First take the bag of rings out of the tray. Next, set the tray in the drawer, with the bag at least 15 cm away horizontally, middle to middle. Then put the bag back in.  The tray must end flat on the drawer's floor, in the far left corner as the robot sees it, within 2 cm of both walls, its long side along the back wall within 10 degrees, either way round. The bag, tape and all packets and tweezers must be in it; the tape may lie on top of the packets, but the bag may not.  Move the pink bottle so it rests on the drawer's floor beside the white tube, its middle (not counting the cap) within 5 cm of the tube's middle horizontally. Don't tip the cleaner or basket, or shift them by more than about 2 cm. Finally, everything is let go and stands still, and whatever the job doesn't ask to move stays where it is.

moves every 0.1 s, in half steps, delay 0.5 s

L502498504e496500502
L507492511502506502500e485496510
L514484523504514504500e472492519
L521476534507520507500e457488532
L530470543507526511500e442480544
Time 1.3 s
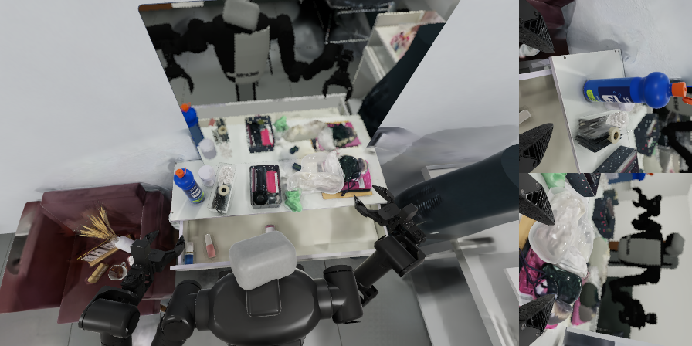C564 R603739349456525586589500546092e581767249 L412741305515557581598501481093e401736190

L541464550507530513500e433470557
L552462553508536515500e428462565
L562462554508540517500e429454575
L569464551508544521500e430444583
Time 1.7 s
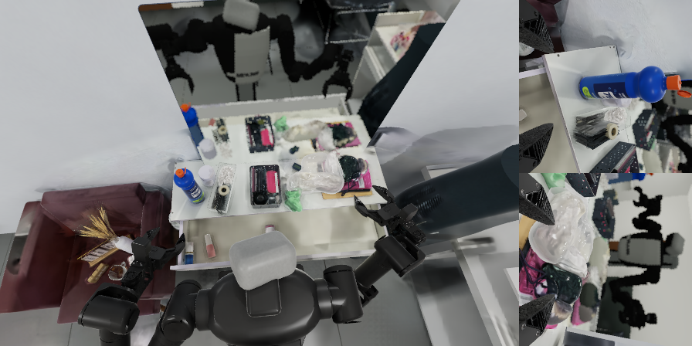C564 R603739349456525586589500546092e581767249 L415739309520556581596504473093e396734194

L577468547507546525500e433430591
L582476540503548530500e439416599
L584484532501548532500e448406602
L581494526500548536500e462398600
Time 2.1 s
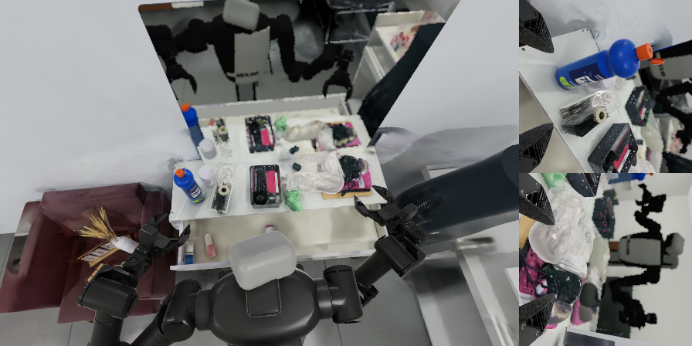C564 R603739349456525586589500546092e581767249 L424731320533554577586516452093e383726206

L574506519498548540500e476390599
L565516512496546543500e491386595
L555526505494544545500e505384590
L542532500493542549500e519384585
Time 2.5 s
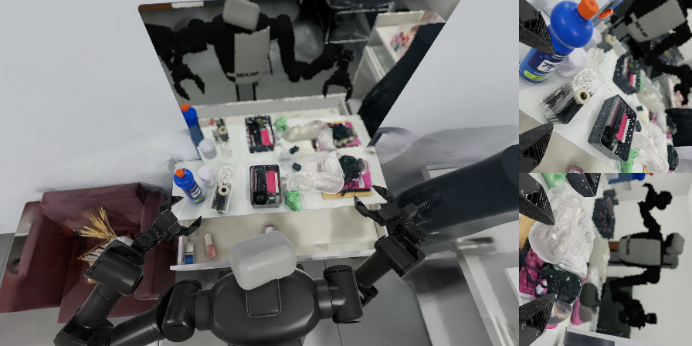C564 R603739349456525586589500546092e581767249 L442725329546561564557535426093e371708226

L526536497493538551500e531380573
L510536497493534551500e542386562
L496538496491528549500e550398553
L484534498493524547500e553406547
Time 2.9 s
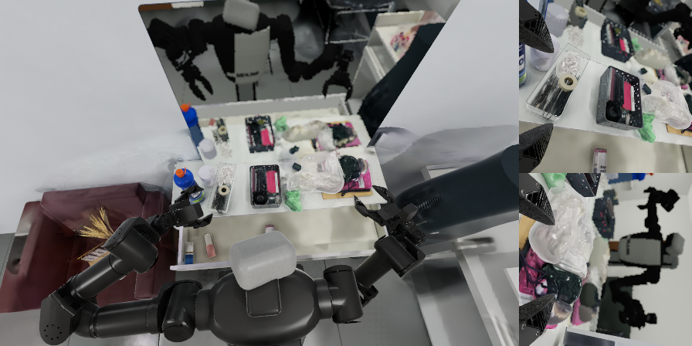C564 R603739349456525586589500546092e581767249 L453728331545574550523544413093e370689242

L476528500494522545500e554418537
L472522501494518541500e553428529
L470518501494514537500e551440523
L472512503495510531500e542454518
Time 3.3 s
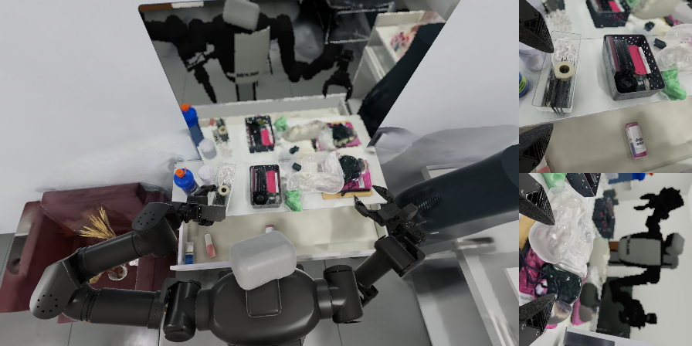C564 R603739349456525586589500546092e581767249 L456735330527589536485541410093e376668255

L478506502498508522500e531468511
L488502503499504512500e519482504
L494502501e508492501
hold
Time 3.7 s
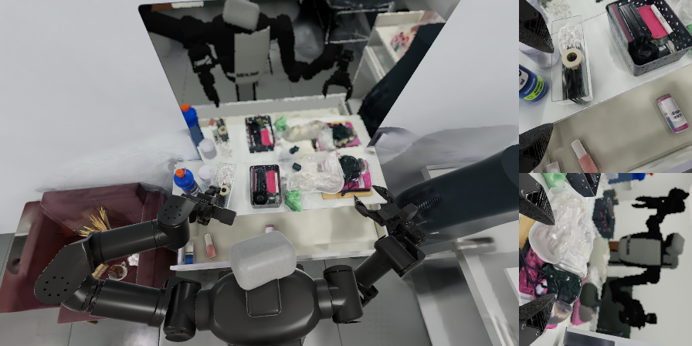C564 R603739349456525586589500546092e581767249 L451740330502596530461528412093e386653262

hold
hold
hold
L501502510
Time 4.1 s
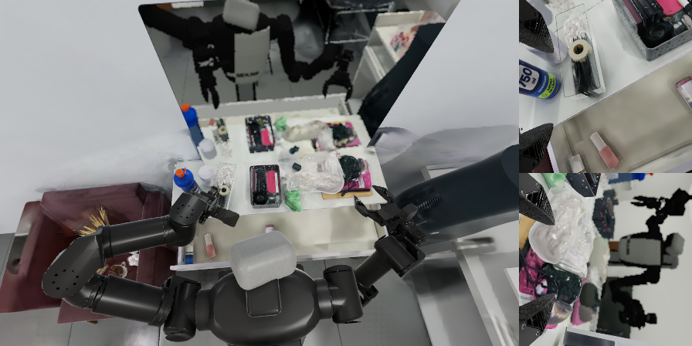C564 R603739349456525586589500546092e581767249 L448741330495596529457524413093e391649264

L502506520
L504512542498498500500
L506518556496496500500
L508526576496494500500
L511530585496492498500
L511532591496492498500
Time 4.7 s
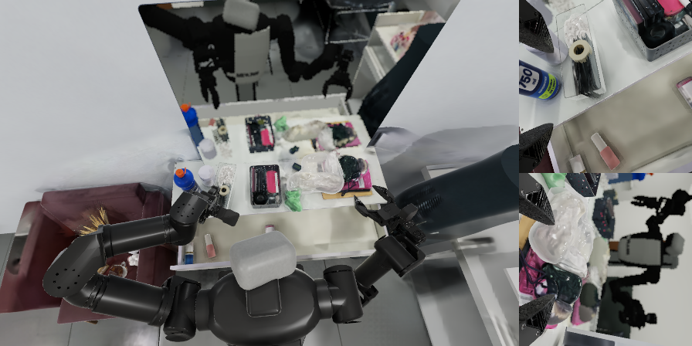C564 R603739349456525586589500546092e581767249 L449741333496596529457524413093e393648267

L512530595496494500500
L509532594496494500500
L509534590496492500500
L508538578496494500500
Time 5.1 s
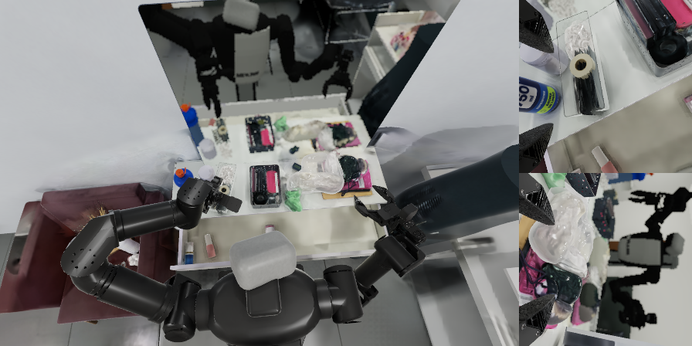C564 R603739349456525586589500546092e581767249 L450745346495596526460522411093e398649276

L507540570
L503538552498498498500
L500534538
L498524524
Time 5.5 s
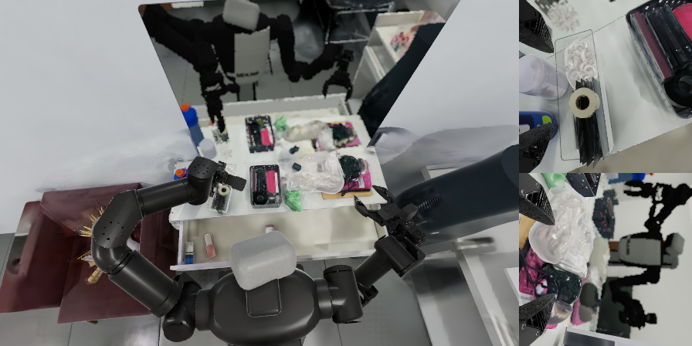C564 R603739349456525586589500546092e581767249 L452751364494597523465520409093e407654289

L499518514
L499510508
L500506502
hold
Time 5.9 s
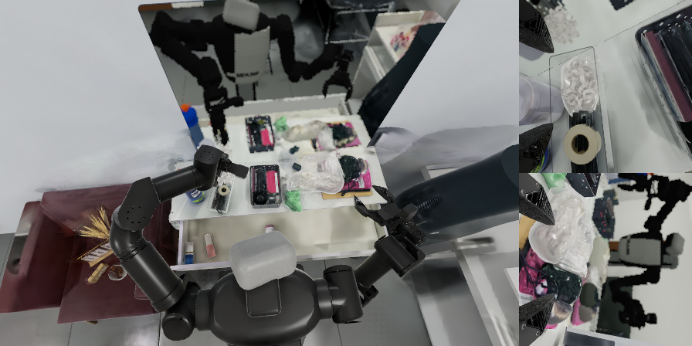C564 R603739349456525586589500546092e581767249 L453758375494597522466519408093e412660296

hold
hold
L500510500
L500518500
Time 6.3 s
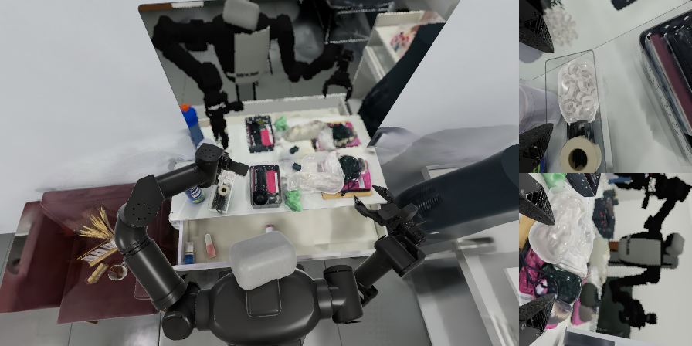C564 R603739349456525586589500546092e581767249 L453760377494597522466519408093e413662299

L498532500
L498540500
L498542498
L498538500
L496530498
L496526498
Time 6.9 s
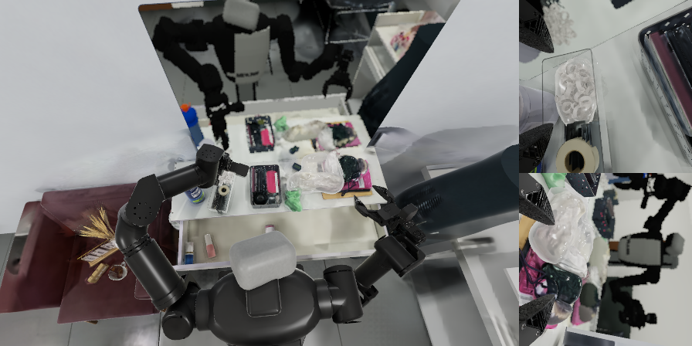C564 R603739349456525586589500546092e581767249 L453763378494597522466519408093e414663299

L498518496
L497516494
L497510494
L498508496
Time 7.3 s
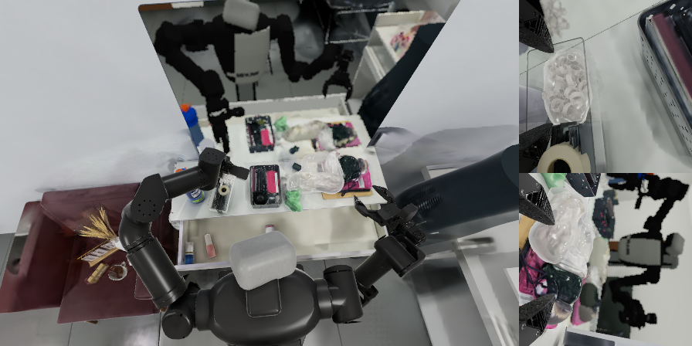C564 R603739349456525586589500546092e581767249 L453770377494597522466519408093e414667301

L498506496498500502490
L498506496498500502490
L500506496500500500491
L498506496500498500494
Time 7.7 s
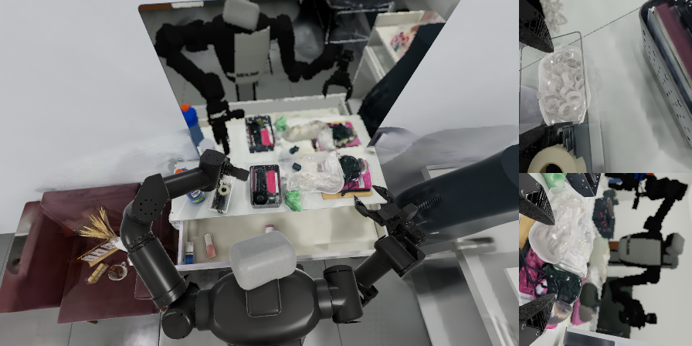C564 R603739349456525586589500546092e581767249 L453772378494597523466520408093e414668302

L497506494498498500495
L497504494498500500495
L499506494498500500495
L500504496498500500505
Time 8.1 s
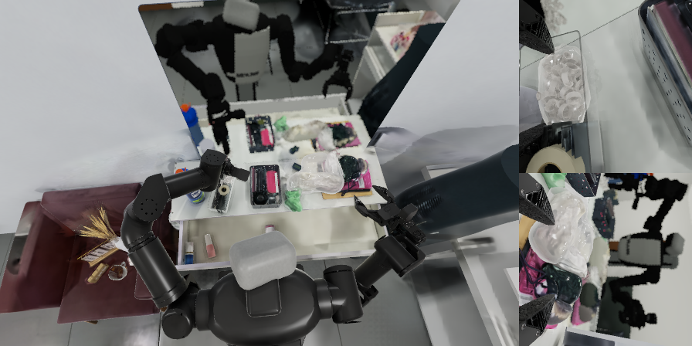C564 R603739349456525586589500546092e581767249 L453772378494597523466520408088e414668302

L500504496
L500502496
L500500496
L500490496
L500480496
L502462500
L501446506
L505432506
L508424503
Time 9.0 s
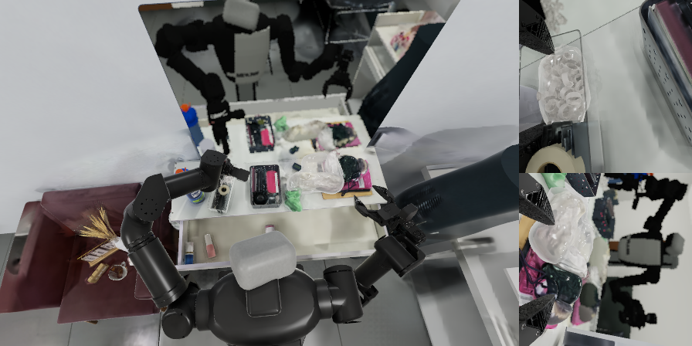C564 R603739349456525586589500546092e581767249 L453772377493597522466519408088e414667302

L510426503
L508434503
L506452501
L506464503
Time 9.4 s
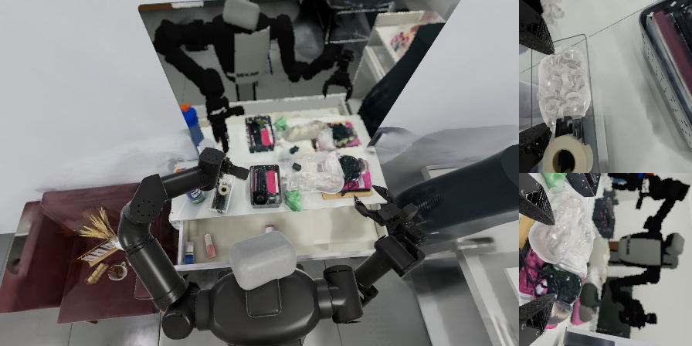C564 R603739349456525586589500546092e581767249 L452765376493598521466517407088e414664300

L506478503
L504486504
L502490504
L502492504
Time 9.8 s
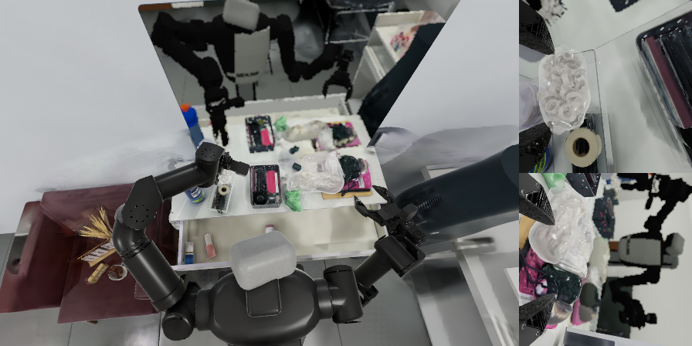C564 R603739349456525586589500546092e581767249 L454754375493597521466518408088e414659297

L502492504
L502492504
L502494504
L500496502
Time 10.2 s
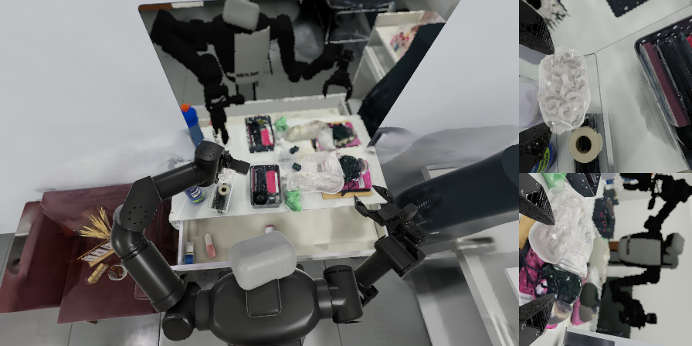C564 R603739349456525586589500546092e581767249 L454752375493597521466518408088e414658296

hold
hold
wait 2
L501500488500506500500
L500498476500512500500
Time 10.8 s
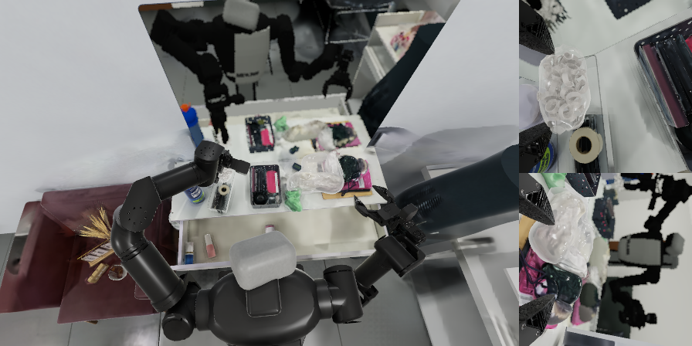C564 R603739349456525586589500546092e581767249 L454751375493597522466519408088e413657295

L497498450500522500500
L495498430500530500500
L491498408500542500500
L488498399500548500500
L478500402498550500500
L471502412498550500500
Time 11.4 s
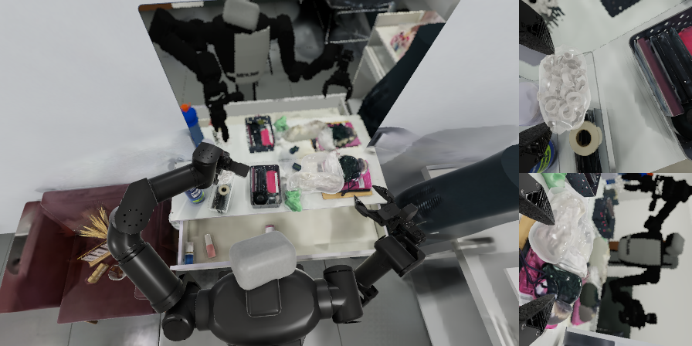C564 R603739349456525586589500546092e581767249 L455751371496597523458519411088e409656291

L461502428500550500500
L455504436500550500500
L444508447498550500500
L437512456498550500500
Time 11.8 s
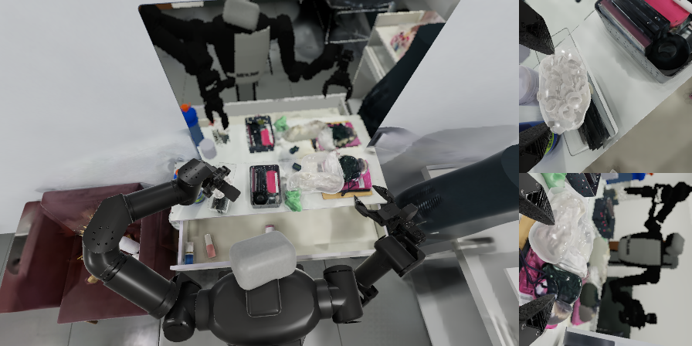C564 R603739349456525586589500546092e581767249 L452750350504597523428519433088e394656277

L421520474500548498500
L412526481500548498500
L401534496500544500500
L400540504498540500500
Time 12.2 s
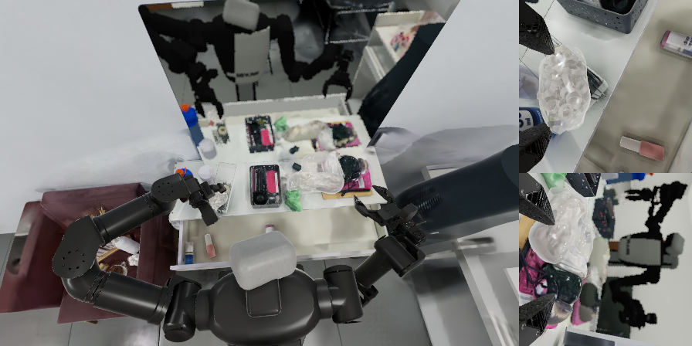C564 R603739349456525586589500546092e581767249 L445751338511597520409518462088e383662266

L407542515498530500500
L418544522500524500500
L440546522500514500500
L456546520498506500500
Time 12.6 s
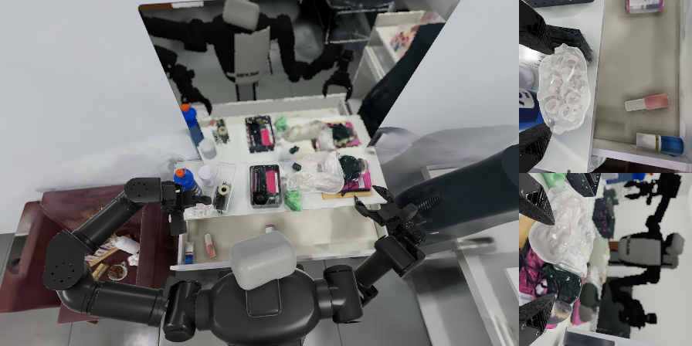C564 R603739349456525586589500546092e581767249 L429755333518597515402519498088e377670262

L473540513
L483534508
L492524505
L494518503
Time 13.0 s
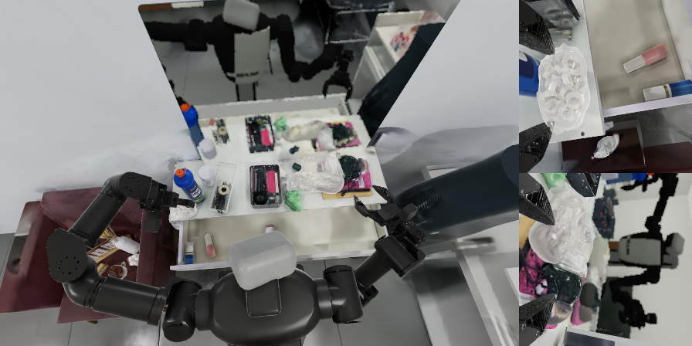C564 R603739349456525586589500546092e581767249 L412764337521597511403519516088e376675265

L496510502500502500514
L498504502500502500505
hold
hold
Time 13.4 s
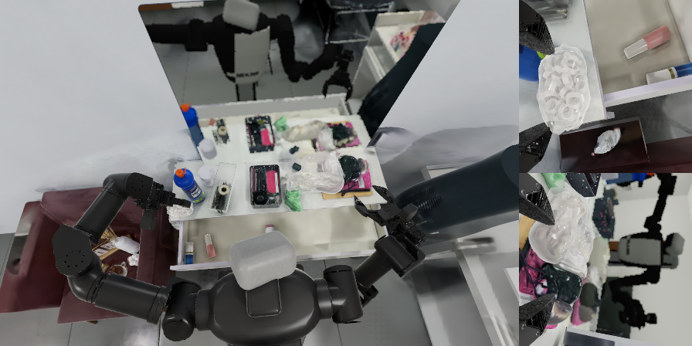C564 R603739349456525586589500546092e581767249 L409771339521597510403519517088e377677268

hold
hold
hold
L496492498
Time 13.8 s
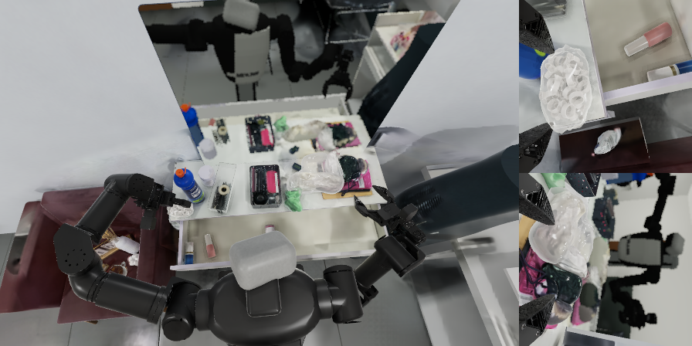C564 R603739349456525586589500546092e581767249 L408771340521597510403519518092e377678268

L494482497
L492460499
L490446497
L490452501
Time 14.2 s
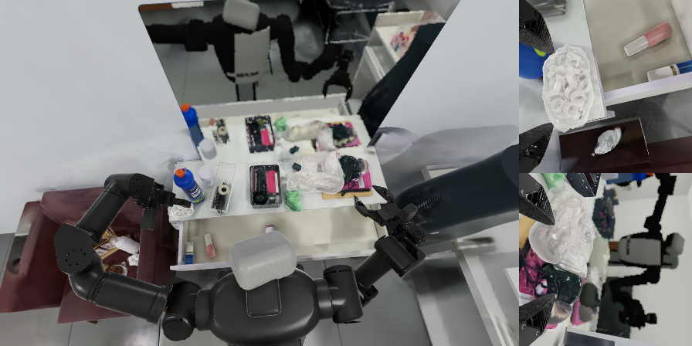C564 R603739349456525586589500546092e581767249 L408771339521597510403519518092e377677268

L492464503e505474491
L496482500e506480495
L496492500
L498500500
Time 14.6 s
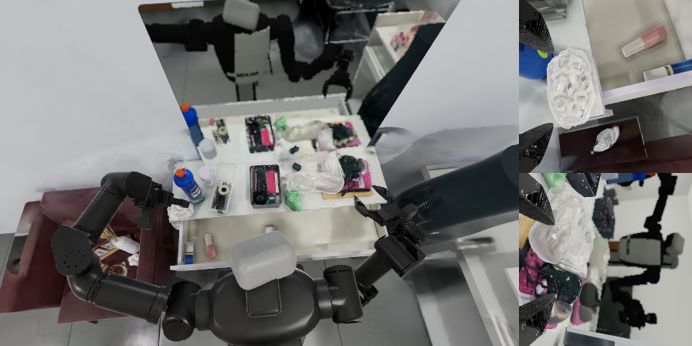C564 R603739349456525586589500546092e581767249 L407765338521597509404519518092e377676267

hold
hold
hold
hold
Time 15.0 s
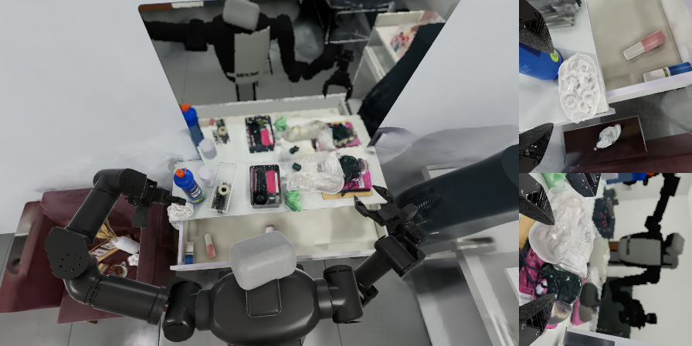C564 R603739349456525586589500546092e581767249 L406761338521597509403519518092e378673266

L505498489500500500460
L510496475500500500460
L523494449500498500460
L529494431500498500469
L542506417500490496483
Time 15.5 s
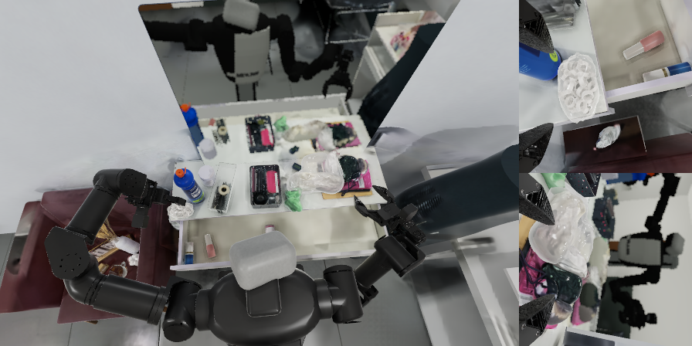C564 R603739349456525586589500546092e581767249 L406761338521597510403519518092e377673265

L552518412499482494491
L554538420497474492500e469626415
L547534451497482492500e485610447
L555536462499484490500
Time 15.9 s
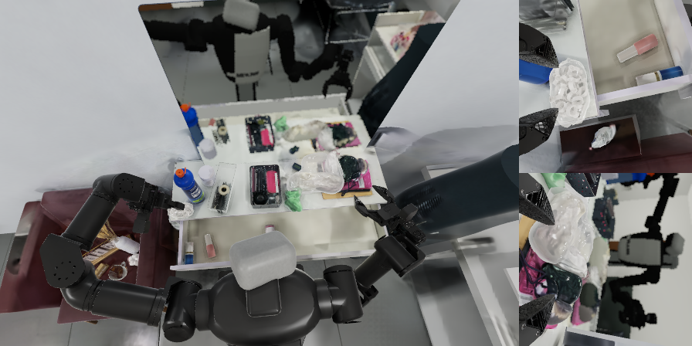C564 R603739349456525586589500546092e581767249 L409760330519598510403517517048e374677258

L537526468500482496500
L556550454497474490500e528650441
L560568452497464492500e543642425
L567584449497468488500
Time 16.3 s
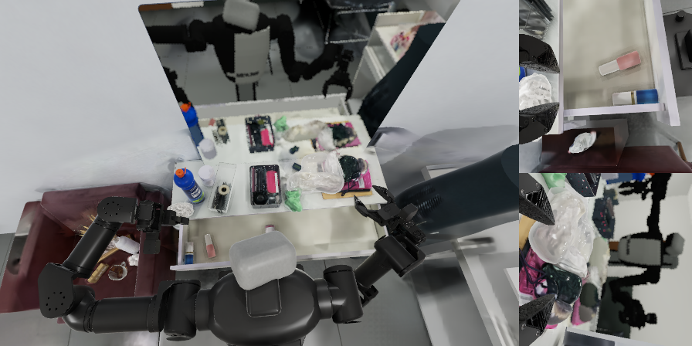C564 R603739349456525586589500546092e581767249 L417765316520597511402520502040e369695243

L554582456497476492500
L537576470498488496500e526540459
L530566479498496496500e516520476
L515548486
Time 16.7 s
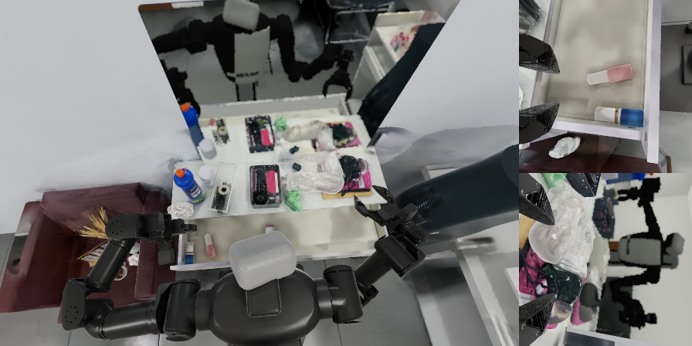C564 R603739349456525586589500546092e581767249 L425775309519597515404521481040e372718234

L513534489
L506516495
L504506496
hold
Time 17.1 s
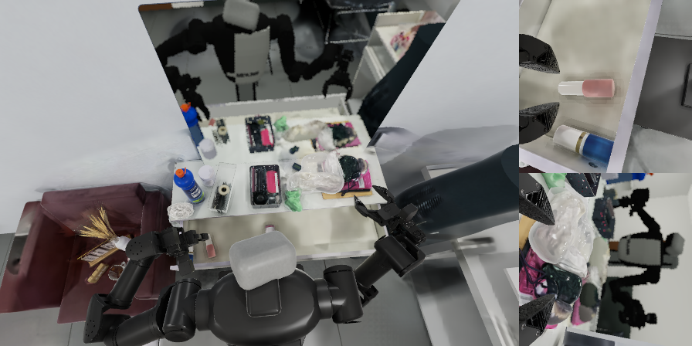C564 R603739349456525586589500546092e581767249 L432790303519597516407524471040e379732224

hold
L504504500
L504508500
L504518504
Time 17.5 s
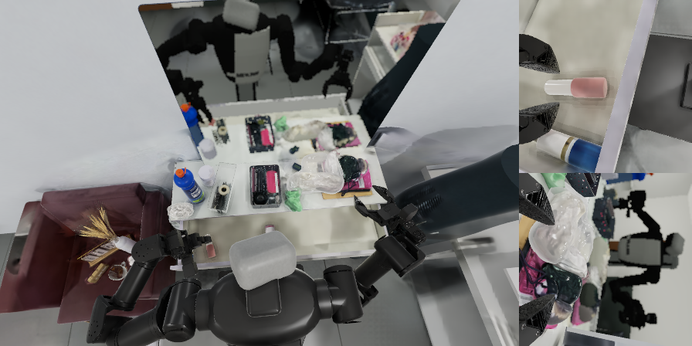C564 R603739349456525586589500546092e581767249 L433794302520597516407524471040e380734223

L505524506
L507530505
L509532505
L508530503500498500500
L508528503
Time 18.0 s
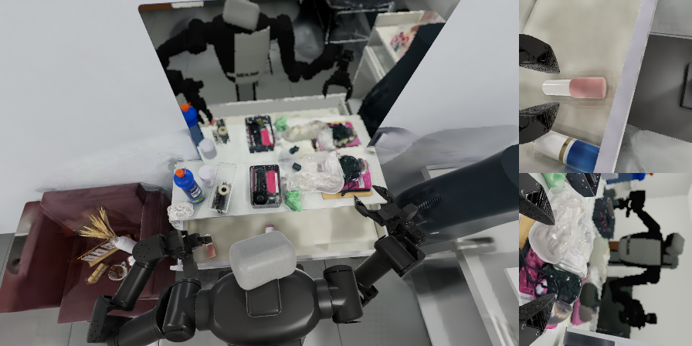C564 R603739349456525586589500546092e581767249 L434797302520597516407524471040e381735223

L506520503
L504514504
L502506502500500498478
L502502502500500498478
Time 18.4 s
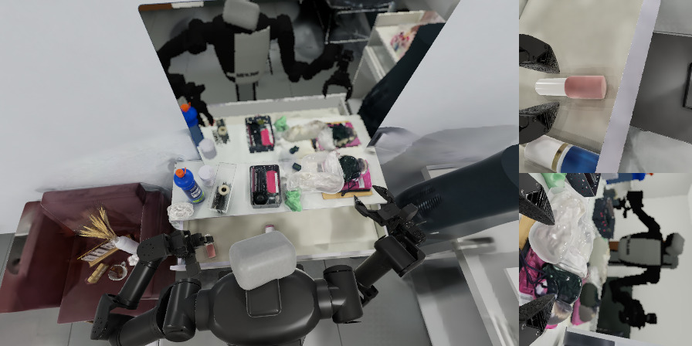C564 R603739349456525586589500546092e581767249 L435802303520597516407524470040e382737224

L502500500500500500483
L502498500500500500492
L502498500500500500492
L502498502500500500492
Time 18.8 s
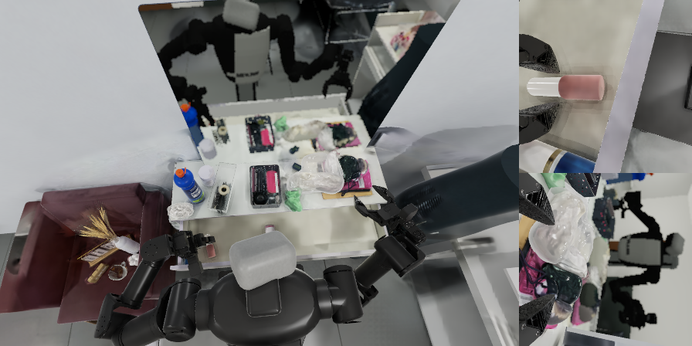C564 R603739349456525586589500546092e581767249 L436805304520597516408524470035e383739224

hold
hold
L502496500
L504492500
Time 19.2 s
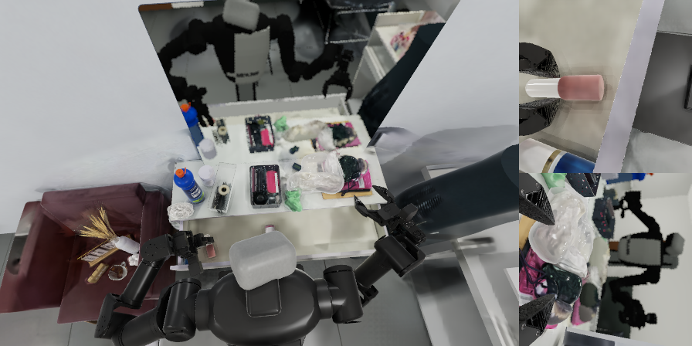C564 R603739349456525586589500546092e581767249 L436805304520597516408524470027e383739224

L519490504500502496490
L529488507501504494490
L549488511503506490490
L570488515503508486490e503512530
L588492519504510481490e508520539
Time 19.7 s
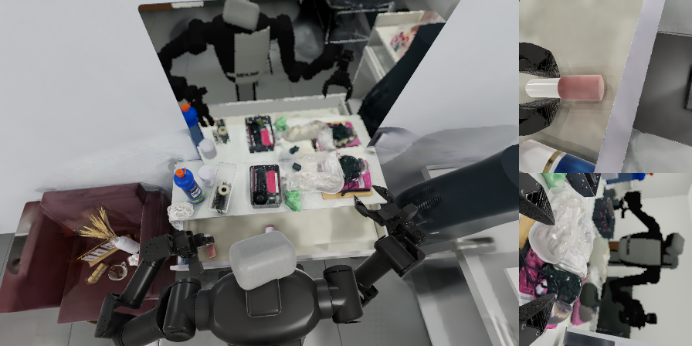C564 R603739349456525586589500546092e581767249 L436805304520597516408524470027e383739225

L592498519504514481490
L594500519504514481490
L595500521504512481490
L595500523504512481490
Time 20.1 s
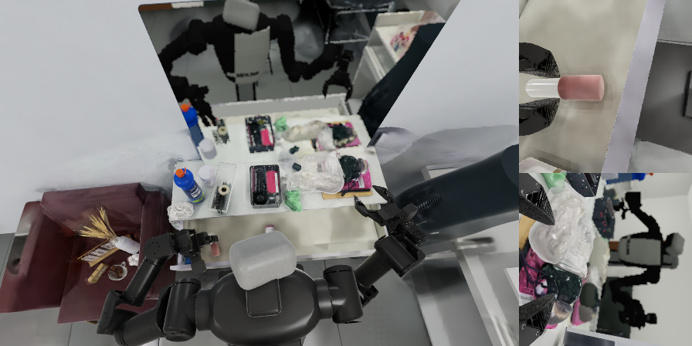C564 R603739349456525586589500546092e581767249 L446802306528595516409531473027e384741228

L597500522504512480490
L593500521504512481490
L586500518502512484490e534526541
L574502515503508488490e530520535
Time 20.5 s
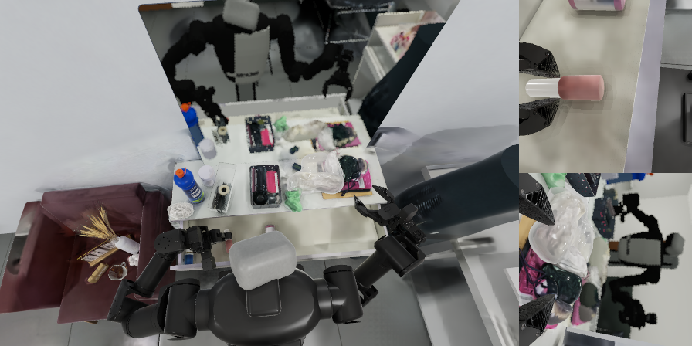C564 R603739349456525586589500546092e581767249 L464802310541590516412544482027e389748236

L562506514503506492490
L553510509500504496490
L543510508
L535510505
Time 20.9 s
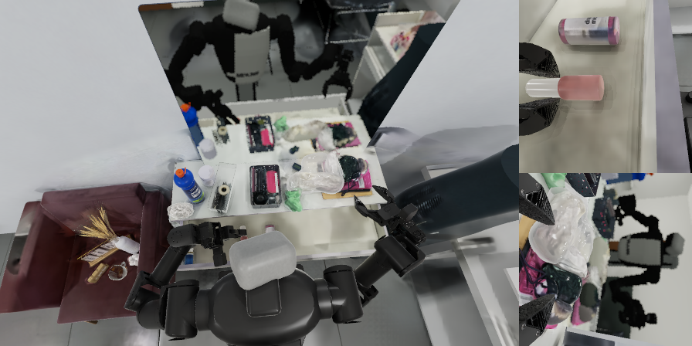C564 R603739349456525586589500546092e581767249 L483801314554583514417556491027e397755243

L529510505
L519508504
L512504503
L506504501
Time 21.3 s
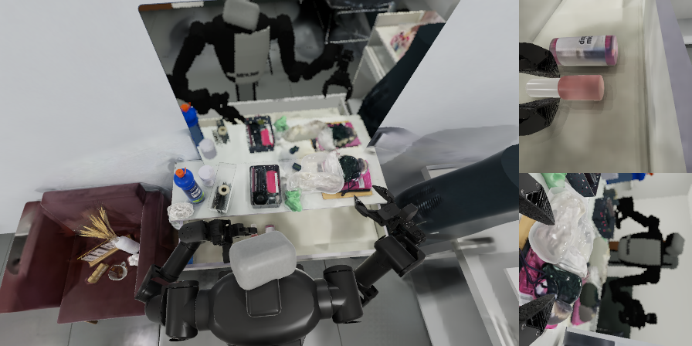C564 R603739349456525586589500546092e581767249 L493803316557581513419558493027e403759248

L502502502
hold
hold
hold
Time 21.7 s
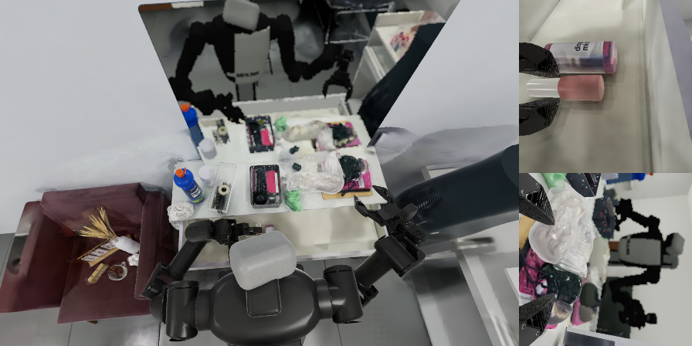C564 R603739349456525586589500546092e581767249 L498804316557581513419559493027e406761249

hold
L502502500
L504502500
L510502499
L512502501
L514502499
L514502499
L512502499
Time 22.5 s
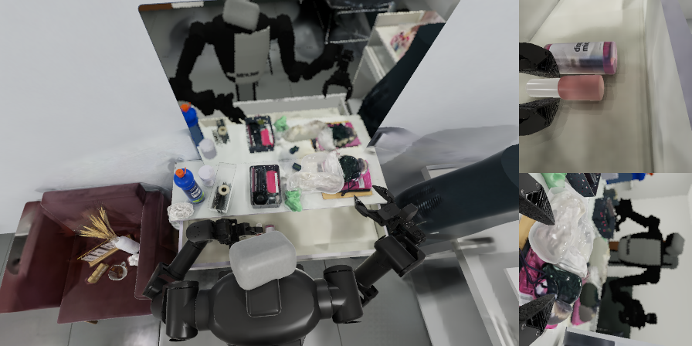C564 R603739349456525586589500546092e581767249 L498804316557581513419558493027e407761249

L510502499
hold
hold
L498500500502498500514
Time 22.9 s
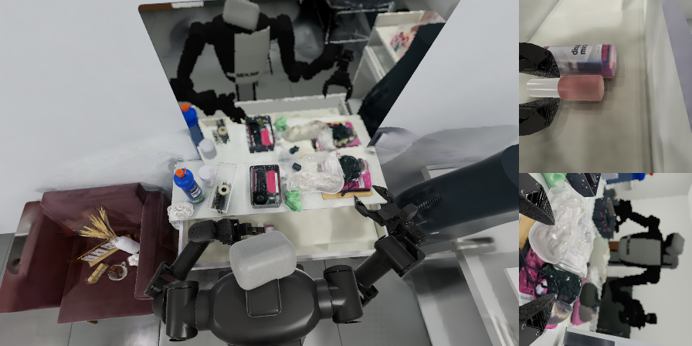C564 R603739349456525586589500546092e581767249 L501805316557581513419558493027e408762250

L496500500502498500509
L498498498500500498507
L496498500
hold
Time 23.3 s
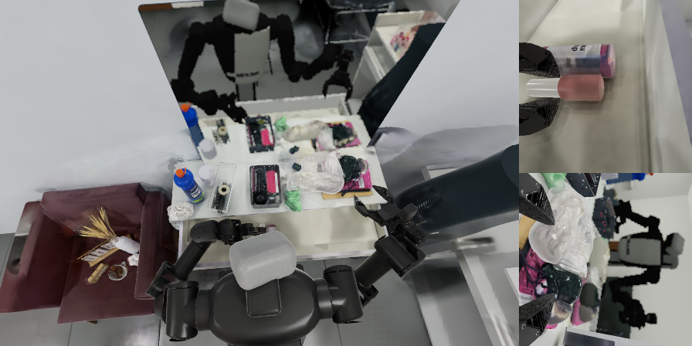C564 R603739349456525586589500546092e581767249 L502805316557581513419558493027e409762250

hold
hold
hold
hold
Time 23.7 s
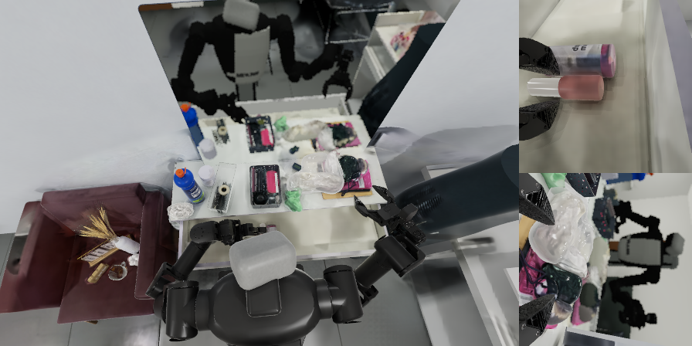C564 R603739349456525586589500546092e581767249 L502805316558580514420559493035e409762249

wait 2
L496494498
L490488497
L480472496
L471462493500500502500
L459442494505498510481
L449428493510498515481
L445408493518500522485
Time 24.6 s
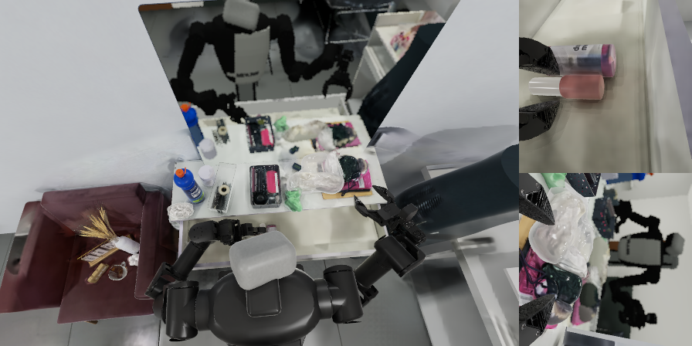C564 R603739349456525586589500546092e581767249 L501804316558580514420559493035e407761249

L439402496523500532494
L438394502525502534500e446446546
L432394507527502533500e437428557
L420406520529506533500
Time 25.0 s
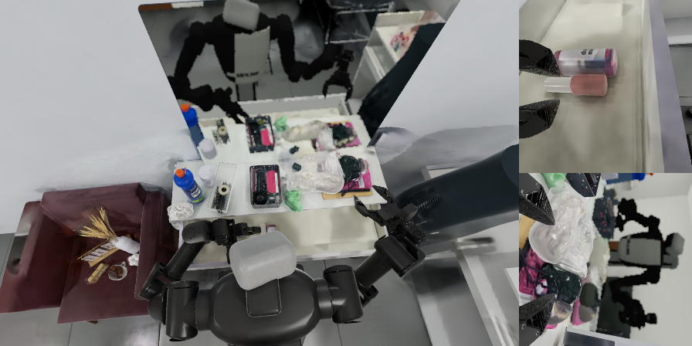C564 R603739349456525586589500546092e581767249 L493793314553583516416555494022e402758250

L418414528529508529500
L408422547531508527500e427394515
L403428556531508525500e421376494
L398442562528506523500
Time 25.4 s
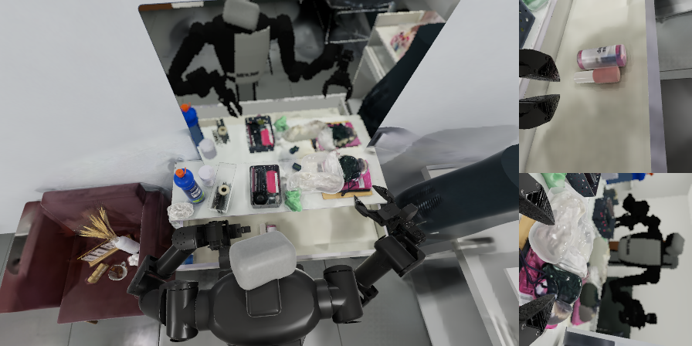C564 R603739349456525586589500546092e581767249 L479773315532590530406534501016e393749255

L408452565524506518500
L421472570515504513500
L433486575511500509500
L451500569505498506500e499490512
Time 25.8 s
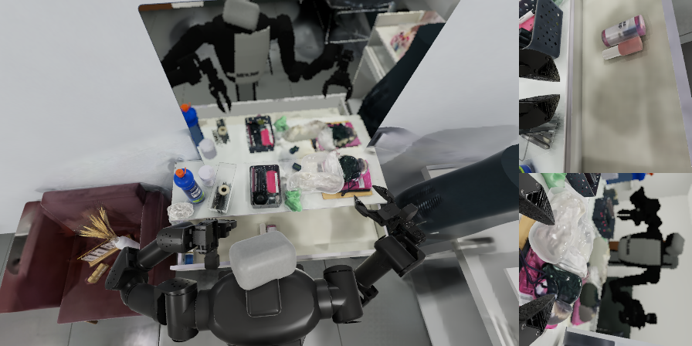C564 R603739349456525586589500546092e581767249 L460757323518586547402513514016e380730259

L464508560e504498518
L476510543
L487508529
L495504515
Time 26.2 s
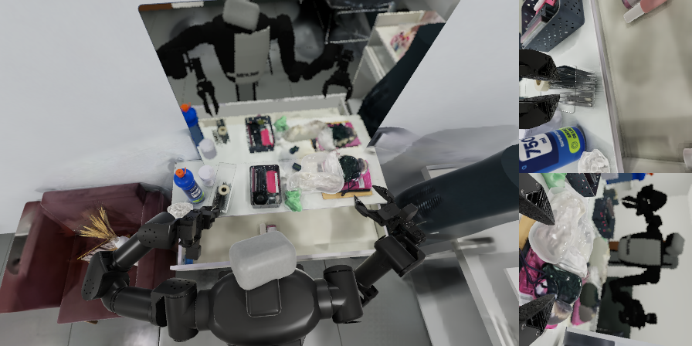C564 R603739349456525586589500546092e581767249 L446752335513582555402503518016e375720258

L498502504
hold
hold
hold
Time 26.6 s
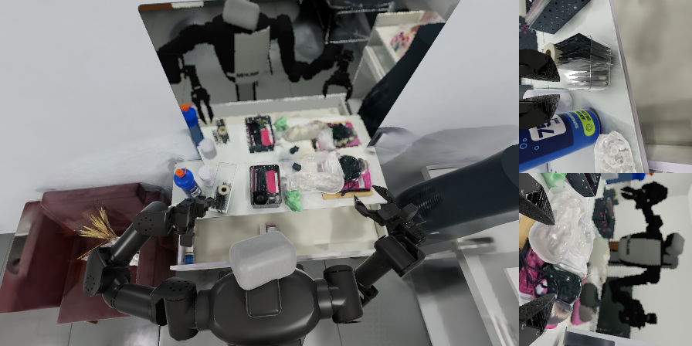C564 R603739349456525586589500546092e581767249 L441753344512582556402502518016e375720260

L500508504
L503516506
L505534510
L507546513
L507550513
L509546511498498498500
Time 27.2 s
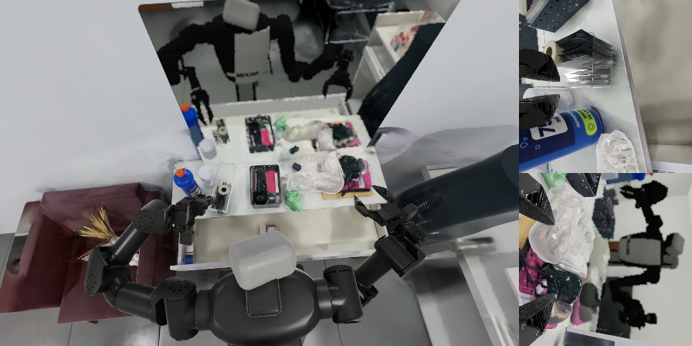C564 R603739349456525586589500546092e581767249 L441753345511582556402502517016e376721261

L507540511
L507534511
L505524510
L505518506
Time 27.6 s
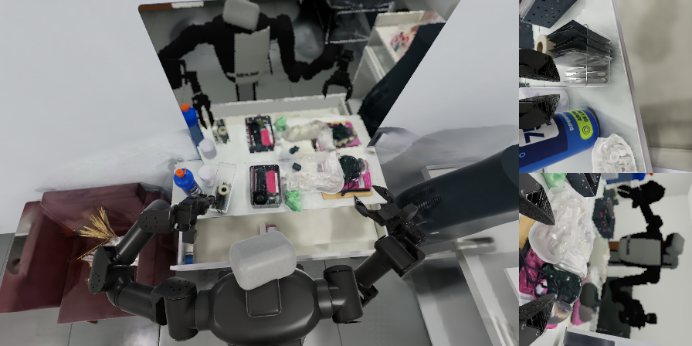C564 R603739349456525586589500546092e581767249 L441760348511582556402502517016e378724261

L502510502500500500484
L502506500500500500484
L502502500500500500490
hold
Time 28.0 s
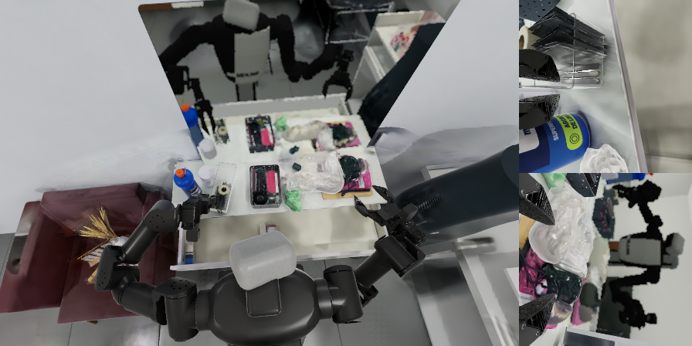C564 R603739349456525586589500546092e581767249 L442767350511582556401502516016e380728262

hold
hold
hold
hold
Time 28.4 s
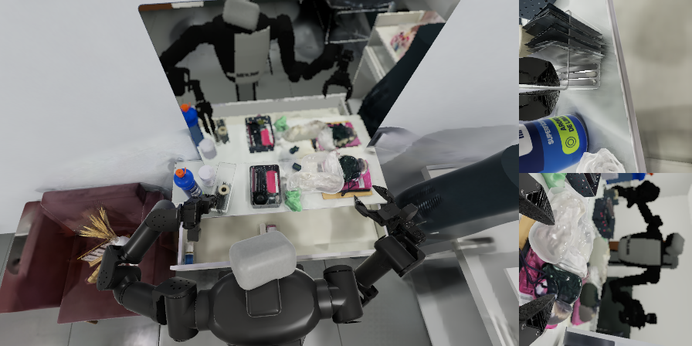C564 R603739349456525586589500546092e581767249 L443768351511582556401502516002e380729262

L500498496
L499492494500500498499
L501478490
L503466488500500496499
L503456492501500494499
L499454492
L497464494
L500472498502500498499
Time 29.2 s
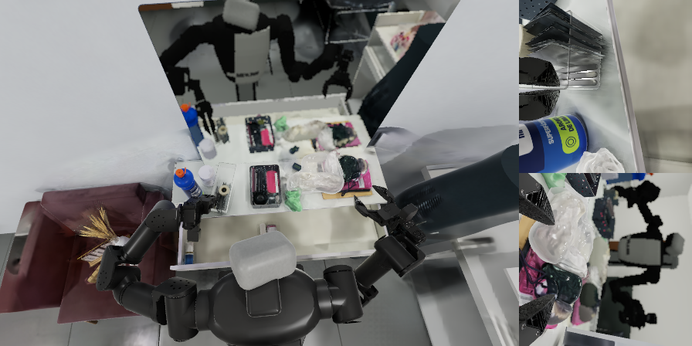C564 R603739349456525586589500546092e581767249 L443767349512582555401503516002e379728261

L502482500
L500488504
L500492502
L500492502
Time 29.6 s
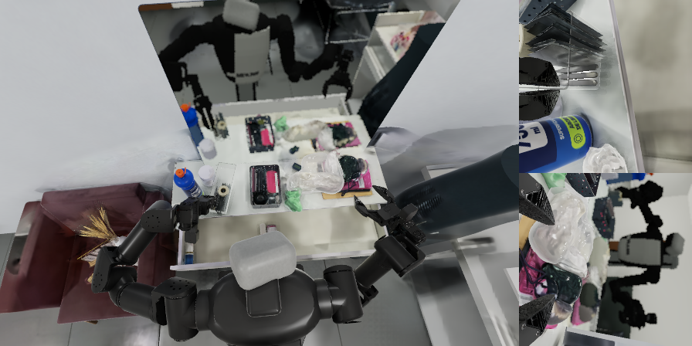C564 R603739349456525586589500546092e581767249 L443760347514582555402505517002e378725261

L500494502
L500494502
L500494502
hold
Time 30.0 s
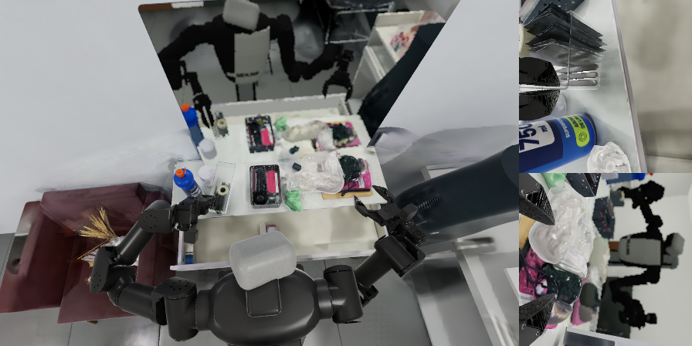C564 R603739349456525586589500546092e581767249 L443759347514582555402506517002e377724261

hold
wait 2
L499496494
L499492488500502500499
L496486478500506500499
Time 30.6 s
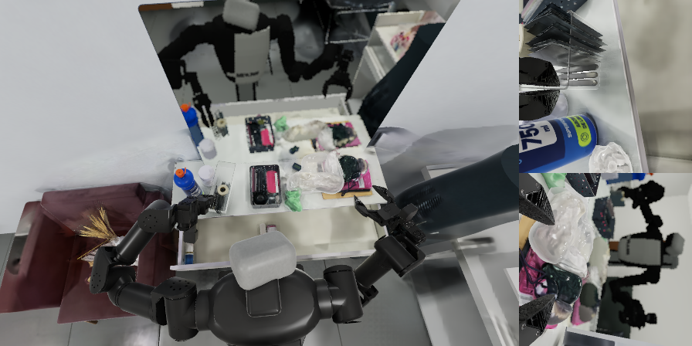C564 R603739349456525586589500546092e581767249 L443758347514582556402506516002e377724261

L495482472500508500499
L492476463500512502499
L493474454500518502499
L491472447500524502499
L488474443500528502499
L488478443500532502499
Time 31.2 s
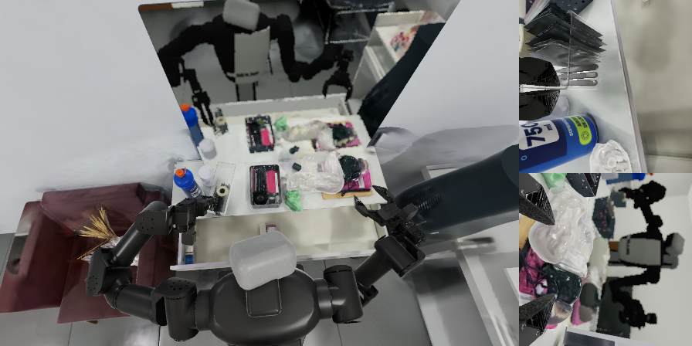C564 R603739349456525586589500546092e581767249 L443755343517582555402507520002e375720258

L488482445500534502499
L491488451500538500499
L496490456500540498499
L498496462502540498499e502512496
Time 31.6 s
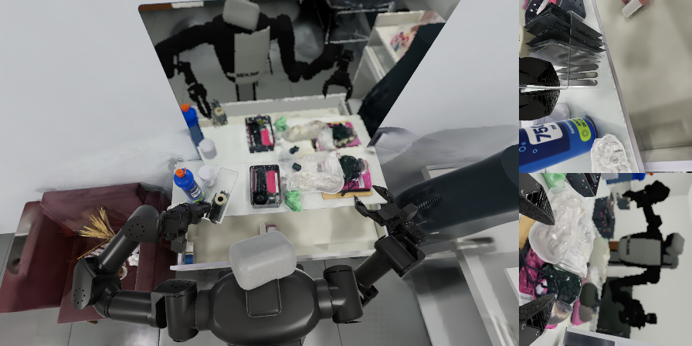C564 R603739349456525586589500546092e581767249 L442749333526582551407507536002e372714251

L499498468502540498499e491482467
L494508464502546502499
L496514460500554504499e495498448
L496520460500560504499e494492438
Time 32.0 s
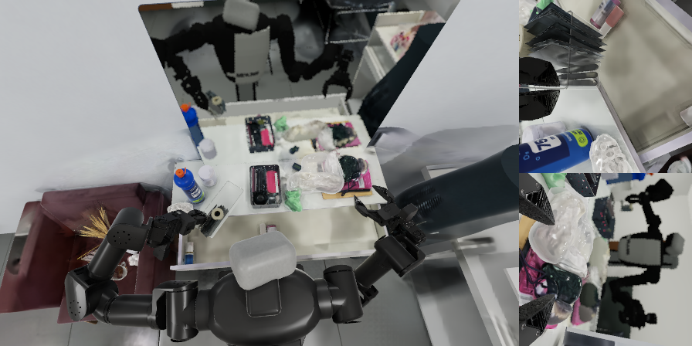C564 R603739349456525586589500546092e581767249 L441747320540582540423507563002e371714247

L498524458500568502499e493482432
L497540454498572504499e494480436
L497556448497574508499e495480448
L494580444495564511499e498486462
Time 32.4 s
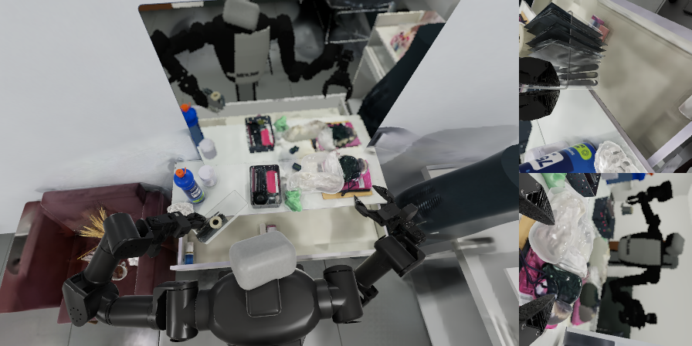C564 R603739349456525586589500546092e581767249 L442748318548581534435507575002e371715244

L495594454493546509499
L499598472490522503499
L499594490494510501499
L499600490494504499499
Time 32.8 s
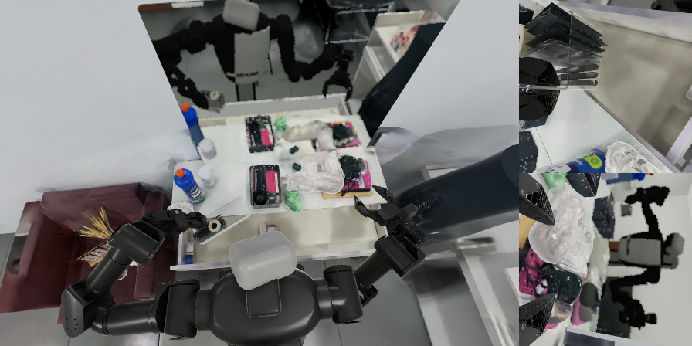C564 R603739349456525586589500546092e581767249 L442753316557580518465504594002e370713236

L499602490
L499600490
L499594488
L497582488e491460531
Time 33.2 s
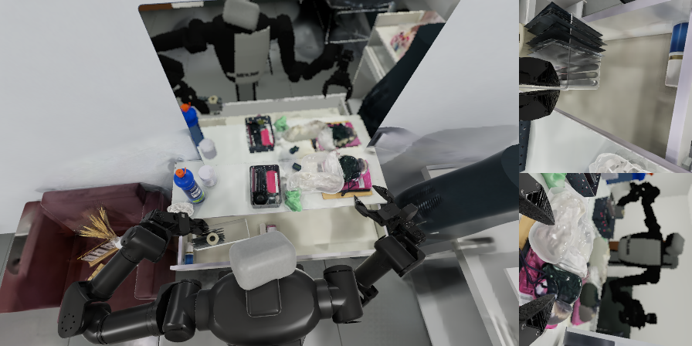C564 R603739349456525586589500546092e581767249 L442768312557582507481504598002e370712233

L497570492e489438547
L495554490
L491542489
L497526494e500430556
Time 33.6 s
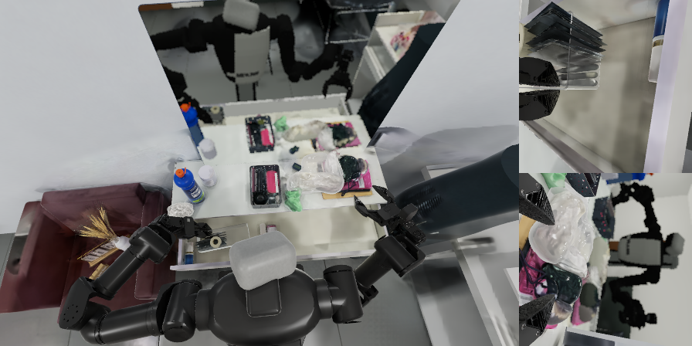C564 R603739349456525586589500546092e581767249 L443788312558581507481505598002e370709236

L504518500e501412566
L494510499e498404564
L487512495e499412554
L487508495e501418546
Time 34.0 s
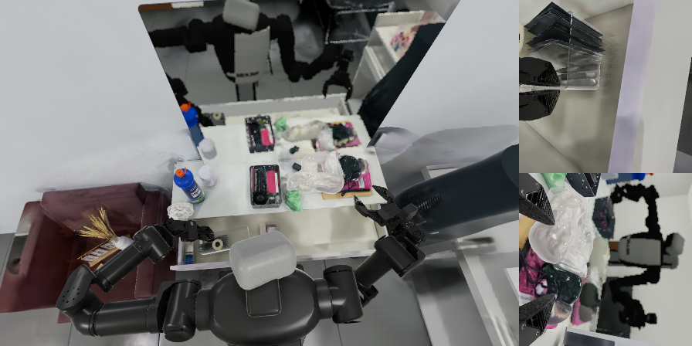C564 R603739349456525586589500546092e581767249 L442797311557582505482506598002e369705241

L490506497e500426544
L492504497e500430542
L494504497e502434540
L496504496e502438538
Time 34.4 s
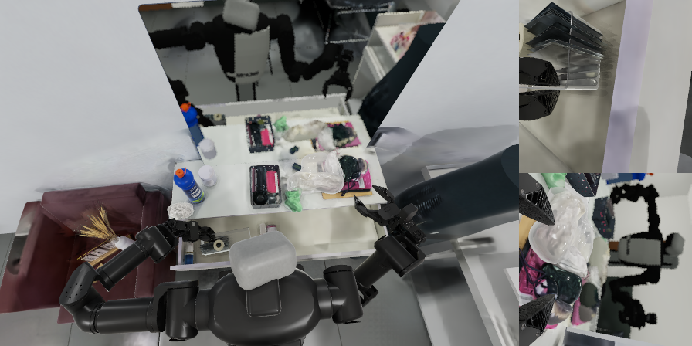C564 R603739349456525586589500546092e581767249 L443799311558581505482506598002e369705243

L498504496e502440538
L498502498e502442538
L498502498e502444536
Le502446536
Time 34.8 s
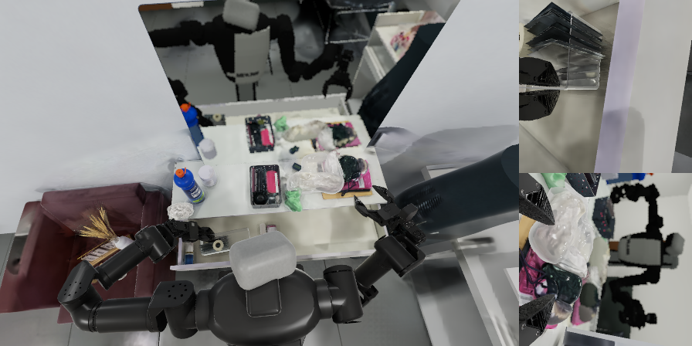C564 R603739349456525586589500546092e581767249 L443799311557582505482506598002e369703243

L496502498e501450532
L492502499e501454526
L484502498e502460518
L480502498e501470508
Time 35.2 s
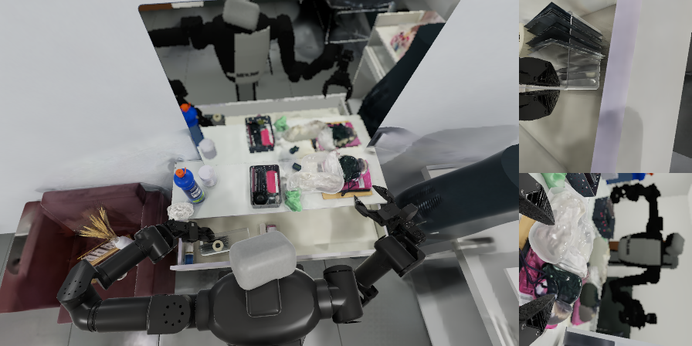C564 R603739349456525586589500546092e581767249 L443799311558582505482507598002e369701245

L484502498
L490502499
L494502501
L496502500
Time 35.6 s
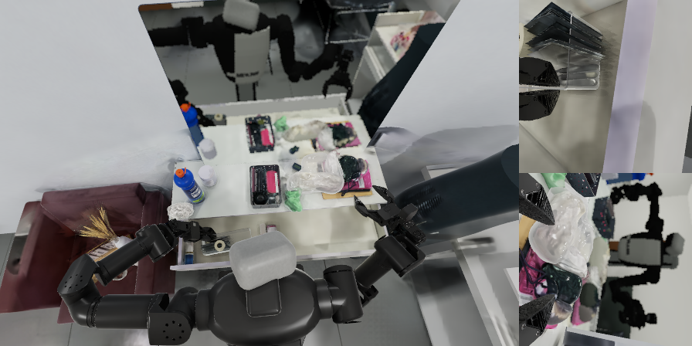C564 R603739349456525586589500546092e581767249 L444799311559581505482507598002e369698247

L496502498
L496500498
hold
hold
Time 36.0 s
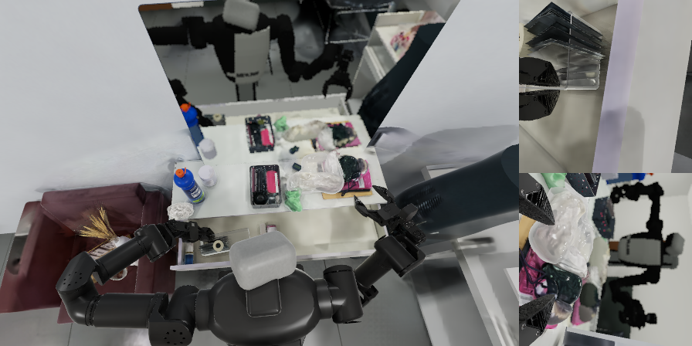C564 R603739349456525586589500546092e581767249 L443799311558582505482507598002e369695248

hold
hold
hold
L500504500
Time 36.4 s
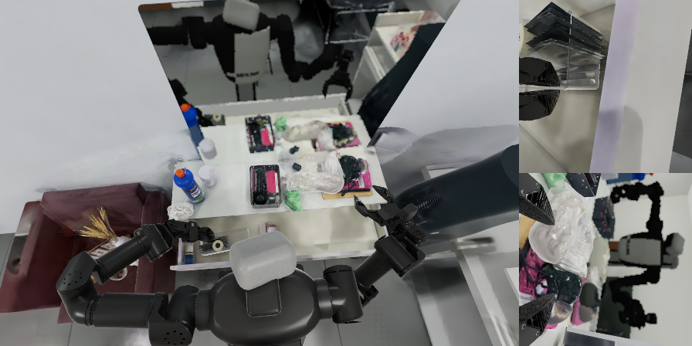C564 R603739349456525586589500546092e581767249 L442799311557582505481507598002e369695249

L500508500
L500508498e499516492
L498506500e499520488
L500506502
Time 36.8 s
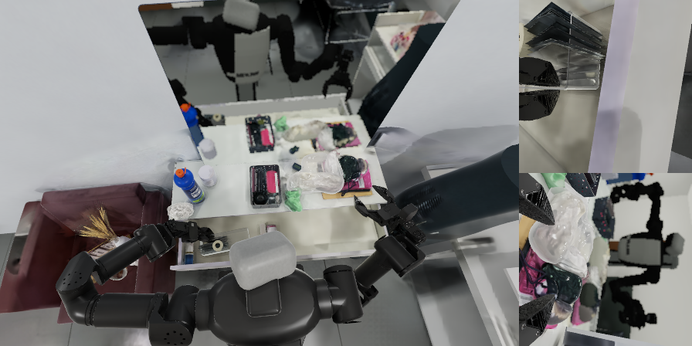C564 R603739349456525586589500546092e581767249 L442799311557582505481507598002e369695249

L500506500
L498508500
L500510500
L500500500
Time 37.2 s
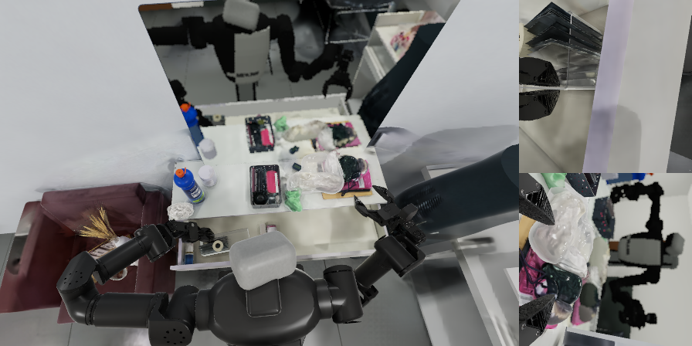C564 R603739349456525586589500546092e581767249 L442801311558582505481507598002e369696249

L500500500500500500499
hold
hold
hold
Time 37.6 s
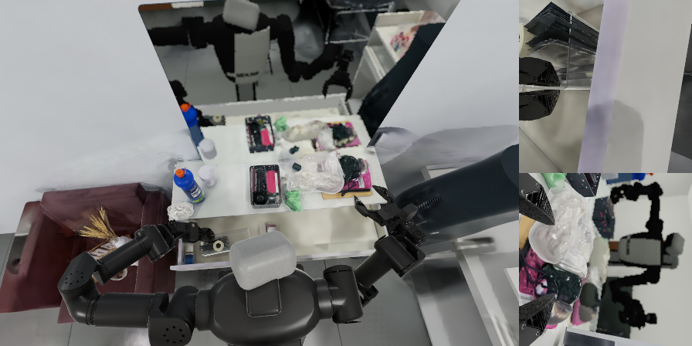C564 R603739349456525586589500546092e581767249 L443801311558581506481507598002e369697249

hold
L498502500500500500515
L498502500500500500515
L498500500500500500512
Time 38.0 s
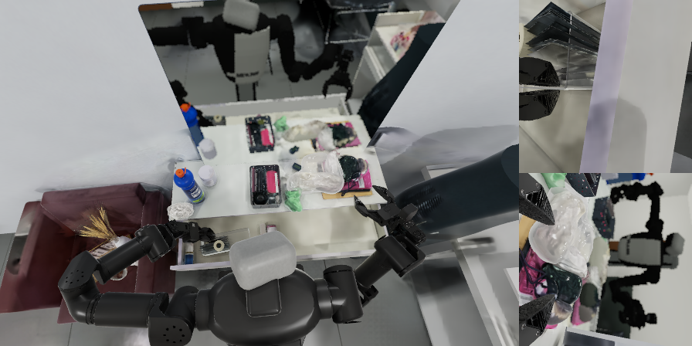C564 R603739349456525586589500546092e581767249 L443801311558581506481507598002e369696249

L500500500500500500505
hold
hold
hold
L498492498
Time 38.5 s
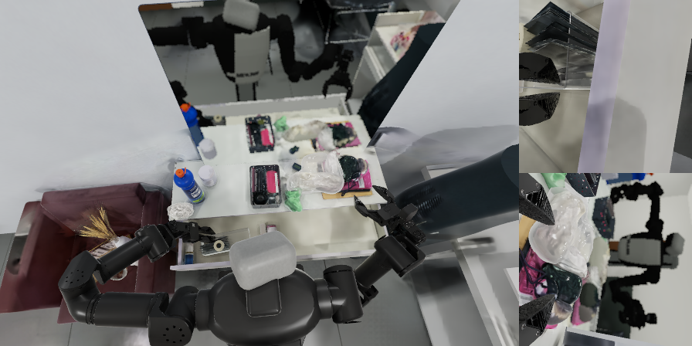C564 R603739349456525586589500546092e581767249 L443801311558581506481507598014e369697249

L494482499
L490464501
L488448501
L484424506502500504530
L477408506503502508530e505524453
L463398508506504516523e502496476
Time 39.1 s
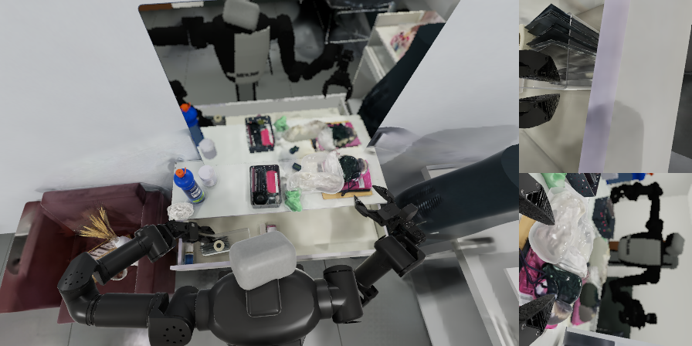C564 R603739349456525586589500546092e581767249 L442800311558581505481507598015e369700245

L448402503502506524509
L437402508503508530540
L427404513505508532540
L421416532505508530532
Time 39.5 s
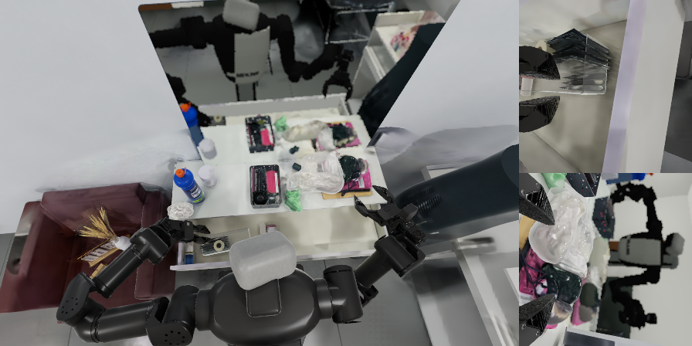C564 R603739349456525586589500546092e581767249 L438787310555583503483508598037e369708235

L418432546505508528514e495460531
L424454568504506522505
L438474579504504516500
L455490575501502510500
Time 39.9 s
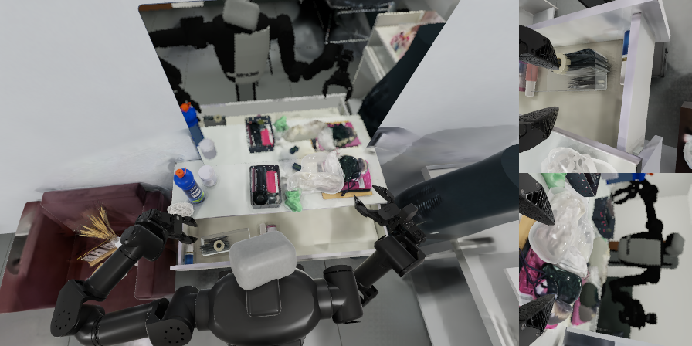C564 R603739349456525586589500546092e581767249 L424769310538593501486505599070e369704234

L471500567501502506500
L487506548
L493508531
L497506514
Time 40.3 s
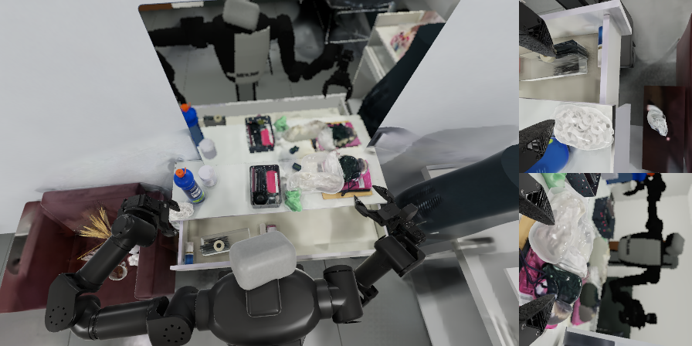C564 R603739349456525586589500546092e581767249 L410758322523597502491500600085e368697241

L498504502
hold
hold
hold
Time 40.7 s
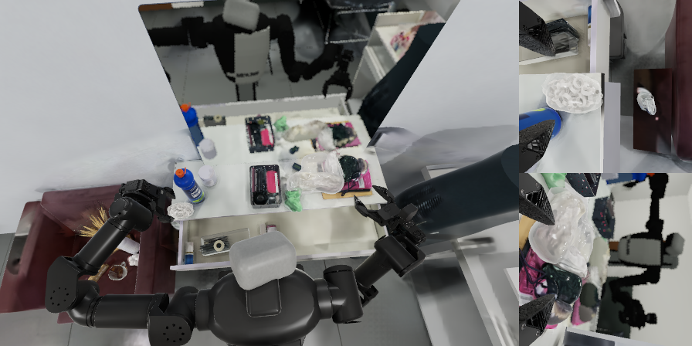C564 R603739349456525586589500546092e581767249 L406758333521598503492499600085e369692249

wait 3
L502506500
L504512500
L504524502498502500500
L506534501498504500500
L504538504500504500500
L506538501500504500500
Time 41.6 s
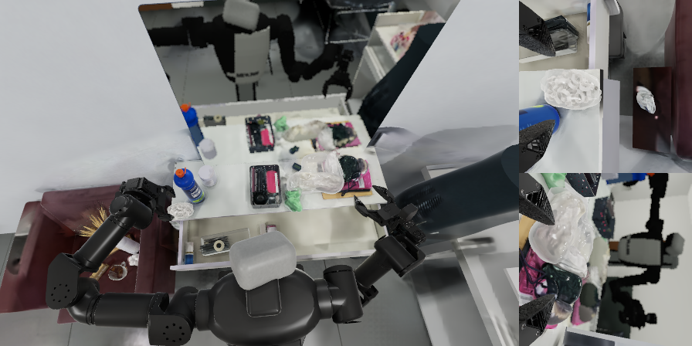C564 R603739349456525586589500546092e581767249 L406759333521598502492500600085e369691251

L504528502
L502520500498502500500
L500508502500502502464
L500504502500502502464
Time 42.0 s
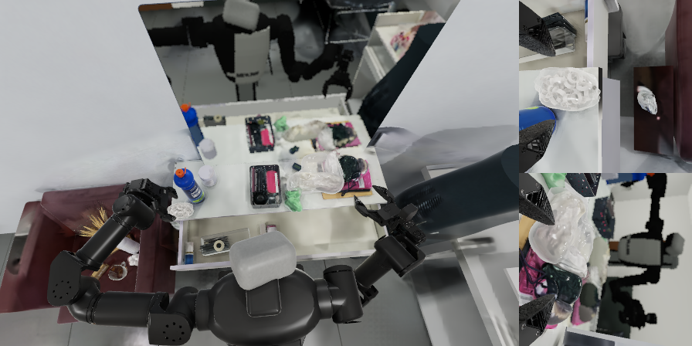C564 R603739349456525586589500546092e581767249 L407766334521598502494500600085e370692252

L500500502500500500470
L500500502500500500487
L498500500500500500493
L498500500500500500493
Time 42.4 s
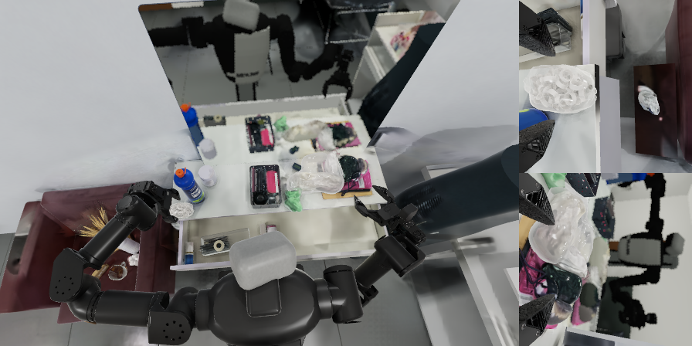C564 R603739349456525586589500546092e581767249 L408769333521598501495500600080e370692253

L498500500500500500493
hold
hold
L500492500
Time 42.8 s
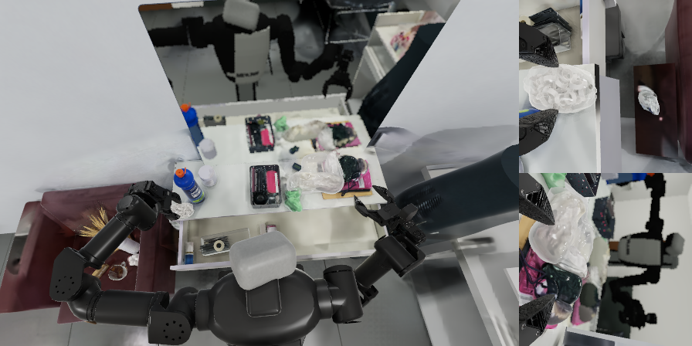C564 R603739349456525586589500546092e581767249 L408769334521598501496500600057e370692253

L502482498
L504468498
L506456497
L504460500
L504468500
L502482502
L500490504
L500494502
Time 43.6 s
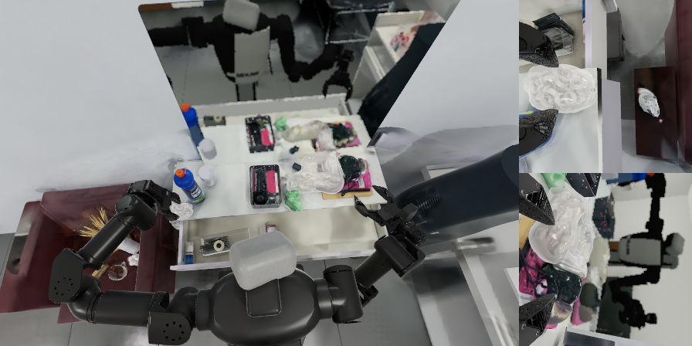C564 R603739349456525586589500546092e581767249 L408765332521598499496502600057e370691253

L500494502
L500496502
L500496502
hold
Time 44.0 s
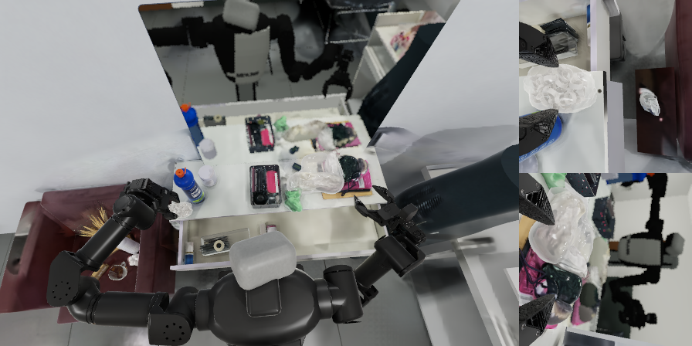C564 R603739349456525586589500546092e581767249 L408761332521598500496501600057e370691252

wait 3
L503500492
L506500481
L514498460
L521498446
L540502436502498500490
L553506430502496500490
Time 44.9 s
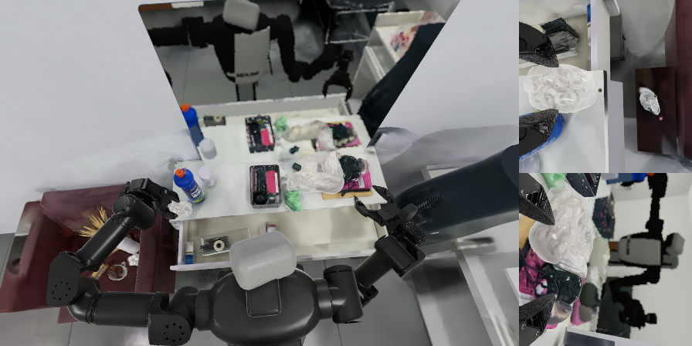C564 R603739349456525586589500546092e581767249 L408761332521598501496500600057e369692250

L574512436500492500490
L587516447500490500490
L600522458500492500490
L605526467500492502490
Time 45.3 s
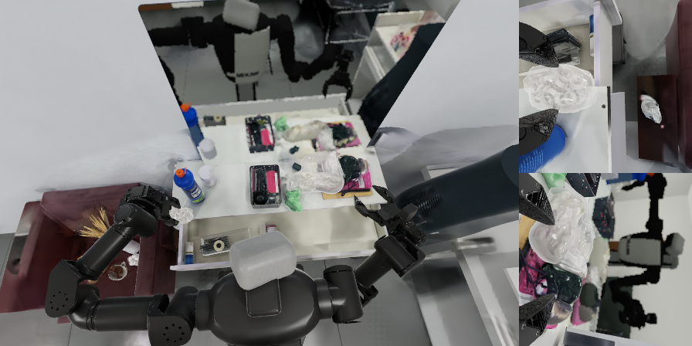C564 R603739349456525586589500546092e581767249 L414761320520598501493500600057e369695245

L604528476500494504490
L609532481
L615540484498500502490e556480639
L615544488e568498638
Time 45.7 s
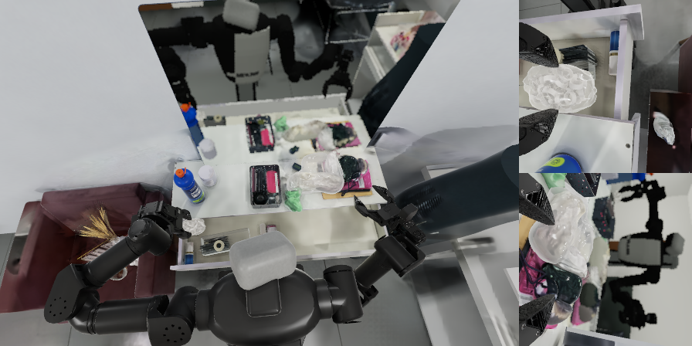C564 R603739349456525586589500546092e581767249 L430764311522598503485500599057e369693248

L606548491
L590552493
L565552491
L549548491
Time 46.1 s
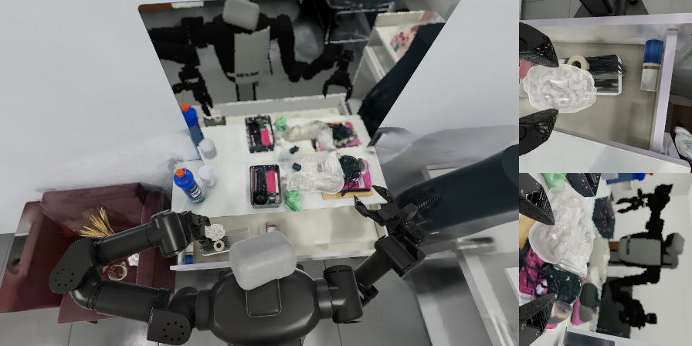C564 R603739349456525586589500546092e581767249 L450771307520598505481499598057e376684268

L527536493
L516528494
L506516497
L504508498
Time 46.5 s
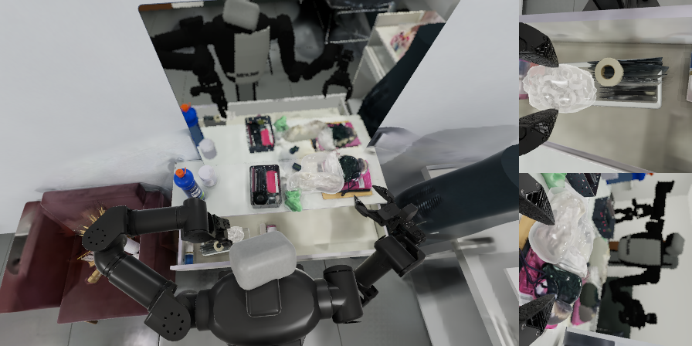C564 R603739349456525586589500546092e581767249 L468780307520598505482499598057e387685287

hold
hold
hold
hold
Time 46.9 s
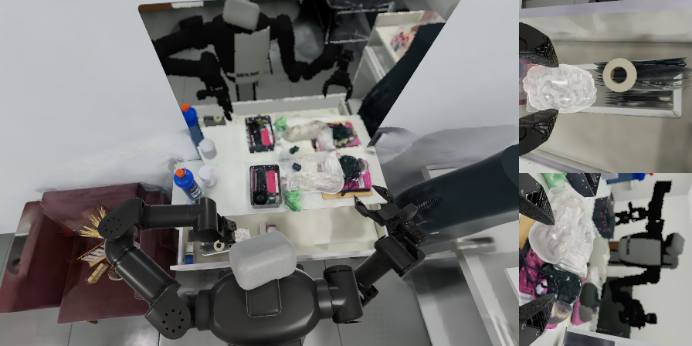C564 R603739349456525586589500546092e581767249 L472785306520598504482500598057e392688293

hold
L500506502
L500512502
L502524500
L504534502
L502536500
L500534498
L500528496
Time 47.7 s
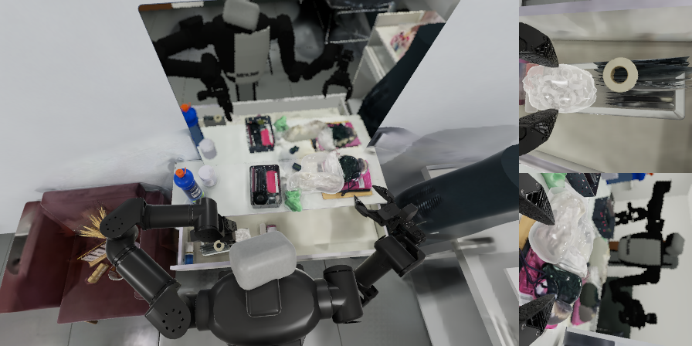C564 R603739349456525586589500546092e581767249 L472787307520598504482500598057e393689293

L500524496
L500516498
L500512498
L500506498500498500520
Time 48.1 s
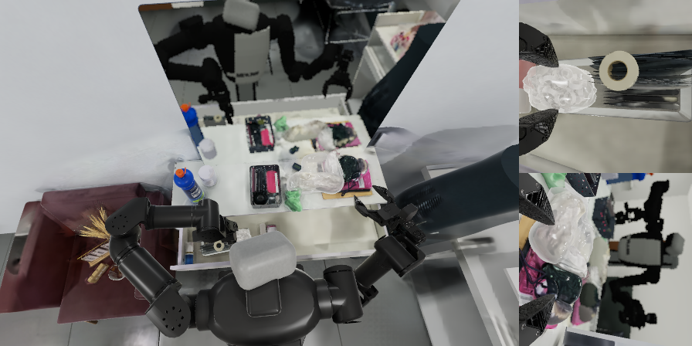C564 R603739349456525586589500546092e581767249 L473794307520598504482500598057e393693294

L500502498500498500520
L502500498500500500516
L500500498500500500507
hold
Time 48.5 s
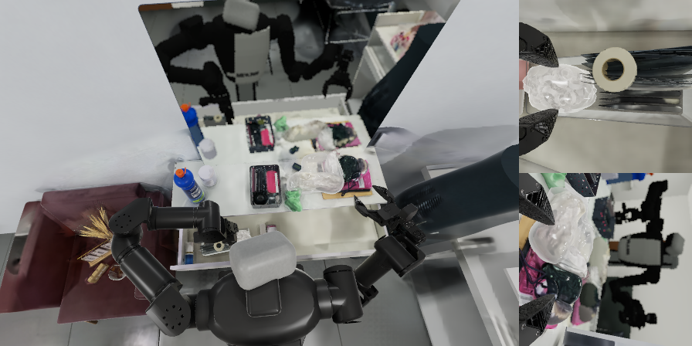C564 R603739349456525586589500546092e581767249 L473797307520598504482500598057e393695295

hold
hold
hold
hold
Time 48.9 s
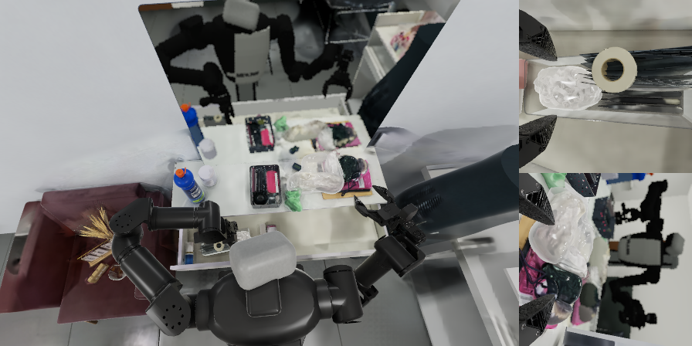C564 R603739349456525586589500546092e581767249 L473797307520598504481499598075e394695295

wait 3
L500494498500500500460
L500488496502500500460
L499476494508500501460
L497468488510500501464
L498470480508502501476
L498478476506502501486
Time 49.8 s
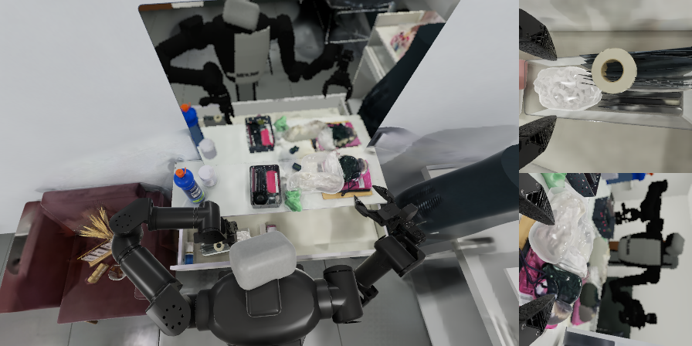C564 R603739349456525586589500546092e581767249 L473797306520598504481500598069e393695294

L499490470504500502495
L499496468
L499508470
L498514476
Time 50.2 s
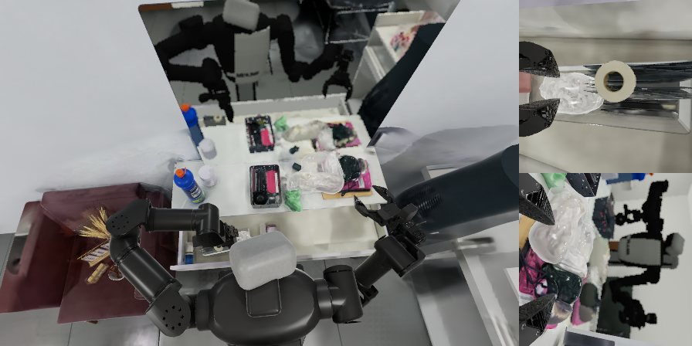C564 R603739349456525586589500546092e581767249 L472792303519598509481495598018e392693293

L496524484
L497532494
L496534498e496534496
L496532498e496532496
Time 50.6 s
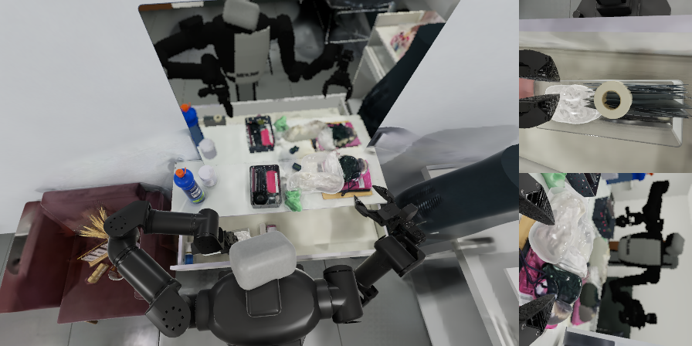C564 R603739349456525586589500546092e581767249 L472791298519598511481493598015e392693293

L498522500
L498514502
L500508504500500500485
L500504504500500500485
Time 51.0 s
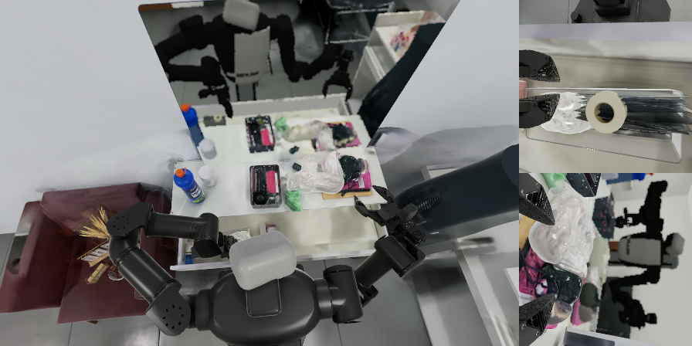C564 R603739349456525586589500546092e581767249 L471797295519598511481493598015e391696293

L500500504500500500491
hold
hold
hold
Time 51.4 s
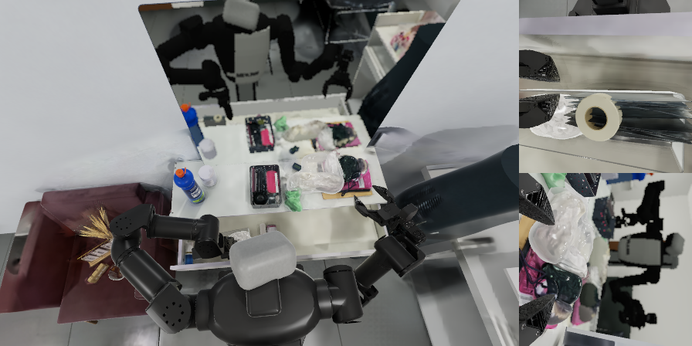C564 R603739349456525586589500546092e581767249 L471800295519598510481494598010e391700292

hold
hold
L499500506500502500499
L495500511500504500499
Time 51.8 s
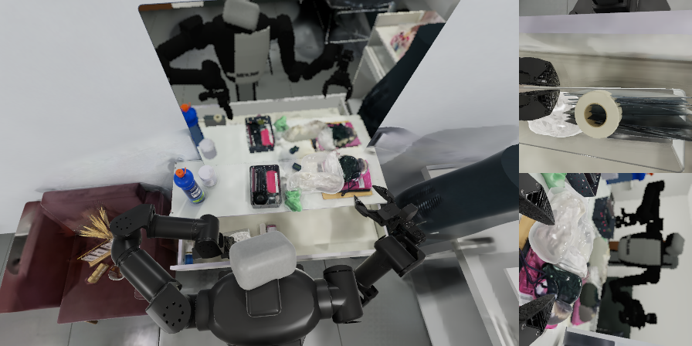C564 R603739349456525586589500546092e581767249 L471800295519598510481494598002e391700292

L490500519502508500499
L486500525502510500499
L481500534502512502499
L478500542500514502499
L473500547500514502499
L468500545502514502499
L466500538502514500499
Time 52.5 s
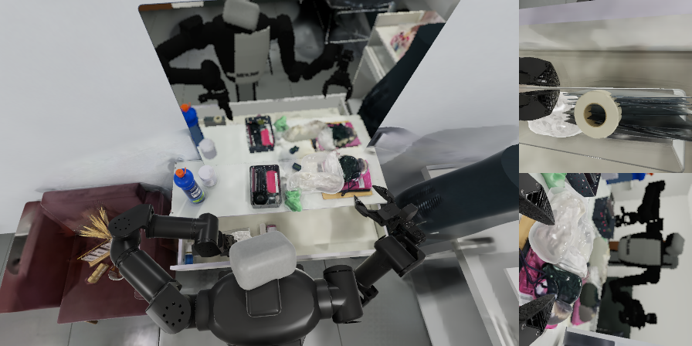C564 R603739349456525586589500546092e581767249 L470800298520598508487494599002e390699291

L463500534500512500499
L457500528500510500499
L454500527500510500499
L454500523500508500499
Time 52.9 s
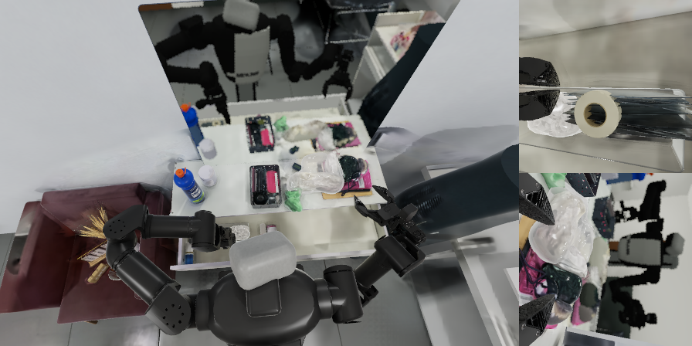C564 R603739349456525586589500546092e581767249 L466800306520598506498494600002e387696289

L458500520502508502499
L465500516502506502499
L471500513500504500499e483504474
L479500510e488506479
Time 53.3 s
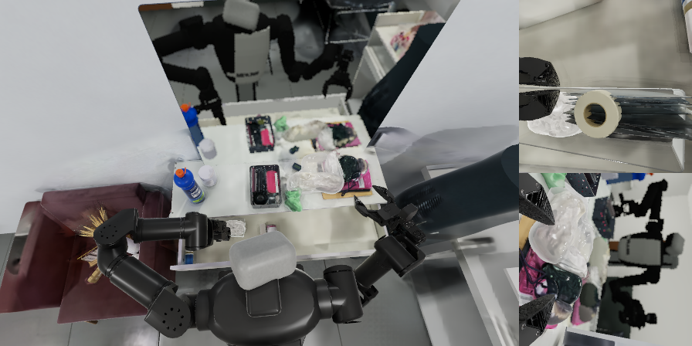C564 R603739349456525586589500546092e581767249 L458800313521598504509494599002e383693282

L487500509500502500499
L494498505502502500514
L498498504504500500513
L500498504504500498511
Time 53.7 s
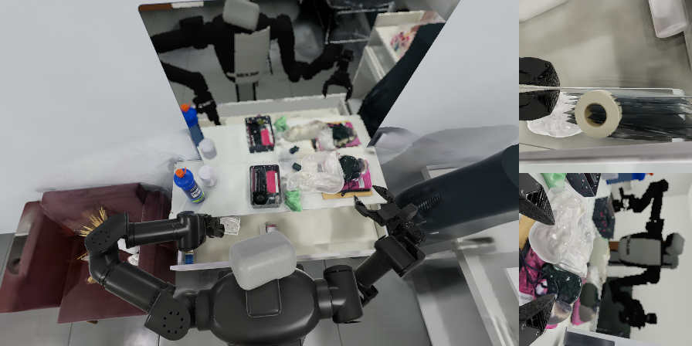C564 R603739349456525586589500546092e581767249 L452800315521598503514494599002e380692278

L502498502
L500500502508498499500
L500498504514498499500
L500498504522496498500
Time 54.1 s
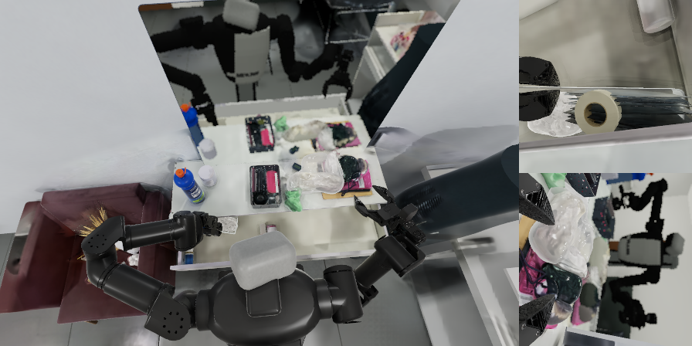C564 R603739349456525586589500546092e581767249 L450800317521598504514493599010e378692276

L499500508530492497500
L499500508534488497500
L499500508532486495500
L499502510526486497500
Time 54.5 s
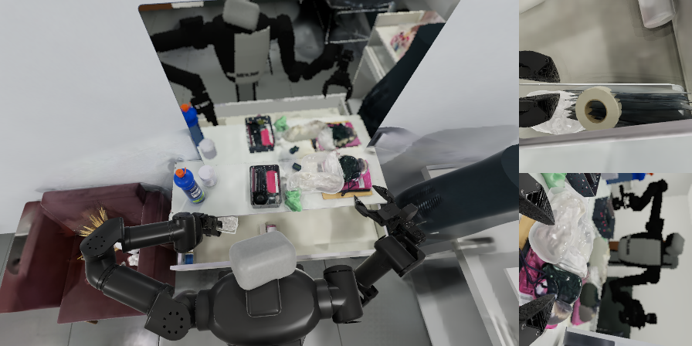C564 R603739349456525586589500546092e581767249 L450800318522597510514487598014e377693274

L497502514522486498500
L501500514516488498500
L501500512512488499500
L503500510510492501500
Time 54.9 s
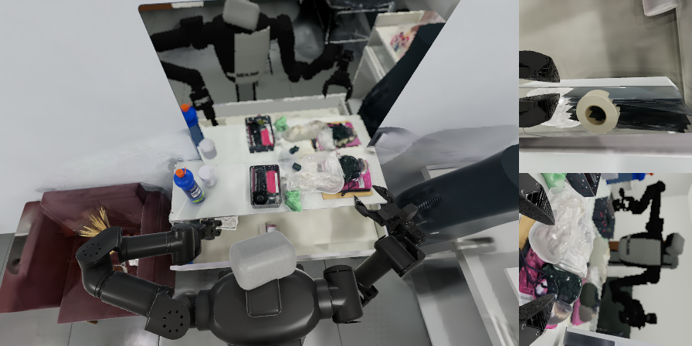C564 R603739349456525586589500546092e581767249 L450799323522590537504461592014e375697269

L503500508506496501500
hold
hold
hold
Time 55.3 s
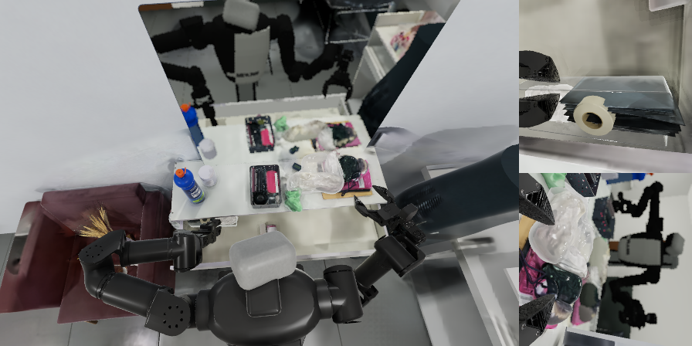C564 R603739349456525586589500546092e581767249 L449799325518585549496451587014e375700269

hold
L498494496
L495486492
L503476486
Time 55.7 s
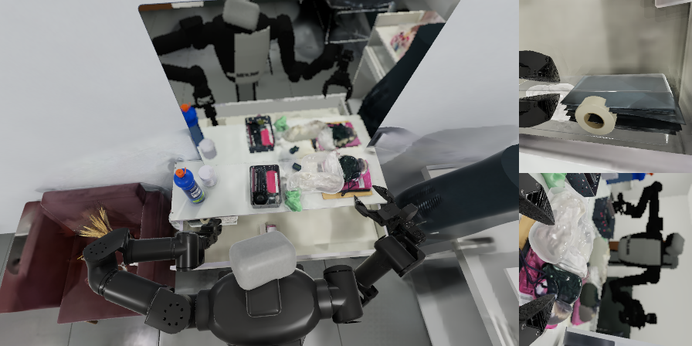C564 R603739349456525586589500546092e581767249 L449799326517584551495449586014e375701270

L508468481502498502500
L533470489505496506486
L556476494505496508486
L581482506505498508491
L587488509505494510500
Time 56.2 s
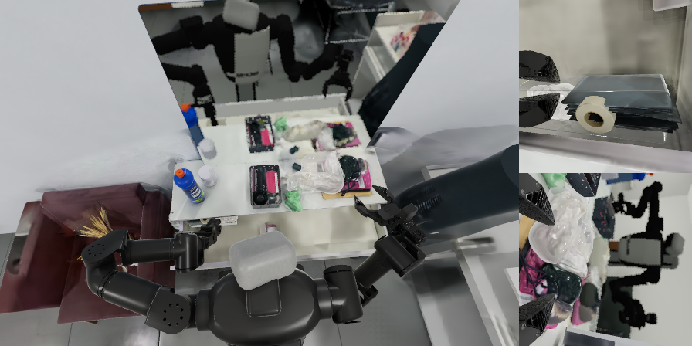C564 R603739349456525586589500546092e581767249 L449796324516584551495449586014e377702273

L588496513505494510500e618510615
L582502514503496510500e618486599
L558512518503498508500
L540520520
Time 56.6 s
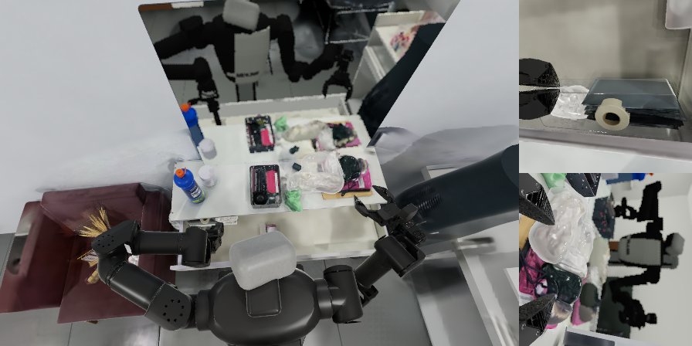C564 R603739349456525586589500546092e581767249 L456793322509584553495447585000e386705284

L520528518
L508530517e517500508
L495526513e507494505
L489518511
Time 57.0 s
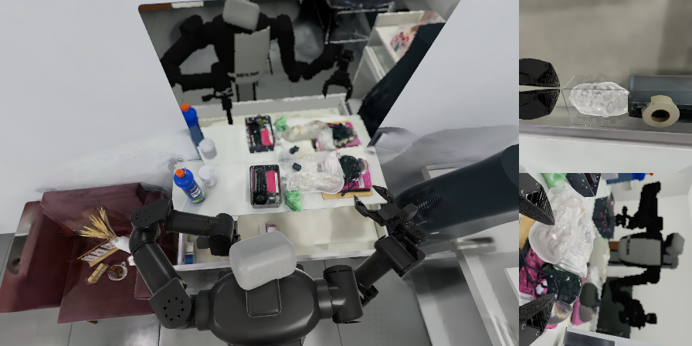C564 R603739349456525586589500546092e581767249 L471793325502583556495444583000e403708301

L484510506
L484504500
L484502498e492486499
L484502498e492484499
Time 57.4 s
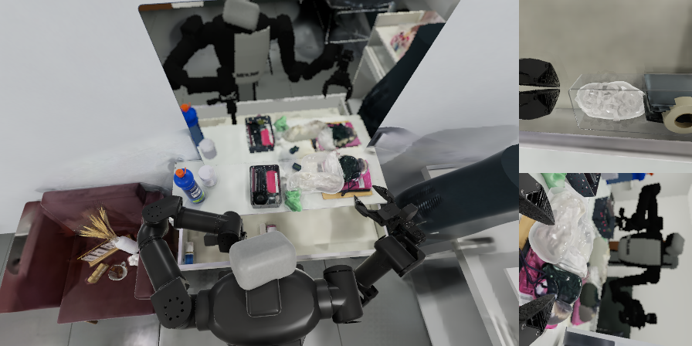C564 R603739349456525586589500546092e581767249 L474798328502583556495444583000e408709304

L482500500
L484500498
L490500499
L492500499
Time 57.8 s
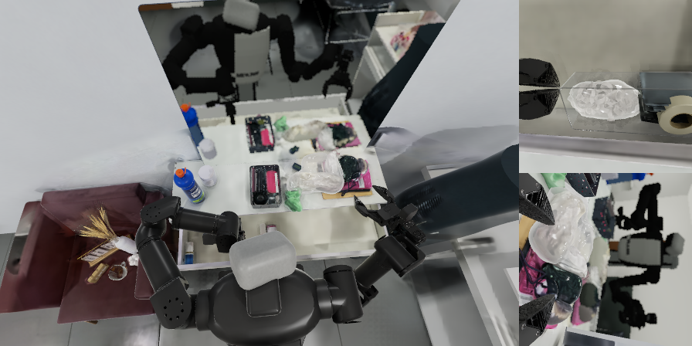C564 R603739349456525586589500546092e581767249 L471799329502583556494445583000e406708303

L494500499
L496500498e502492504
Le504492504
hold
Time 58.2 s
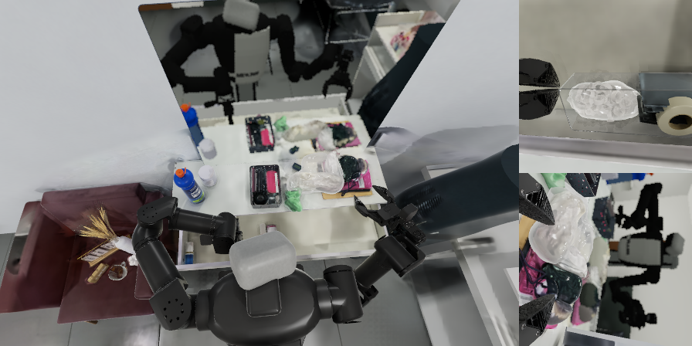C564 R603739349456525586589500546092e581767249 L469799329502583556494444583000e405706302

hold
hold
L502494496
L503488494
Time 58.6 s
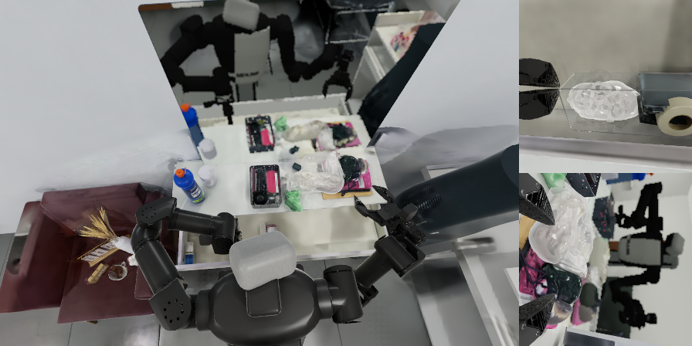C564 R603739349456525586589500546092e581767249 L468799329502583556494444583000e404706302

L506472483
L512460475
L515438464500502500540
L516424454498502498540
L513408450489504493540
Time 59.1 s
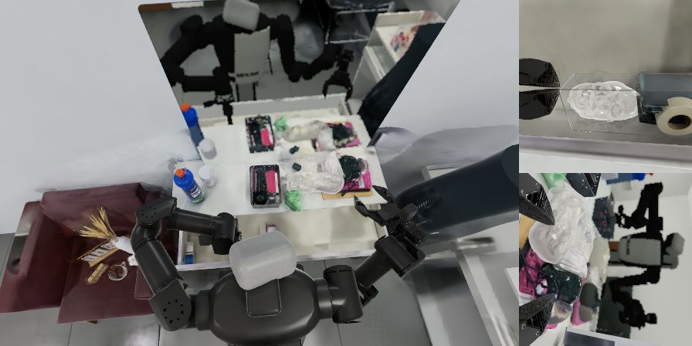C564 R603739349456525586589500546092e581767249 L468799328501583556495445583000e405704302

L509400447481506488540
L502400464478506484540
L499408472476506484538
L499430486483502488524
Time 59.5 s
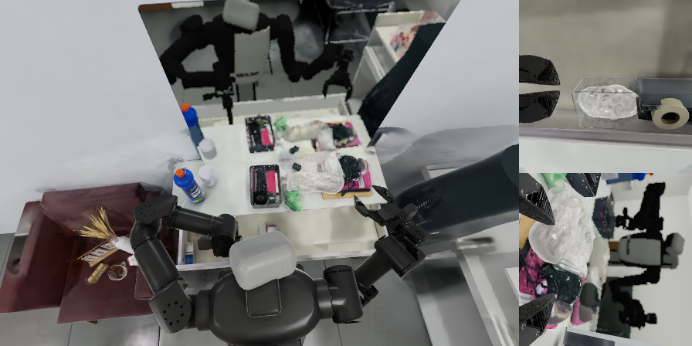C564 R603739349456525586589500546092e581767249 L470788320501584554495446584025e404698302

L502450496489500491512
L502478498493500495500
L501490506
hold
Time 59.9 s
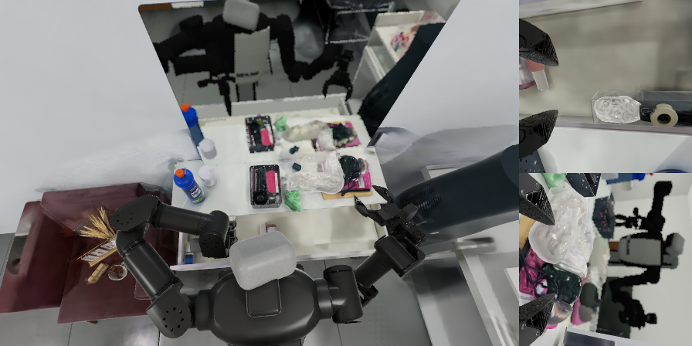C564 R603739349456525586589500546092e581767249 L470771308511593536495464593073e398688298

hold
hold
hold
hold
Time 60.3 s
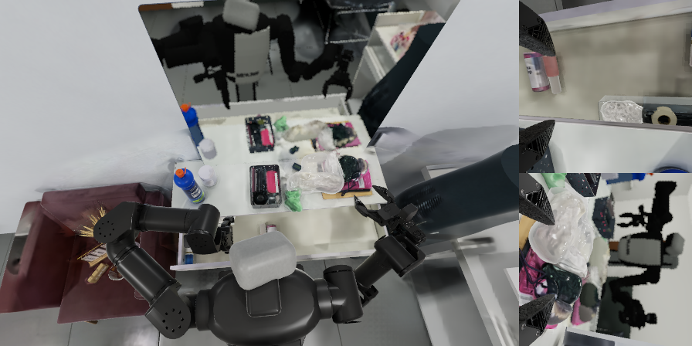C564 R603739349456525586589500546092e581767249 L471765307515594531494469595085e393685293

hold
hold
hold
hold
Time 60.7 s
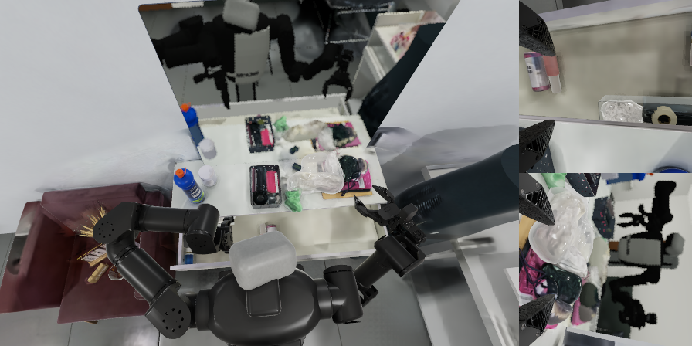C564 R603739349456525586589500546092e581767249 L471764308515594531494469595085e393686293

hold
hold
hold
hold
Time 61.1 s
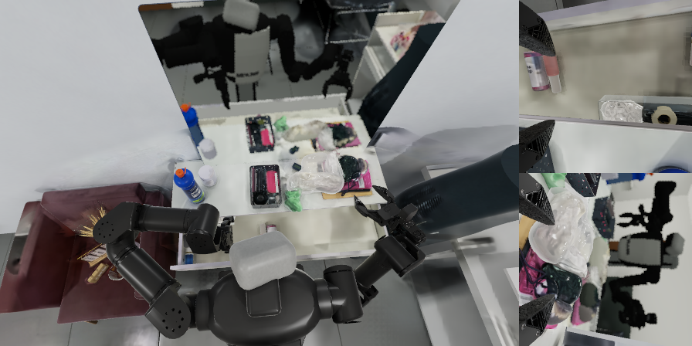C564 R603739349456525586589500546092e581767249 L471764308515594531494469595085e393686293

hold
hold
hold
hold
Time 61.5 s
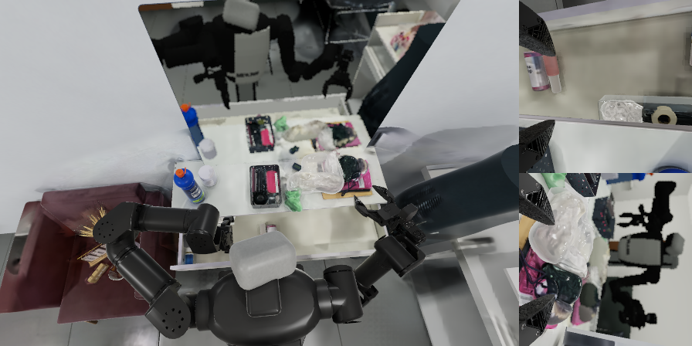C564 R603739349456525586589500546092e581767249 L471764308515594531494469595085e393686293

done
